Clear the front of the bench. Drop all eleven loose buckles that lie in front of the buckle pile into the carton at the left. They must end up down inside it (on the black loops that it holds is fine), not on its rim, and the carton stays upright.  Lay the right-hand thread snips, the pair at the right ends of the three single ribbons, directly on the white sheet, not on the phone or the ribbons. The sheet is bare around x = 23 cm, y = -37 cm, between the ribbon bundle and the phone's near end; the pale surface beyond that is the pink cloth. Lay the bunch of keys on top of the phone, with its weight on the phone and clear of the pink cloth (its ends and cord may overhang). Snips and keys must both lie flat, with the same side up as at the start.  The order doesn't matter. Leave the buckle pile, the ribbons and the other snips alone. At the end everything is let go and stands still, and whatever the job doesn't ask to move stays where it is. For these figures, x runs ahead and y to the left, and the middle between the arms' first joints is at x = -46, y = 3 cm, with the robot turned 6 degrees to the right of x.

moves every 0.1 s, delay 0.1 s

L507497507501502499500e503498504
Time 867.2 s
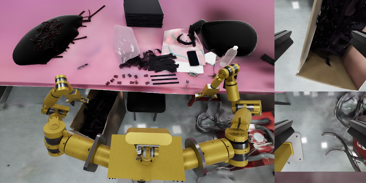C561 R624796391501600500600499496091e657743352 L384792380499600499600501497092e348745356

R499498502 L528487528505508495500e513491516
R499498503 L551473551510515492500e524482529
R500499502 L570456569515520491500e535470538
R500499501 L577441576519522492500e539460540
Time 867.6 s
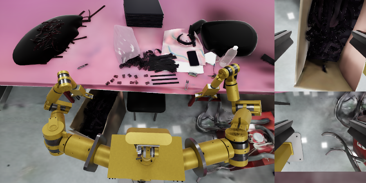C561 R624796391501600500600499496091e657743352 L399785393508599508598494479092e354740362

R500499502 L576429575521523494500e540452537
L568426565521521497500e537451530
L553435548518515499500e530457520
L532456528512509500500e519472511
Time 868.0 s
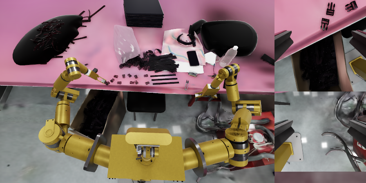C561 R624796391501600500600499496091e657743352 L432756423523592533584498445092e370722375

L513480511505503500500e508488504
L504495502
hold
hold
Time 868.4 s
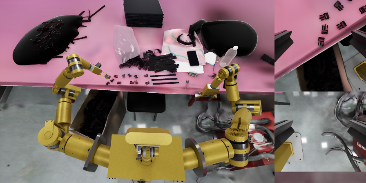C561 R624796391501600500600499496091e657743352 L435751426524590536582501442092e373718377

hold
L502514503e496510497
L504549507e487531490
L503576505e481546482
L499568498e483539482
L497535495e491519491
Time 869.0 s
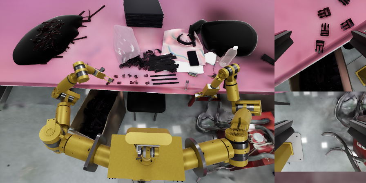C561 R624796391501600500600499496091e657743352 L438770428525590537582501442092e369728374

L498509497
hold
hold
hold
L500501501500500500460
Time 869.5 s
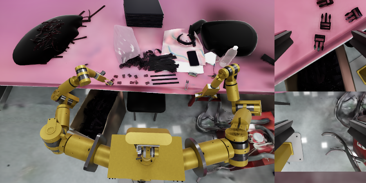C561 R624796391501600500600499496091e657743352 L437776427524590536582501442092e367732372

L499502501500500500460
L499503500500500500461
L499503500500500500481
L499503500
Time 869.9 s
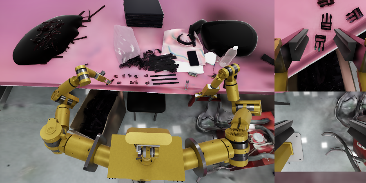C561 R624796391501600500600499496091e657743352 L437776427524590536582501443043e367732371

L500503500
L499503500
L499502500
L499502500
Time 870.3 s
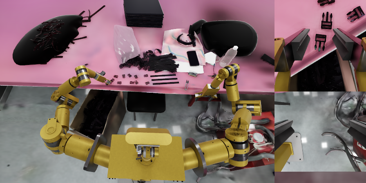C561 R624796391501600500600499496091e657743352 L437777427524590536582501443041e366733371

L500503500
L500503500
L499503500
L499502501
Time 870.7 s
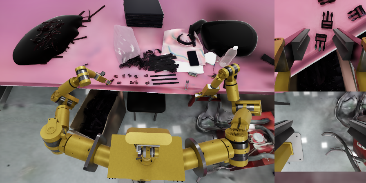C561 R624796391501600500600499496091e657743352 L437778427525590536582501443041e366734371

hold
hold
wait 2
L500503500
L500506500
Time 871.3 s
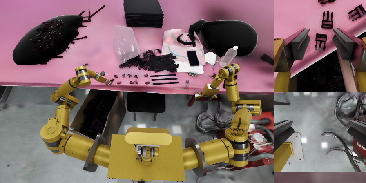C561 R624796391501600500600499496091e657743352 L437778428525590536582501443041e366734370

L499505499
L499502499500500500460
L500501500500500500460
L500501500500500500472
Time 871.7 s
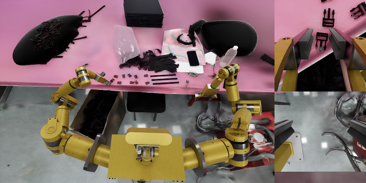C561 R624796391501600500600499496091e657743352 L436780428525590536582501443025e365735370

L500500500500500500480
L500494500500500500480
L500488500500500500480
L501485501
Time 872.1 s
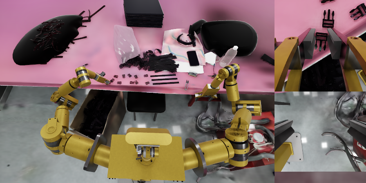C561 R624796391501600500600499496091e657743352 L436778428524590536582501443021e366734371

L501484501
L501486501
L501493501
L501498501
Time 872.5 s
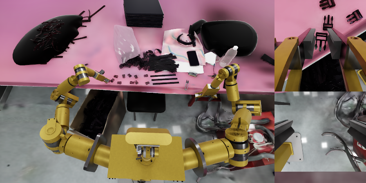C561 R624796391501600500600499496091e657743352 L436773428525590536582501442021e366731372

hold
hold
L498501485498504500490e493500497
L490504454495511502490e480499492
L480507433493515504490e471499487
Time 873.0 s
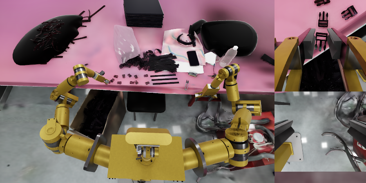C561 R624796391501600500600499496091e657743352 L435774419526591531577499436021e364731371

L479506445495513504490e475499488
L489503478498505502490e488499494
L497501496
hold
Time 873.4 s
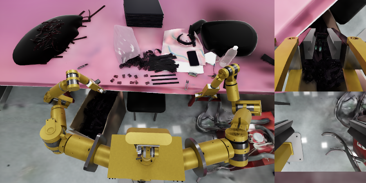C561 R624796391501600500600499496091e657743352 L429775405526594524569499428021e357730368

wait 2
L500499500500500500522
L500498500500500500522
L500498500500500500519
hold
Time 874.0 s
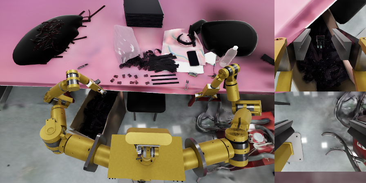C561 R624796391501600500600499496091e657743352 L429775405526594524569499428039e357730368

hold
hold
L506500507500499499500e502498502
L518500526501497497500e508493506
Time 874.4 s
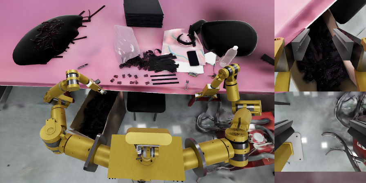C561 R624796391501600500600499496091e657743352 L429775405526594523569499428041e358729369

L528500546503494497500e514487511
L528500558505493498500e518483513
L522499558506494498500e517484511
L512499541504495499500e511489507
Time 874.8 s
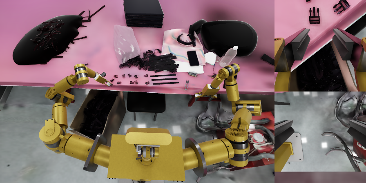C561 R624796391501600500600499496091e657743352 L442775428528591532576499435041e363724372

L503499515e505495503
L501499503
hold
hold
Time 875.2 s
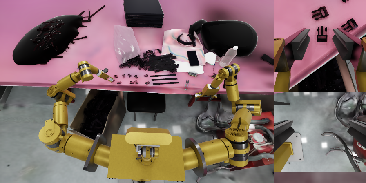C561 R624796391501600500600499496091e657743352 L443775432527590533578500437041e365722373

hold
L501505500
L502509500
L502510500
L502508500
L501507499
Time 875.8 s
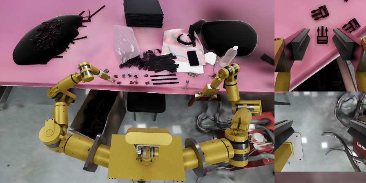C561 R624796391501600500600499496091e657743352 L443778432527590534578500437041e365724373

L500507499
L500504500500500500460
L500502500500500500460
L500500500500500500472
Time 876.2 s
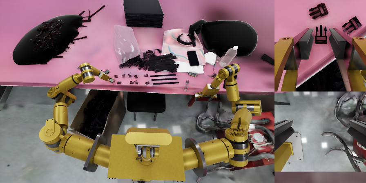C561 R624796391501600500600499496091e657743352 L444780432527590534577500437020e365725373

L500500499500500500481
L500494499500500500481
L500489500500500500481
L500486501
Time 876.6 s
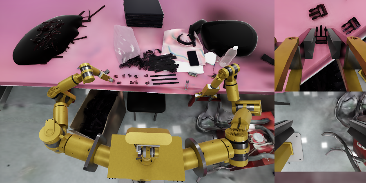C561 R624796391501600500600499496091e657743352 L444778432527590534577500437020e365724373

L500484501
L501486501
L501493501
L500498500
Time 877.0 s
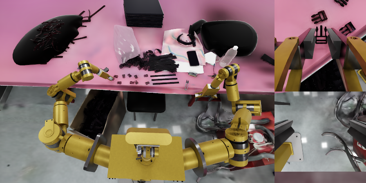C561 R624796391501600500600499496091e657743352 L444773432528590534577500437020e366721374

hold
hold
L492501480496502501490e494500498
L472504437489505504490e481500492
L453504411485507508490e472500487
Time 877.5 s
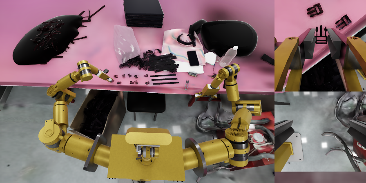C561 R624796391501600500600499496091e657743352 L441774424527592528575498434020e364721373

L457502430490506508490e477499489
L479500472497503504490e489500494
L495499496
hold
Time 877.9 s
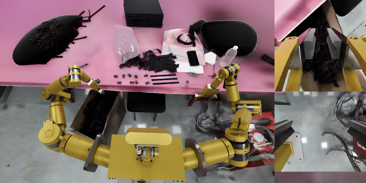C561 R624796391501600500600499496091e657743352 L427775402520597515571497430020e357721370

hold
hold
L500499500500500500533
L500498500500500500533
L500499500500500500527
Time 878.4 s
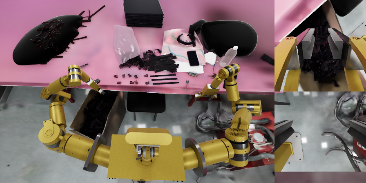C561 R624796391501600500600499496091e657743352 L427774402520597516572497430033e357721370

L500500500500500500508
hold
hold
L507501509500496499500e506499503
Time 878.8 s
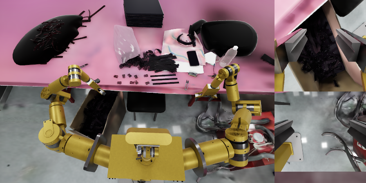C561 R624796391501600500600499496091e657743352 L427774402520597516572497430051e359721371

L523503534502488497500e520498510
L539505560505479497500e538495518
L545506575508475498500e550493520
L543504578511476499500e554492518
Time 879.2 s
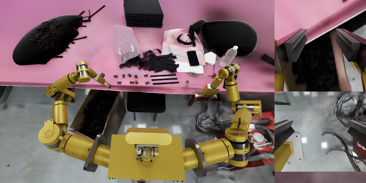C561 R624796391501600500600499496091e657743352 L437776421518595526586497450051e367720374

L535501566511481499500e547493513
L522498541508490500500e531496507
L509499515503496501500e514498503
L503500501
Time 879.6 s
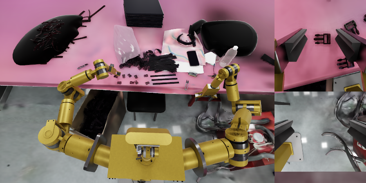C561 R624796391501600500600499496091e657743352 L450776444512590542596501472051e383717379

hold
hold
hold
L500505500
L500509499
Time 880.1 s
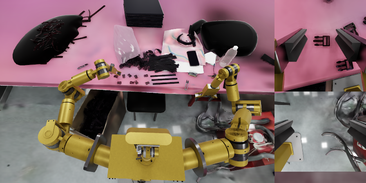C561 R624796391501600500600499496091e657743352 L450776444511590542596501472051e384718379

L500510498
L500508499
L499507500
L499506500
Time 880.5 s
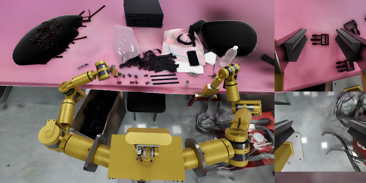C561 R624796391501600500600499496091e657743352 L451779444511590542596501472051e384719378

L500504499
hold
L500501500500500500460
L499501500500500500460
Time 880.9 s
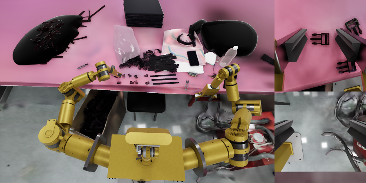C561 R624796391501600500600499496091e657743352 L451780444511590542596501472045e384720378

L499500500500500500462
L500500500500500500469
L500494500500500500469
L500488500500500500469
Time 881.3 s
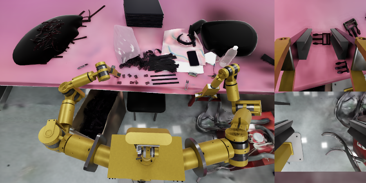C561 R624796391501600500600499496091e657743352 L451780444512590542596501472033e384720378

L500485501
L500485501
L501487501
L501492501
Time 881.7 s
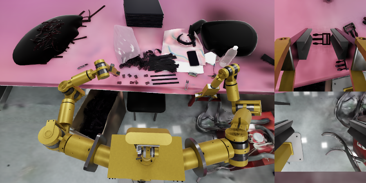C561 R624796391501600500600499496091e657743352 L450775444511590542596501473033e384717379

L501497500
hold
hold
L498501494499503500490e495501499
L492503480496509501490e486502498
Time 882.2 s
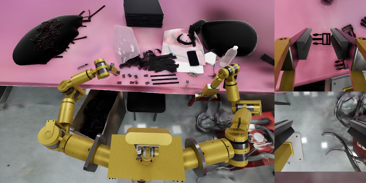C561 R624796391501600500600499496091e657743352 L451774444512590542596501472033e383716379

L484504462493515503490e477503495
L476504448491520504490e469504493
L470502441491525504490e464504490
L467499441492526504490e463504488
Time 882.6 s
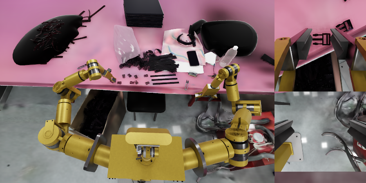C561 R624796391501600500600499496091e657743352 L443775425516595528584501446033e374717377

L467499445494524504490e468504488
L471498458497519503490e474503489
L481499475498512502490e484502492
L493500491499504501490e494500497
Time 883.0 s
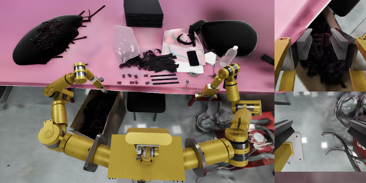C561 R624796391501600500600499496091e657743352 L430775405517597515562501422033e362719373

hold
hold
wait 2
L500499500500500500518
L500498500500500500518
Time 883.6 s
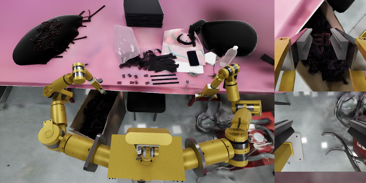C561 R624796391501600500600499496091e657743352 L429775403517598514560501420033e361719373

L500498500500500500515
hold
hold
hold
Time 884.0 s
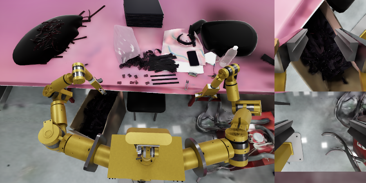C561 R624796391501600500600499496091e657743352 L429775403517598514560501420048e361719373

L504500502500501499500e501501500
L516500508501505496500e504504501
L530500516502509492500e507508502
L540501523502512489500e511511503
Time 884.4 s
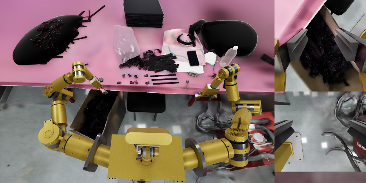C561 R624796391501600500600499496091e657743352 L435774407524596514554499416048e362720373

L544501528504513488500e513513503
L544501531505513488500e515514503
L539502532506512489500e515514503
L533502530506509491500e513513502
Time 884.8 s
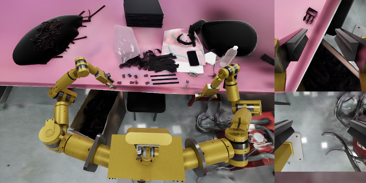C561 R624796391501600500600499496091e657743352 L452774418541590514537497407048e367724374

L523503523505507493500e510510501
L513503513503504496500e505507500
L504503504e502503500
hold
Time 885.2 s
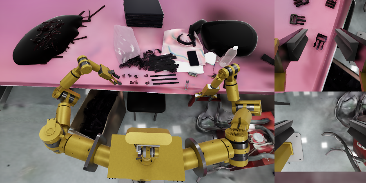C561 R624796391501600500600499496091e657743352 L461775426550585515528500404048e370728374

hold
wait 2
L500505500500500500494
L500509500500500500494
L500510500500500500495
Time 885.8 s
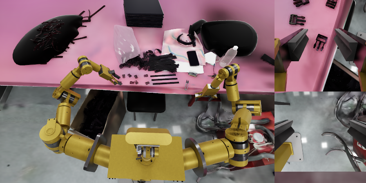C561 R624796391501600500600499496091e657743352 L461777427551585515529500404043e370729374

L499508500
L499507499
L500506499
L500504500500500500460
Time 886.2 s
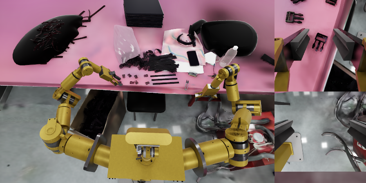C561 R624796391501600500600499496091e657743352 L462779426551585515528500404043e370731373

L500501500500500500460
L500500500500500500472
L499500500500500500478
L499494500500500500478
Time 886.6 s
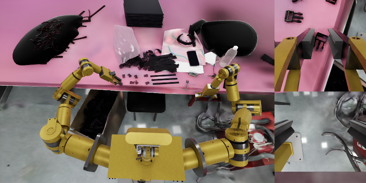C561 R624796391501600500600499496091e657743352 L462780426551585515528500404023e370731373

L500488500500500500478
L501485501
L500485501
L500487501
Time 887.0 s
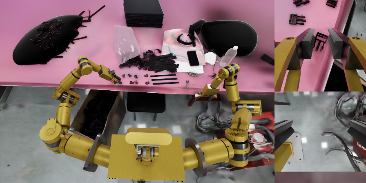C561 R624796391501600500600499496091e657743352 L461776427551585515528501404023e370729374

L501493501
L500497500
hold
hold
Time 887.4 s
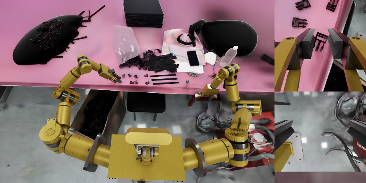C561 R624796391501600500600499496091e657743352 L461773427551585516528501404023e367725373

hold
L483499487499502504490e488492498
L443502454495504512490e461478489
L410507428491505518490e441469478
L420508440493503515490e450476477
L460503475497500507490e476489487
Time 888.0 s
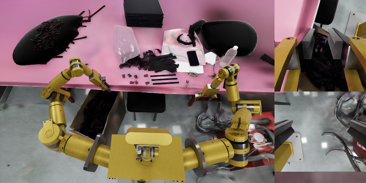C561 R624796391501600500600499496091e657743352 L436775406535594504522496402023e357719370

L489500497
hold
hold
hold
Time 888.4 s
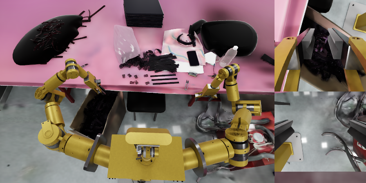C561 R624796391501600500600499496091e657743352 L430776402532595503522495403023e351717368

L500500500500500500520
L500498500500500500520
L500499500500500500517
hold
hold
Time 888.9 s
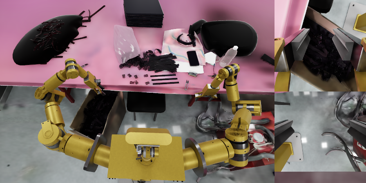C561 R624796391501600500600499496091e657743352 L430775402532595503522496403041e351717368

hold
L517499510501500497500e508502504
L557497532504501489500e527509514
L599497552507502482500e549517522
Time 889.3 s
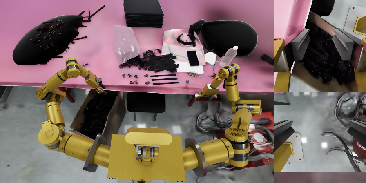C561 R624796391501600500600499496091e657743352 L436775406536593505522496403041e355718369

L616500555507502481500e562522523
L606503544506501484500e561522517
L571504523504501489500e541516508
L531504504501502496500e518508503
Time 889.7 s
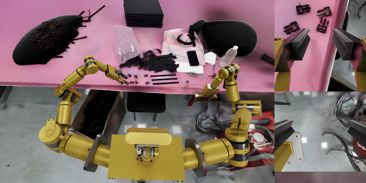C561 R624796391501600500600499496091e657743352 L479774426559580513521500402041e375725376

L507502500
hold
hold
hold
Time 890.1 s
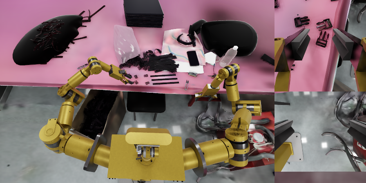C561 R624796391501600500600499496091e657743352 L484775427560579513520500402041e379727376

hold
L500505499
L499509499
L498511499
L499509499
L499507499
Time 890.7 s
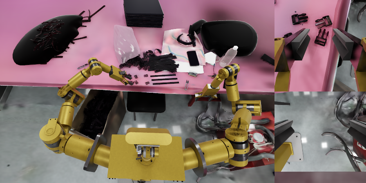C561 R624796391501600500600499496091e657743352 L484778427560579512520500402041e379728376

L500506499
L500504500500500500460
L500502500499500500460
L499501500500500500472
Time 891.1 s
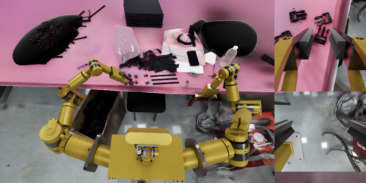C561 R624796391501600500600499496091e657743352 L484779426560579512520500402025e378730375

L500500500500500500479
L500494499500500500479
L500488500500500500478
L500485501
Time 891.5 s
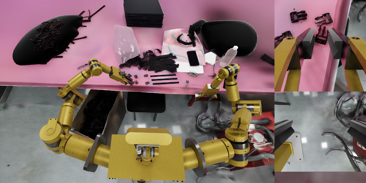C561 R624796391501600500600499496091e657743352 L484778427560579512519500402023e379729376

L501484501
L500487501
L500493500
L500498500
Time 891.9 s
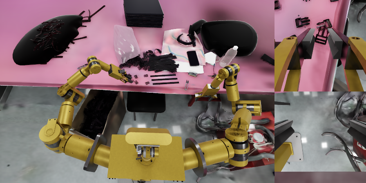C561 R624796391501600500600499496091e657743352 L483773427560579513520501402023e379726376

hold
hold
L487500496498498501490e491500498
L452500484494494505490e471498493
L411501470490491509490e448495484
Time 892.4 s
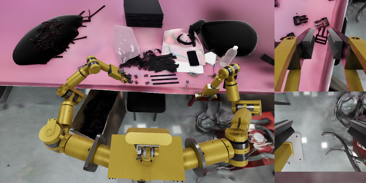C561 R624796391501600500600499496091e657743352 L479773424558580511522498402023e375725375

L383501459489488513490e433493475
L377501454491486515490e433492468
L392501456494487514490e443493467
L428501471496491510490e464495476
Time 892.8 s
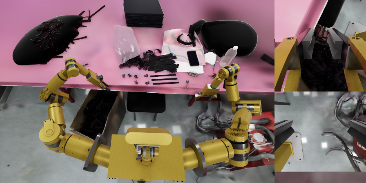C561 R624796391501600500600499496091e657743352 L427774406537593507542490410023e352723367

L471499490499496504490e486497490
L494499499
hold
hold
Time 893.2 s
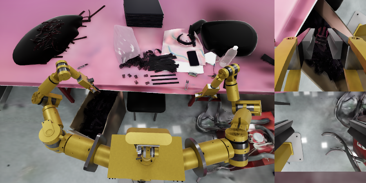C561 R624796391501600500600499496091e657743352 L419774403533594508545491411023e345722363

hold
L500499500500500500530
L500498500500500500530
L500499500500500500525
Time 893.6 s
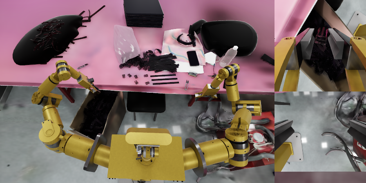C561 R624796391501600500600499496091e657743352 L419774403533594508545491411035e345722363

L500499500500500500507
hold
hold
L506501507501499499500e504501503
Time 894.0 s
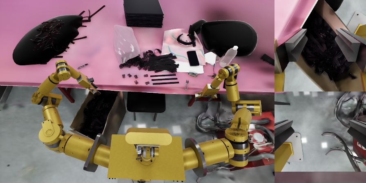C561 R624796391501600500600499496091e657743352 L419774403533594508545492411051e345722363

L523502524503496497500e515505510
L544504544505493496500e531508519
L564506557507491494500e545512525
L577506561509491493500e554516524
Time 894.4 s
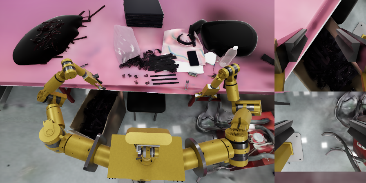C561 R624796391501600500600499496091e657743352 L436774421538591519555495417051e357725369

L584506558510492492500e559517521
L584504548509493493500e559517516
L575503536509495494500e555515510
L563501523507498495500e543513505
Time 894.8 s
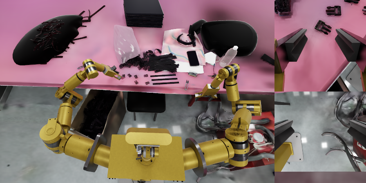C561 R624796391501600500600499496091e657743352 L466775441543583536564500423051e376730375

L540502509504499497500e528508502
L516501502e511503500
L505501499
hold
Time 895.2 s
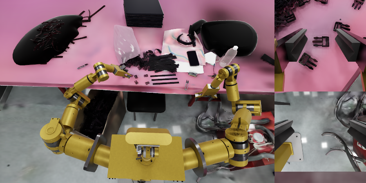C561 R624796391501600500600499496091e657743352 L480775445546579541566501425051e387734375

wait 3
L500504500
L500509500
L499511500
L499509500
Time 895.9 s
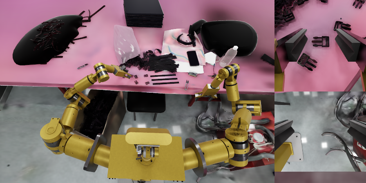C561 R624796391501600500600499496091e657743352 L480777445546579541566501425051e386734375

L499507500
L500506500
L500504500
hold
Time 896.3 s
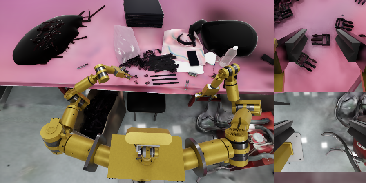C561 R624796391501600500600499496091e657743352 L480780445546579541566500425051e386736374

L500500500499500500460
L500500500499500500460
L500500500500500500462
L500500500500500500469
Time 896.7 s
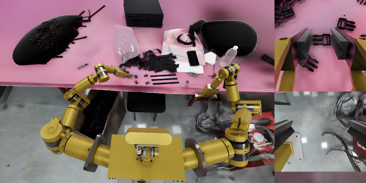C561 R624796391501600500600499496091e657743352 L480780446546579541566500425032e386736374

L500494500500500500469
L500488500500500500469
L500485500
L500484501
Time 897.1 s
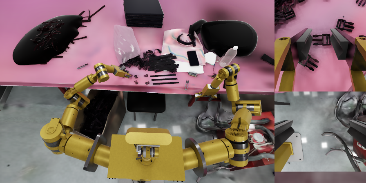C561 R624796391501600500600499496091e657743352 L479778446546579541566501425032e386734375

L501486501
L501492501
L500497500
L500500500
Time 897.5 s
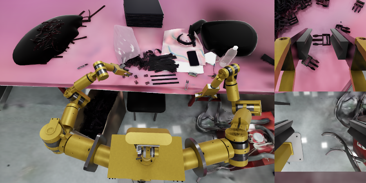C561 R624796391501600500600499496091e657743352 L480773446546579541566501425032e386732376

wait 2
L496499494499500500490e496497500
L483498479495498502490e487491501
L465497461490496506490e478481502
L447497447488494509490e469474501
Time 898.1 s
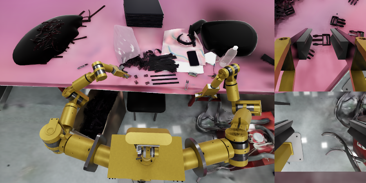C561 R624796391501600500600499496091e657743352 L473774436541584534568497427032e381728376

L431499440488492513490e463472498
L419501439489492516490e463472495
L418501444491492517490e465475493
L431501457494493514490e473481492
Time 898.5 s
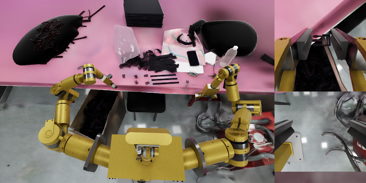C561 R624796391501600500600499496091e657743352 L445775413521595523576500435032e370719376

L456499476498496509490e482489494
L483499492500498503490e493496498
L496499499
hold
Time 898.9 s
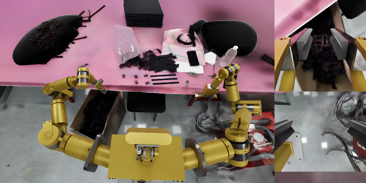C561 R624796391501600500600499496091e657743352 L428775404508597521579507439032e363715374

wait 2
L500499500500500500518
L500498500500500500518
L500499500500500500516
hold
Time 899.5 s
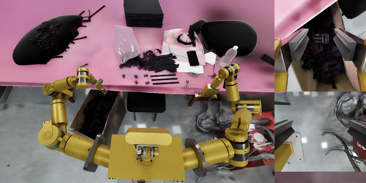C561 R624796391501600500600499496091e657743352 L428775404508597521579507439047e363714374

hold
hold
L505500506500498500500e506500503
L518500521502492498500e518501507
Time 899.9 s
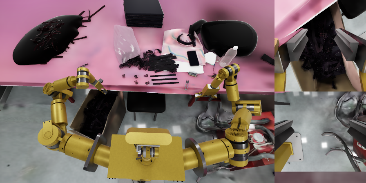C561 R624796391501600500600499496091e657743352 L428775405508597521580506440048e366715375

L534501538505485496500e532504511
L546503551508481495500e546507513
L552505555510480495500e554509512
L553505554511479495500e559509508
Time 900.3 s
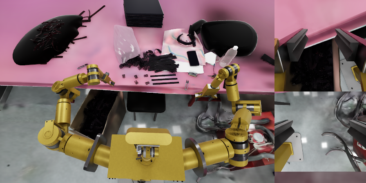C561 R624796391501600500600499496091e657743352 L442775423507594533593506463048e378716378

L550503549511480495500e559509504
L544501539511484496500e553508500
L535500527509489497500e542507498
L522501514505494499500e527504497
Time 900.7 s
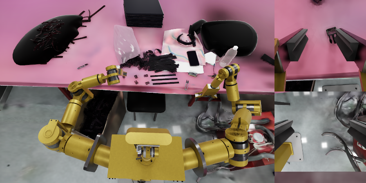C561 R624796391501600500600499496091e657743352 L462775443503587550600502492048e399719379

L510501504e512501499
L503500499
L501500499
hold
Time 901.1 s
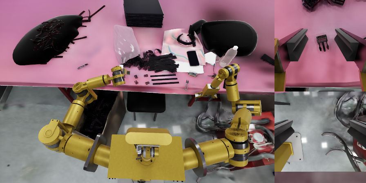C561 R624796391501600500600499496091e657743352 L466775445501585552600501496048e405720378

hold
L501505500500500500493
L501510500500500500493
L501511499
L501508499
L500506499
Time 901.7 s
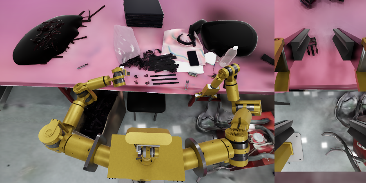C561 R624796391501600500600499496091e657743352 L466778445501585553600501496042e405722378

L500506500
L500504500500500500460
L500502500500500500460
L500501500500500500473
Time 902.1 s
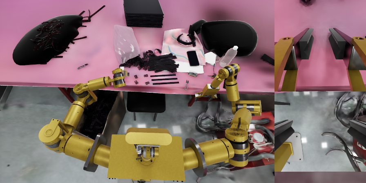C561 R624796391501600500600499496091e657743352 L467780445502585553600501495018e405723377

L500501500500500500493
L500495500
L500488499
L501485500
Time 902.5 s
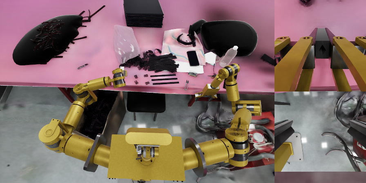C561 R624796391501600500600499496091e657743352 L467779445502585553600501495000e405723377

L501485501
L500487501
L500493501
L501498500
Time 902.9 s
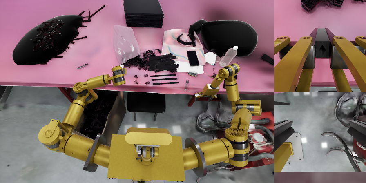C561 R624796391501600500600499496091e657743352 L467773445502585553600500496000e406719378

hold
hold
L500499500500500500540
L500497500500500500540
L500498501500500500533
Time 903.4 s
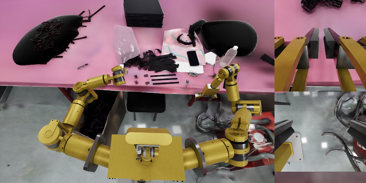C561 R624796391501600500600499496091e657743352 L467773445502585553600500496028e406719378

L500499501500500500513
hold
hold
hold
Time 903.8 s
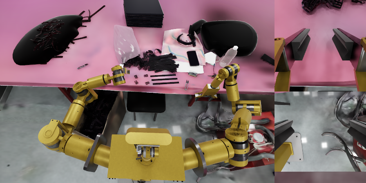C561 R624796391501600500600499496091e657743352 L467773445501585553600501496041e405718378

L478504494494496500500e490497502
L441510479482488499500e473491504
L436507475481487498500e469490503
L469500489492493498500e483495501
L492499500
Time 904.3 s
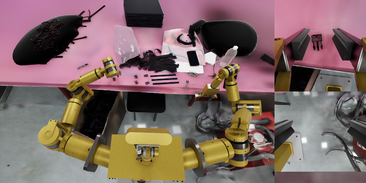C561 R624796391501600500600499496091e657743352 L446776438496594534600501510041e398716379

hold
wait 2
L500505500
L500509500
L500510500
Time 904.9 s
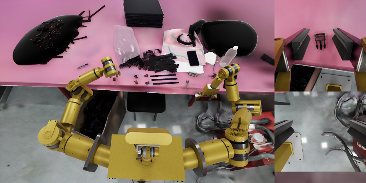C561 R624796391501600500600499496091e657743352 L447777438496594534600501509041e397717379

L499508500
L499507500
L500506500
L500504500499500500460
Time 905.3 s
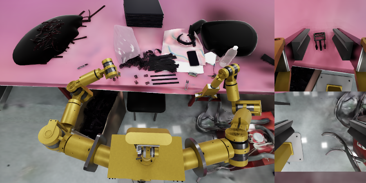C561 R624796391501600500600499496091e657743352 L447780438496594534600501509041e396718379

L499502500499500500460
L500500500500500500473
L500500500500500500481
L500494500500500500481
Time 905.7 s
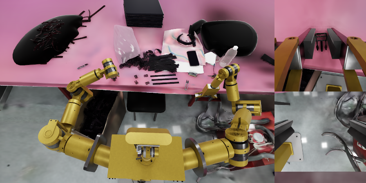C561 R624796391501600500600499496091e657743352 L447780438496594534600501510020e396718379

L500488500500500500481
L500485500
L500485500
L501487501
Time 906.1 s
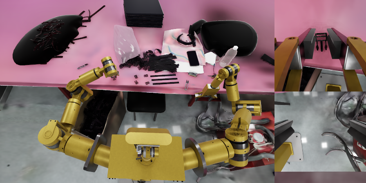C561 R624796391501600500600499496091e657743352 L447776438496594534600500510020e397716379

L501493501
L500498500
hold
hold
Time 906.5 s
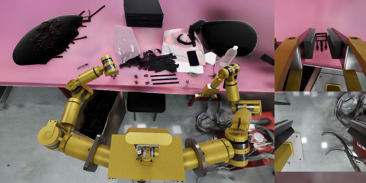C561 R624796391501600500600499496091e657743352 L447774439497594534600500510020e397714380

L498497489498501501490e498497500
L491489461494503503490e493490501
L477478436491505507490e486484501
L461472430491507511490e483480501
L454472442494507512490e483481500
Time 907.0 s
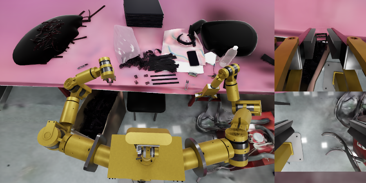C561 R624796391501600500600499496091e657743352 L436767414487597522599513501020e393710380

L465479466498505509490e488487499
L486491489500502504490e495494500
L498498499
hold
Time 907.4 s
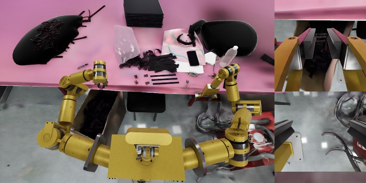C561 R624796391501600500600499496091e657743352 L427761406481596521598521497020e390705380

hold
hold
L500499500500500500523
L500498500500500500523
L500499500500500500519
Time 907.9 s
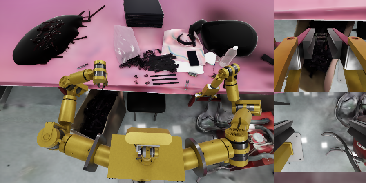C561 R624796391501600500600499496091e657743352 L427761406481596521598521497030e390705380

Le495494499
Le495494499
L498498501
hold
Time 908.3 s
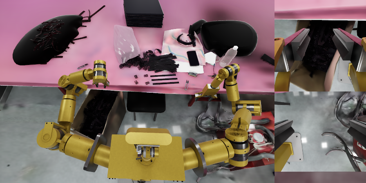C561 R624796391501600500600499496091e657743352 L427761406480596521598521497041e389704380

hold
L508503504501499499500e503500500
L530511516503497497500e517504501
L556521530506496494500e535508501
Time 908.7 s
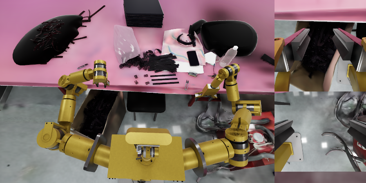C561 R624796391501600500600499496091e657743352 L430762408481596522598519499041e392704380

L575527542510495493500e549512499
L583529549514495494500e560515494
L586526552517498496500e564516488
L580519548518501497500e561516484
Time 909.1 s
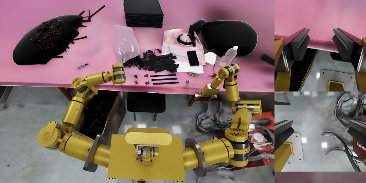C561 R624796391501600500600499496091e657743352 L462772427489592538599507510041e411709378

L570510540518503498500e553515481
L556504528515504499500e542512482
L535500515509503500500e526506488
L514501503503502501500e511502495
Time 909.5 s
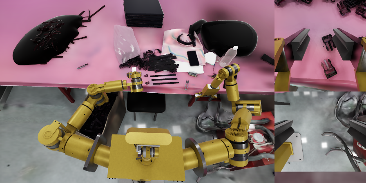C561 R624796391501600500600499496091e657743352 L489775443495580559600501507041e430714371

L504500500
hold
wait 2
L499504500
L499508500
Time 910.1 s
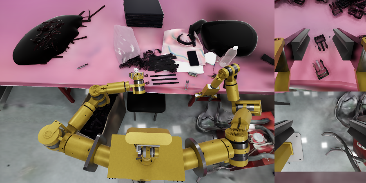C561 R624796391501600500600499496091e657743352 L492775443495579561600501506041e432715369

L498510500
L498508500
L499507500
L500506500
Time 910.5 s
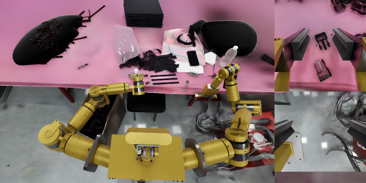C561 R624796391501600500600499496091e657743352 L491779443495579561600502506041e432717370

L500504500500499500460e497495502
L500502500500499499460e497493502
L498497503501500500472
L498500501500500500479
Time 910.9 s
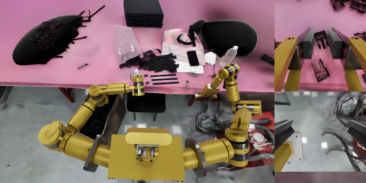C561 R624796391501600500600499496091e657743352 L492780443496579562600501506022e431716370

L499494500500500500479
L500488500500500500479
L501486500
L500484501
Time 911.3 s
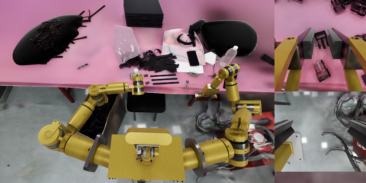C561 R624796391501600500600499496091e657743352 L491777443495579561600500507022e431714370

L500486501
L501493501e499489501
L501498500e499492501
L499497502
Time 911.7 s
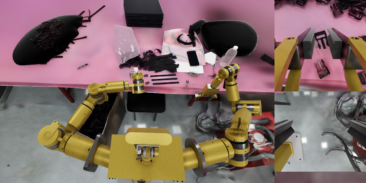C561 R624796391501600500600499496091e657743352 L491774443495579561600501506022e431711371

hold
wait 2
L493501498498502502490e494498503
L474504490492505505490e479494509
L452505479486509508490e459490516
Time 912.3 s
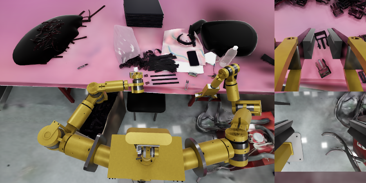C561 R624796391501600500600499496091e657743352 L489774442495581559600503504022e428709372

L433502468481514510490e441486518
L421496457479519511490e429483516
L414490450480522510490e421483510
L414485448482523509490e423485502
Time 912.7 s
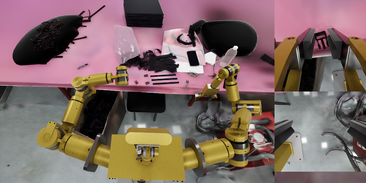C561 R624796391501600500600499496091e657743352 L460775425492593535595518474022e406704379

L422484451485522508490e432488496
L436487458489518506490e445492493
L462491476494511503490e466496494
L485496493498503501490e486498497
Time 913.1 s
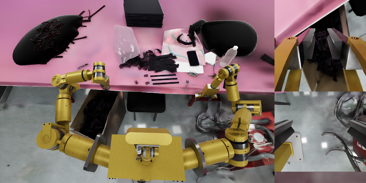C561 R624796391501600500600499496091e657743352 L430770406488598518579520442022e381700379

L497499499
hold
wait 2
L500499500500500500531
L500498500500500500531
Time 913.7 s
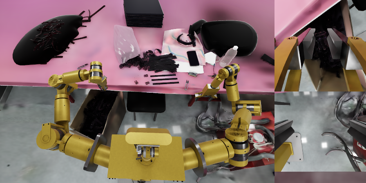C561 R624796391501600500600499496091e657743352 L428769405488598518578520441024e378699378

L500499500500500499526
L500499500500500500508
hold
hold
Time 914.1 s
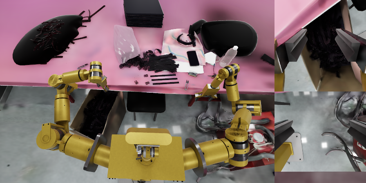C561 R624796391501600500600499496091e657743352 L428768405488598518578520441051e378699378

L511503504501503497500e501505501
L541510514502509490500e506518503
L574517524504515483500e515533504
L597519530506518477500e520547503
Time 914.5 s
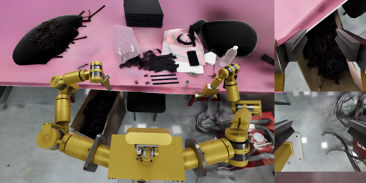C561 R624796391501600500600499496091e657743352 L440770410500598521574514434051e380704379

L604516531508519475500e523556499
L596512532510517476500e523559494
L578509529510513480500e520555490
L555508523508509485500e516544489
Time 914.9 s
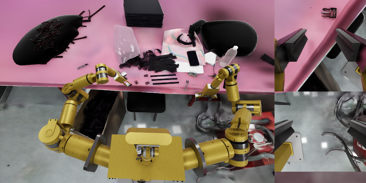C561 R624796391501600500600499496091e657743352 L482774424541586529556502417051e388724378

L530507511504505491500e510528492
L511505502501501497500e504512496
L503503499
hold
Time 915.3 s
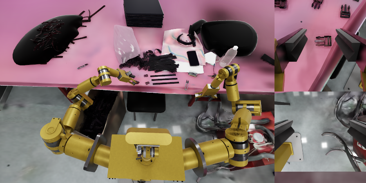C561 R624796391501600500600499496091e657743352 L493775429553579532551501414051e391735375

hold
hold
L501505499
L502509498
L502510498
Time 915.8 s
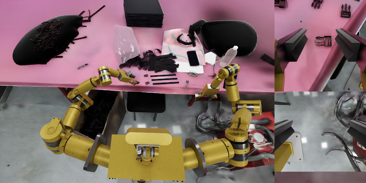C561 R624796391501600500600499496091e657743352 L494777429552579532551501414051e392736375

L501508498
L501507498
L500506499
L500504500
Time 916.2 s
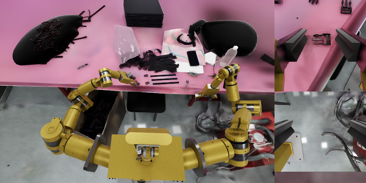C561 R624796391501600500600499496091e657743352 L494780428553579532551501414051e391738374

hold
L500501500500500500460
L500500500500500500460
L499500500500500500462
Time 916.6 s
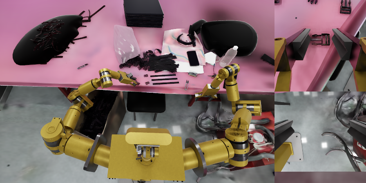C561 R624796391501600500600499496091e657743352 L495780428553579532551501414036e391738374

L500500500500500500469
L500494500500500500469
L500488500500500500469
L500485501
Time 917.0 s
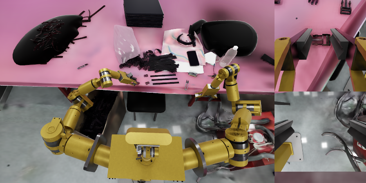C561 R624796391501600500600499496091e657743352 L495779428553579532551501414033e392738374

L501484501
L501486501
L500492500
L500497500
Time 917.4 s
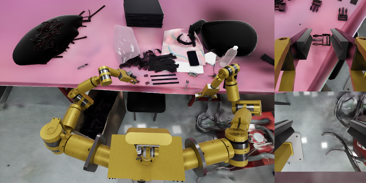C561 R624796391501600500600499496091e657743352 L495774429553579532551501414033e392734375

hold
hold
L486501496499500502490e491497501
L449502485496500507490e470488501
L405502472493499514490e446478499
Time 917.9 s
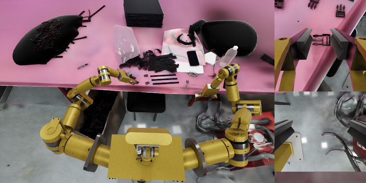C561 R624796391501600500600499496091e657743352 L490774425551581529550500413033e389732375

L375501459492498520490e432472493
L366500452493498522490e430471485
L381499454494498519490e439477481
L422499469496499512490e461486484
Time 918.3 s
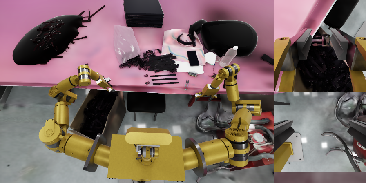C561 R624796391501600500600499496091e657743352 L440776408524595519550505413033e366723373

L468498491499499505490e483494492
L494499499
hold
hold
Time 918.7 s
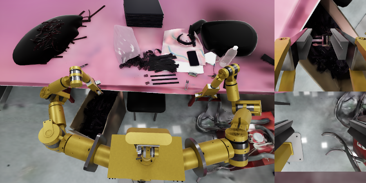C561 R624796391501600500600499496091e657743352 L424776403516597518550508414033e356720370

hold
L500499500500500500518
L500498500500500500518
L500498500500500500515
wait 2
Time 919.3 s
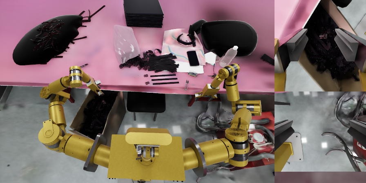C561 R624796391501600500600499496091e657743352 L425775403516597518550508414048e357719370

hold
L510501505501500498500e504502502
L538501517501499494500e518504508
L573502528502499489500e537505516
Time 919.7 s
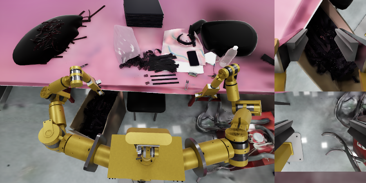C561 R624796391501600500600499496091e657743352 L429775405519596519551507414048e360720371

L601502535504500486500e553508519
L618503537505501485500e566510518
L624503532506501486500e572511513
L620502523506502487500e572510506
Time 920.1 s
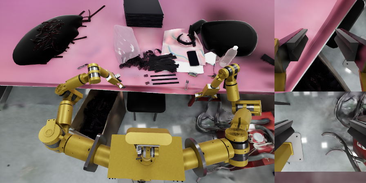C561 R624796391501600500600499496091e657743352 L479775422541587527553501415048e383724377

L608500514506503489500e565509500
L583500506506503492500e551507497
L552500500504502495500e532504496
L520501496e513502498
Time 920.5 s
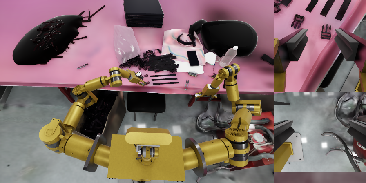C561 R624796391501600500600499496091e657743352 L513774425553579531551501414048e403726377

L504500498
hold
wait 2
L499505501500500500494
L498509501500500500494
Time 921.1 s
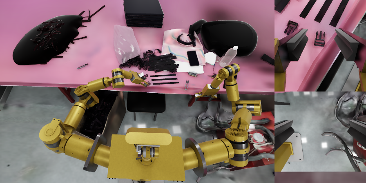C561 R624796391501600500600499496091e657743352 L515775425553579531550500414048e406727376

L498510500500500500495
L498509500
L498507500
L499506500
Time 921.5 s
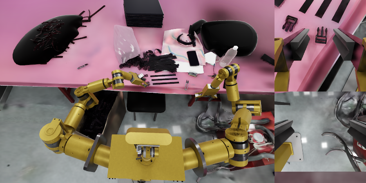C561 R624796391501600500600499496091e657743352 L515778425553579532551500414043e405729376

L500504500500500501460
L500502500499500501460
L500500500500500500471
L500499500500500500480
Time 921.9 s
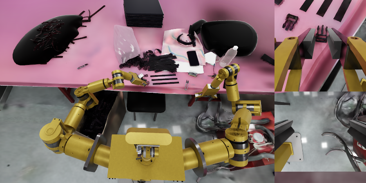C561 R624796391501600500600499496091e657743352 L514779426553579532551500414021e405730376

L500494500500500500480
L500488501500500500480
L500486500
L501484500
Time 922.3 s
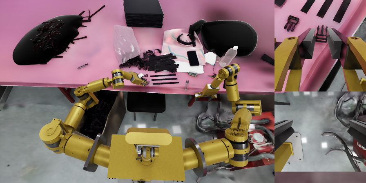C561 R624796391501600500600499496091e657743352 L514777426553579532551500414021e405728376

L501486500
L501492500
L500498500
hold
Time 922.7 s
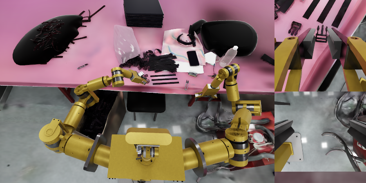C561 R624796391501600500600499496091e657743352 L514773426553579532551500414021e406726377

hold
L493500501e495498501
L473501502499500503490e483493503
L445502503497499508490e468484505
L422501502495498510490e455477505
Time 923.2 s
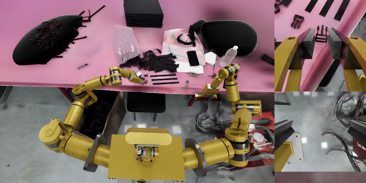C561 R624796391501600500600499496091e657743352 L507774425550581530551500414021e400723377

L405499497494498511490e442473501
L393498488492498512490e435471496
L390496479491497512490e434472489
L395495468490498510490e436475482
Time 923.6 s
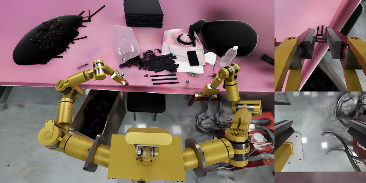C561 R624796391501600500600499496091e657743352 L467775420534592520551500414021e378713378

L406495462489498508490e441480478
L423495462491498507490e452484478
L443495468493499505490e464490481
L467497480496500502490e478495487
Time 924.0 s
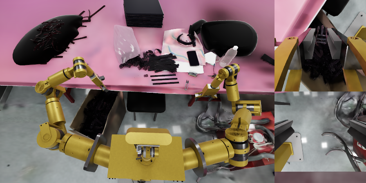C561 R624796391501600500600499496091e657743352 L428773404521598505552493415021e356705371

L488498493e490498494
L497499499
hold
hold
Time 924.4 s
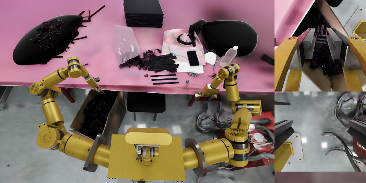C561 R624796391501600500600499496091e657743352 L425773402520598504552493415021e351704369

hold
L500499500500500500522
L500498500500500500522
L500499500500500500519
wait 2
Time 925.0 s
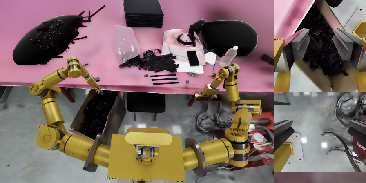C561 R624796391501600500600499496091e657743352 L425773402520598504552493415041e351704369

hold
L510500507501500498500e505501503
L540499527504501493500e519505512
L576499550508502488500e538510521
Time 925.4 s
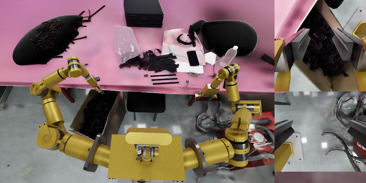C561 R624796391501600500600499496091e657743352 L429772405523597506552493415041e354705370

L603500562510504484500e555517525
L619502563512505483500e566524524
L623506557512504483500e572528518
L619508545512505484500e573530510
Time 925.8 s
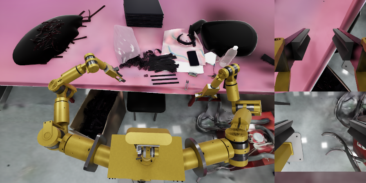C561 R624796391501600500600499496091e657743352 L480771435550584522546496411041e379713378

L602512531510504488500e565529502
L579513516507503492500e553524497
L549509506504502495500e533515496
L520505497e512507498
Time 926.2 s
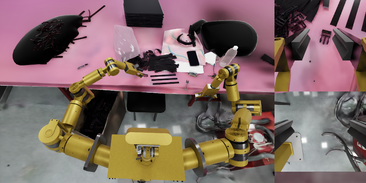C561 R624796391501600500600499496091e657743352 L512774444562573529542500409041e400722378

L504502498
hold
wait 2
L500505500
L500509500
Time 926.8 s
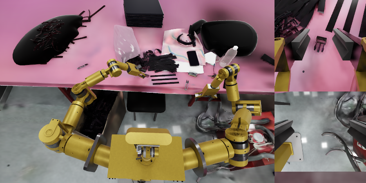C561 R624796391501600500600499496091e657743352 L515775444563572529542500409041e402724378

L500511500
L500509500
L500506500
L500506500
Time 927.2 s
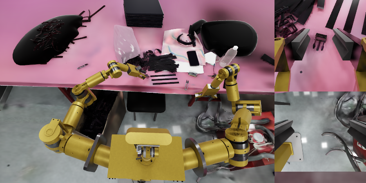C561 R624796391501600500600499496091e657743352 L515778443563572529542500409041e402726377

L500504500500500500460
L500502500500500500460
L500500500500500500473
L500500500500500500479
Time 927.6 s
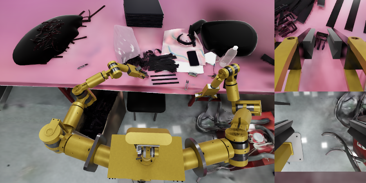C561 R624796391501600500600499496091e657743352 L515779444563572529542500409022e402726377

L500494500500500500479
L500488500500500500479
L500484501
L500484501
L500487501
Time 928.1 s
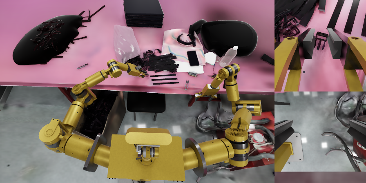C561 R624796391501600500600499496091e657743352 L515775444563572529542500409022e402724377

L501493501
L500497500
L500499500
hold
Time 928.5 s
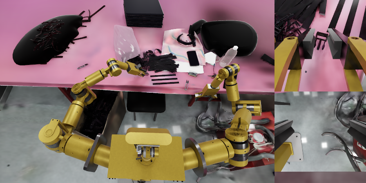C561 R624796391501600500600499496091e657743352 L515773444563572529542501409022e401722378

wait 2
L491498497499500502490e494495501
L465496489497500507490e478483504
L431494479494500513490e458468505
L399496465490499518490e443457501
L376499452487497521490e433453493
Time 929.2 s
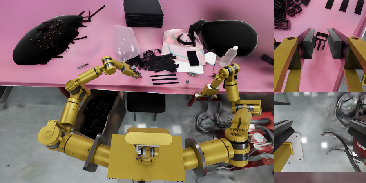C561 R624796391501600500600499496091e657743352 L495773435552583522541499409022e391714379

L364502439485496523490e431455485
L372501435485495521490e438464479
L397500441487495517490e451475479
L438498462492497510490e470486485
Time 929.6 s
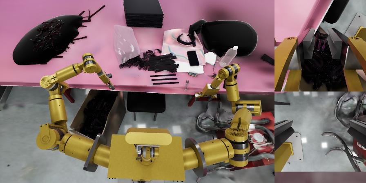C561 R624796391501600500600499496091e657743352 L441775409521598503546493412022e366698375

L475498487497499503490e488494493
L495499499
hold
hold
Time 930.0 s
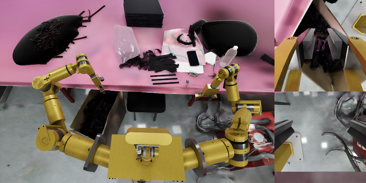C561 R624796391501600500600499496091e657743352 L429775403514599498548492413022e360694372

hold
L500499500500500500531
L500498500500500500531
L500498500500500500526
L500499500500500500508
hold
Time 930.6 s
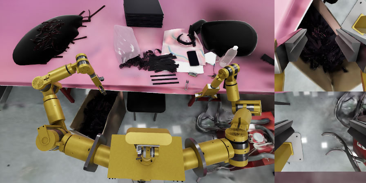C561 R624796391501600500600499496091e657743352 L430774403515599498548492413051e360694372

hold
hold
R475492502504496501500e488498507
R421471504513486503500e461492523
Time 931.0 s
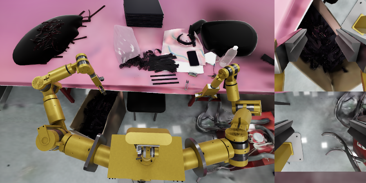C561 R622796391501600501600500497091e655742353 L430774403515599498548492413051e360694372

R386452501520477505500e440482533
R406455497518479504500e448479527
R457477498509490502500e474488512
R490493500502497501500
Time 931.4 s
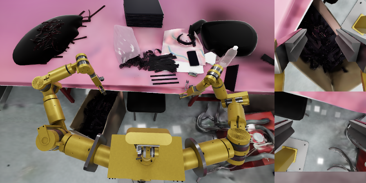C561 R586780392493597523598502522091e639737362 L430774403515599498548492413051e360694372

hold
hold
hold
R500500504502502499500e499500500
R502500516505507499500e498500500
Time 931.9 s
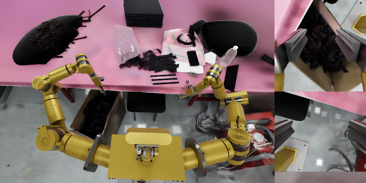C561 R587780392494597523598501522091e638737363 L430774403515599498548492413051e360694372

R504499529509513499500e498500500
R506496539513516499500e497499500
R508492544516517499500e497499501
R510488543516517500500e497499501
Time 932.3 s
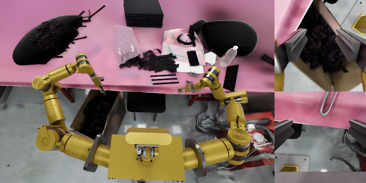C561 R591779409504591541600497496091e637737363 L430774403515599498548492413051e360694372

R509485540516515500500e497499501
R507486531513511500500e497499501
R504490517508506500500e498500500
R502496506503502501500e500500500
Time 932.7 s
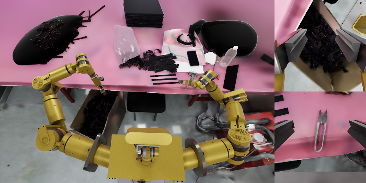C561 R595773422513581556598499479091e636736364 L430774403515599498548492413051e360694372

hold
hold
hold
hold
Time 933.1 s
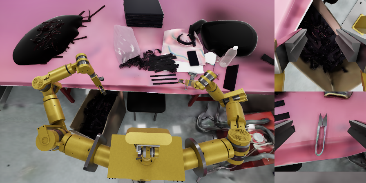C561 R594773422513581557598499479091e636736363 L430774403515599498548492413051e360694372

R500501499500500500460
R500502499500500500460
R500503499500500500460
R500503499500500500478e507491501
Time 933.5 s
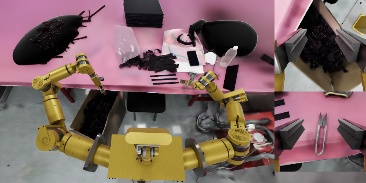C561 R594774422513581557598500479045e636736363 L430774403515599498548492413051e360694372

R500503499500500500495e509488502
R503500500
R501501500
R500502500
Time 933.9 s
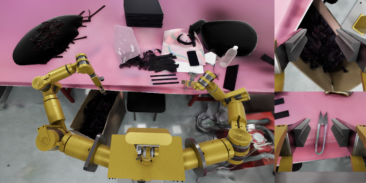C561 R594774422512581557598500479039e639734363 L430774403515599498548492413051e360694372

R500502499e506491501
R501502499e507489502
R503501500
R501502499
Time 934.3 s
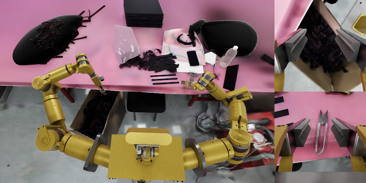C561 R594775421512581557598500479039e641732363 L430774403515599498548492413051e360694372

R500502499
Re503493501
Re503492501
R502498501
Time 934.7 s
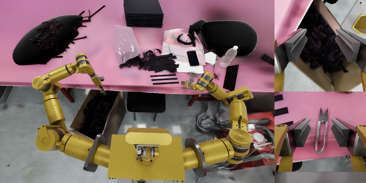C561 R594776421512581557598500479039e641731363 L430774403515599498548492413051e360694372

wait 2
R500503499
R501505499
R501505500
R501505500
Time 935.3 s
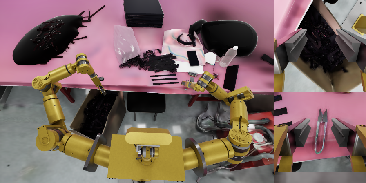C561 R594777421512581558598500479039e642731363 L430774403515599498548492413051e360694372

R501503499500500500460e504493501
R500501499500500500460e503492501
R501498501500500499474
R501500501500500500481
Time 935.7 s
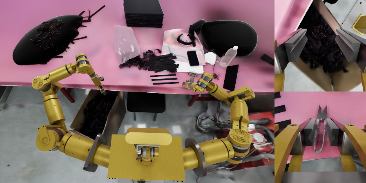C561 R594778421512581557598500479020e643730363 L430774403515599498548492413051e360694372

R500500500500500500481
R500500499500500500481
R500494500
R501488501
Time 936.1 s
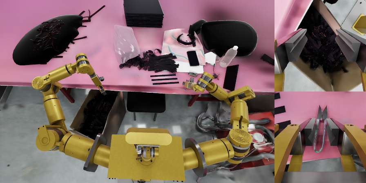C561 R595778421512581557598500479020e643729363 L430774403515599498548492413051e360694372

R500485501
R499485501
R499485500e499482505
R499491500e502484503
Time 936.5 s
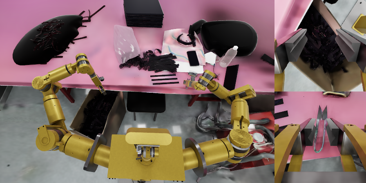C561 R594772421512581557598500479020e643726364 L430774403515599498548492413051e360694372

R500495502
hold
hold
hold
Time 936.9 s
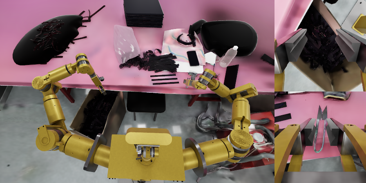C561 R594770421512581558598500479020e643723365 L430774403515599498548492413051e360694372

R499499504500501500490e497500501
R494494514501503502490e492500503
R487487527503505505490e486500504
R484483538504507506490e480501505
R484481546504508507490e473501506
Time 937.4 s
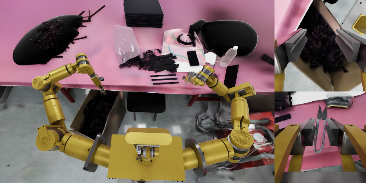C561 R592767430513579559596504473020e639723366 L430774403515599498548492413051e360694372

R488482550503510506490e469501506
R492486550502511505490e465500506
R495493545501510504490e464499504
R502501540499510502490e464499503
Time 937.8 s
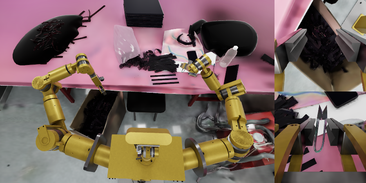C561 R590760452517577561590513459020e626723369 L430774403515599498548492413051e360694372

R504509530497509499490e463498501
R506515522496508497490e464497500
R505520514494505496490e467497498
R502522507494503496490e471497498
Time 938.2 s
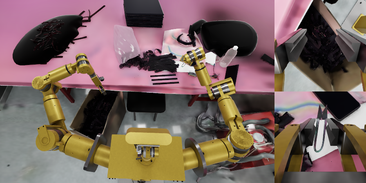C561 R594764465527579556585508447020e612722370 L430774403515599498548492413051e360694372

R501521501494502496490e476497497
R500517498495501496490e481497497
R497511498497500498490e489498498
R498504499e496499499
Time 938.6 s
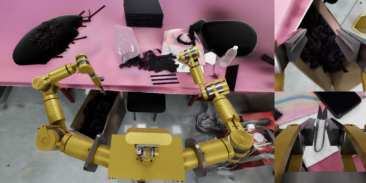C561 R596772466533581548583499445020e603721370 L430774403515599498548492413051e360694372

R499500500
hold
hold
hold
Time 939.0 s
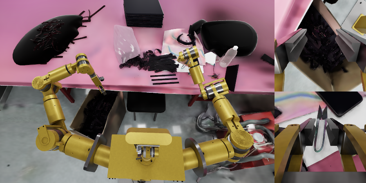C561 R596772466533581548583499445020e602721370 L430774403515599498548492413051e360694372

hold
R500506500
R500512500
R501514499
R501511499
R501507499
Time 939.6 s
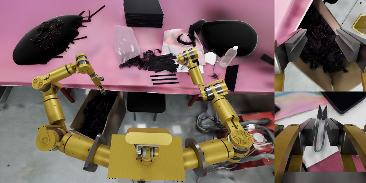C561 R595776466533581548584499445020e602723369 L430774403515599498548492413051e360694372

R500503500500500500519
R500501500500500500519
R500501500500501500516
hold
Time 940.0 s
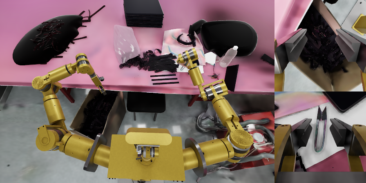C561 R596777466533581548583499445036e602724369 L430774403515599498548492413051e360694372

hold
hold
hold
R500494500
R500488500
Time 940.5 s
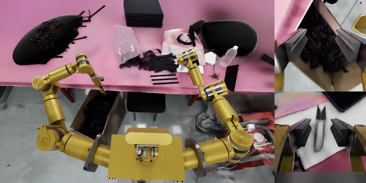C561 R596777466533581548583499445036e602723369 L430774403515599498548492413051e360694372

R500485501
R500485500
R500485500
R499491501
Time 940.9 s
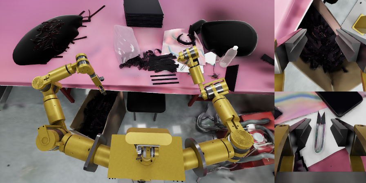C561 R596771466533581549583499445036e602720370 L430774403515599498548492413051e360694372

R499491499500500500516
R498488497500499500516
R498485497500500500510
R498486497
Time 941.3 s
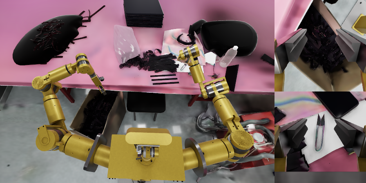C561 R595767465533581548583499445051e601718370 L430774403515599498548492413051e360694372

R497486497
R498489498
R499495500
hold
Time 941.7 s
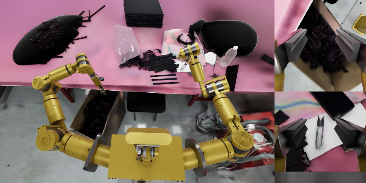C561 R594762464533581548583499444051e600715370 L430774403515599498548492413051e360694372

hold
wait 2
R541510493500512500500e515512502
R632529470500539500500e545534503
R607525475499530499500e537527501
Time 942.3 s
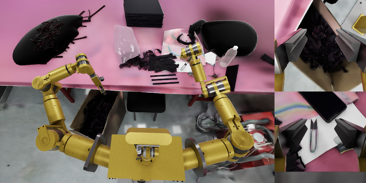C561 R608764460540581543573500432051e604718370 L430774403515599498548492413051e360694372

R621521456501535497500e544529497
R626516443503541497500e546529494
R570511468500521497500e527515496
R516504492499504499500
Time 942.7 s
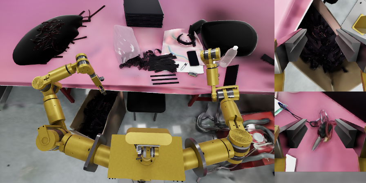C561 R656772441559579518530499405051e621730369 L430774403515599498548492413051e360694372

hold
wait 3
R502504501
R503508503
R502511501
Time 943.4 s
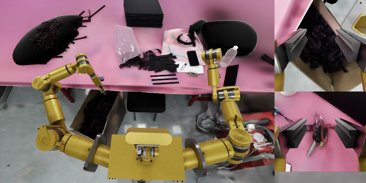C561 R657773440559579517529499404051e623731369 L430774403515599498548492413051e360694372

R501514499
R501510499
R501506499
R500505500
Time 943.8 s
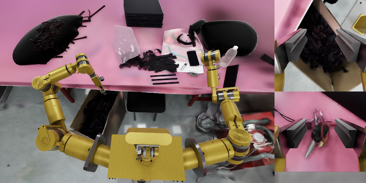C561 R658778440560579517529498404051e623733368 L430774403515599498548492413051e360694372

R500504500500500500460
R500501500500500500460
R500500500500500500461
R500500500500500500469
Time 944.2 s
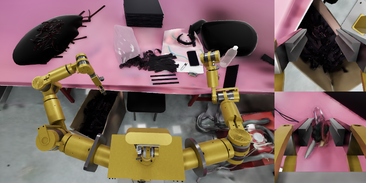C561 R658779440560579517529499404031e623734368 L430774403515599498548492413051e360694372

R500500500500500500469
R500500500500500500470
R500494500
R500488500
R500485501
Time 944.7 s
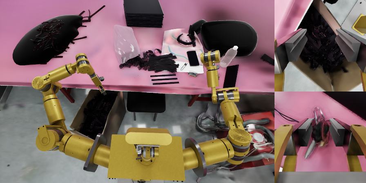C561 R658777440559579517529499404031e623732368 L430774403515599498548492413051e360694372

R500485501
R500485500
R500485500
R500485501
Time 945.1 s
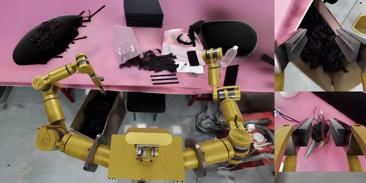C561 R658772440559579517529499404031e623729369 L430774403515599498548492413051e360694372

R500485501
R499490501
R499496501
hold
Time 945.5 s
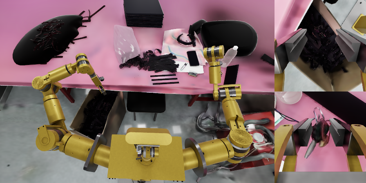C561 R658767440559579517528499404031e622726370 L430774403515599498548492413051e360694372

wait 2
R496500506500498500490e498499500
R485501522499491500490e492495501
R470502539499482501490e485490502
R454503550499476501490e480487503
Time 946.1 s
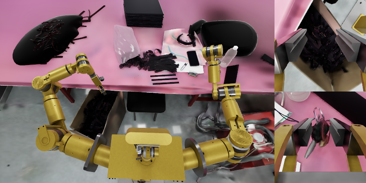C561 R653767450556579524542498409031e619723371 L430774403515599498548492413051e360694372

R443502555500474501490e476483502
R437500552500474501490e475481502
R438499545501476500490e477482501
R447498532501481500490e482487500
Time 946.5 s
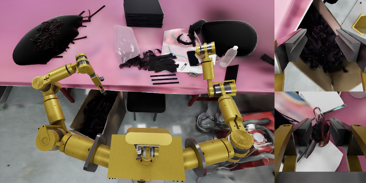C561 R632769471544579542570498429031e611718372 L430774403515599498548492413051e360694372

R466498518501488500490e489491500
R485499507501496501490e496497500
hold
hold
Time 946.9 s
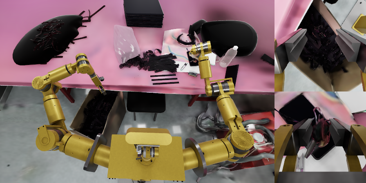C561 R620768478537579549580499440031e607715372 L430774403515599498548492413051e360694372

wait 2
R500506500
R500511500
R501515499
R500511499
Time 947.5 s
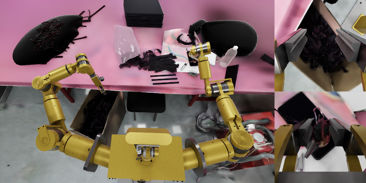C561 R620771478537579549580500440031e607717371 L430774403515599498548492413051e360694372

R500507499
R501505500
R501503500500500500520
R501501500500500500520
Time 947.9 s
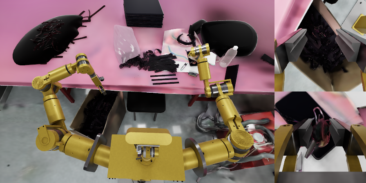C561 R620773478537579549580500440031e607718371 L430774403515599498548492413051e360694372

R500500500500500500518
R500501500500500499505
hold
hold
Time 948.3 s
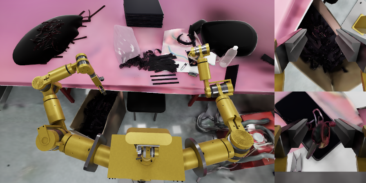C561 R620773479537579549580499440049e608718371 L430774403515599498548492413051e360694372

hold
R500494500
R500488500
R500485501
R500485501
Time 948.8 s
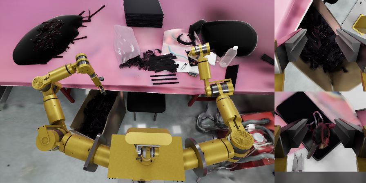C561 R620771479537579549580499440049e607717371 L430774403515599498548492413051e360694372

R500484500
R499484499500500500540
R497485498500500500540
R496486497500500500529
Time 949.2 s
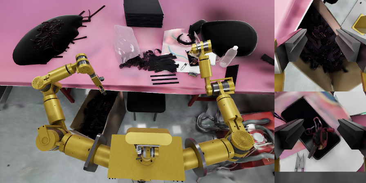C561 R620765478538579549580499440070e607713372 L430774403515599498548492413051e360694372

R497486497500500500511
R497485497
R497485497
R497485497
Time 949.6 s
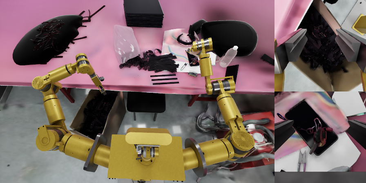C561 R619760476537579548580499440089e606710372 L430774403515599498548492413051e360694372

R497486497
R498490499
R498490498
R497488497
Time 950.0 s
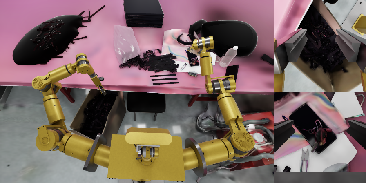C561 R618755475537579548580499440089e605707372 L430774403515599498548492413051e360694372

R497486497
R497485497
R497485497
R497485497
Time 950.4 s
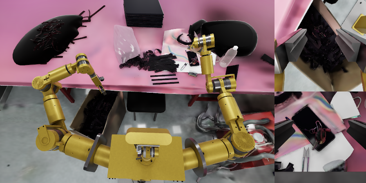C561 R616749473537579548580499440089e604704372 L430774403515599498548492413051e360694372

R497486497
R497485497
R498490498
R499496500
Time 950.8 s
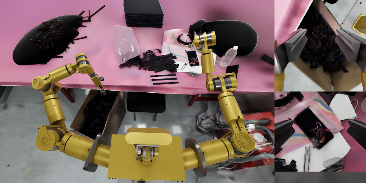C561 R615744472537579549580500440089e604701372 L430774403515599498548492413051e360694372

hold
hold
hold
hold
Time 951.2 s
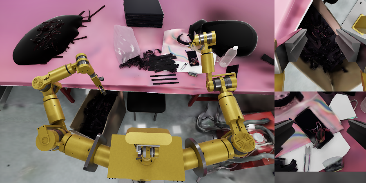C561 R615743472537579549580499440089e603700372 L430774403515599498548492413051e360694372

hold
hold
hold
hold
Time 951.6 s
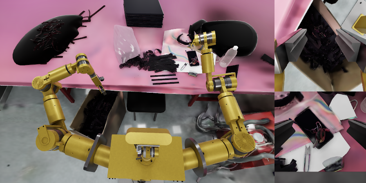C561 R615743472537579549580499440089e603700372 L430774403515599498548492413051e360694372

hold
hold
hold
hold
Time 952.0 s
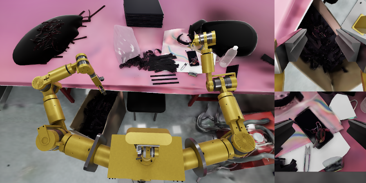C561 R615743472537579549580499440089e603700372 L430774403515599498548492413051e360694372

done
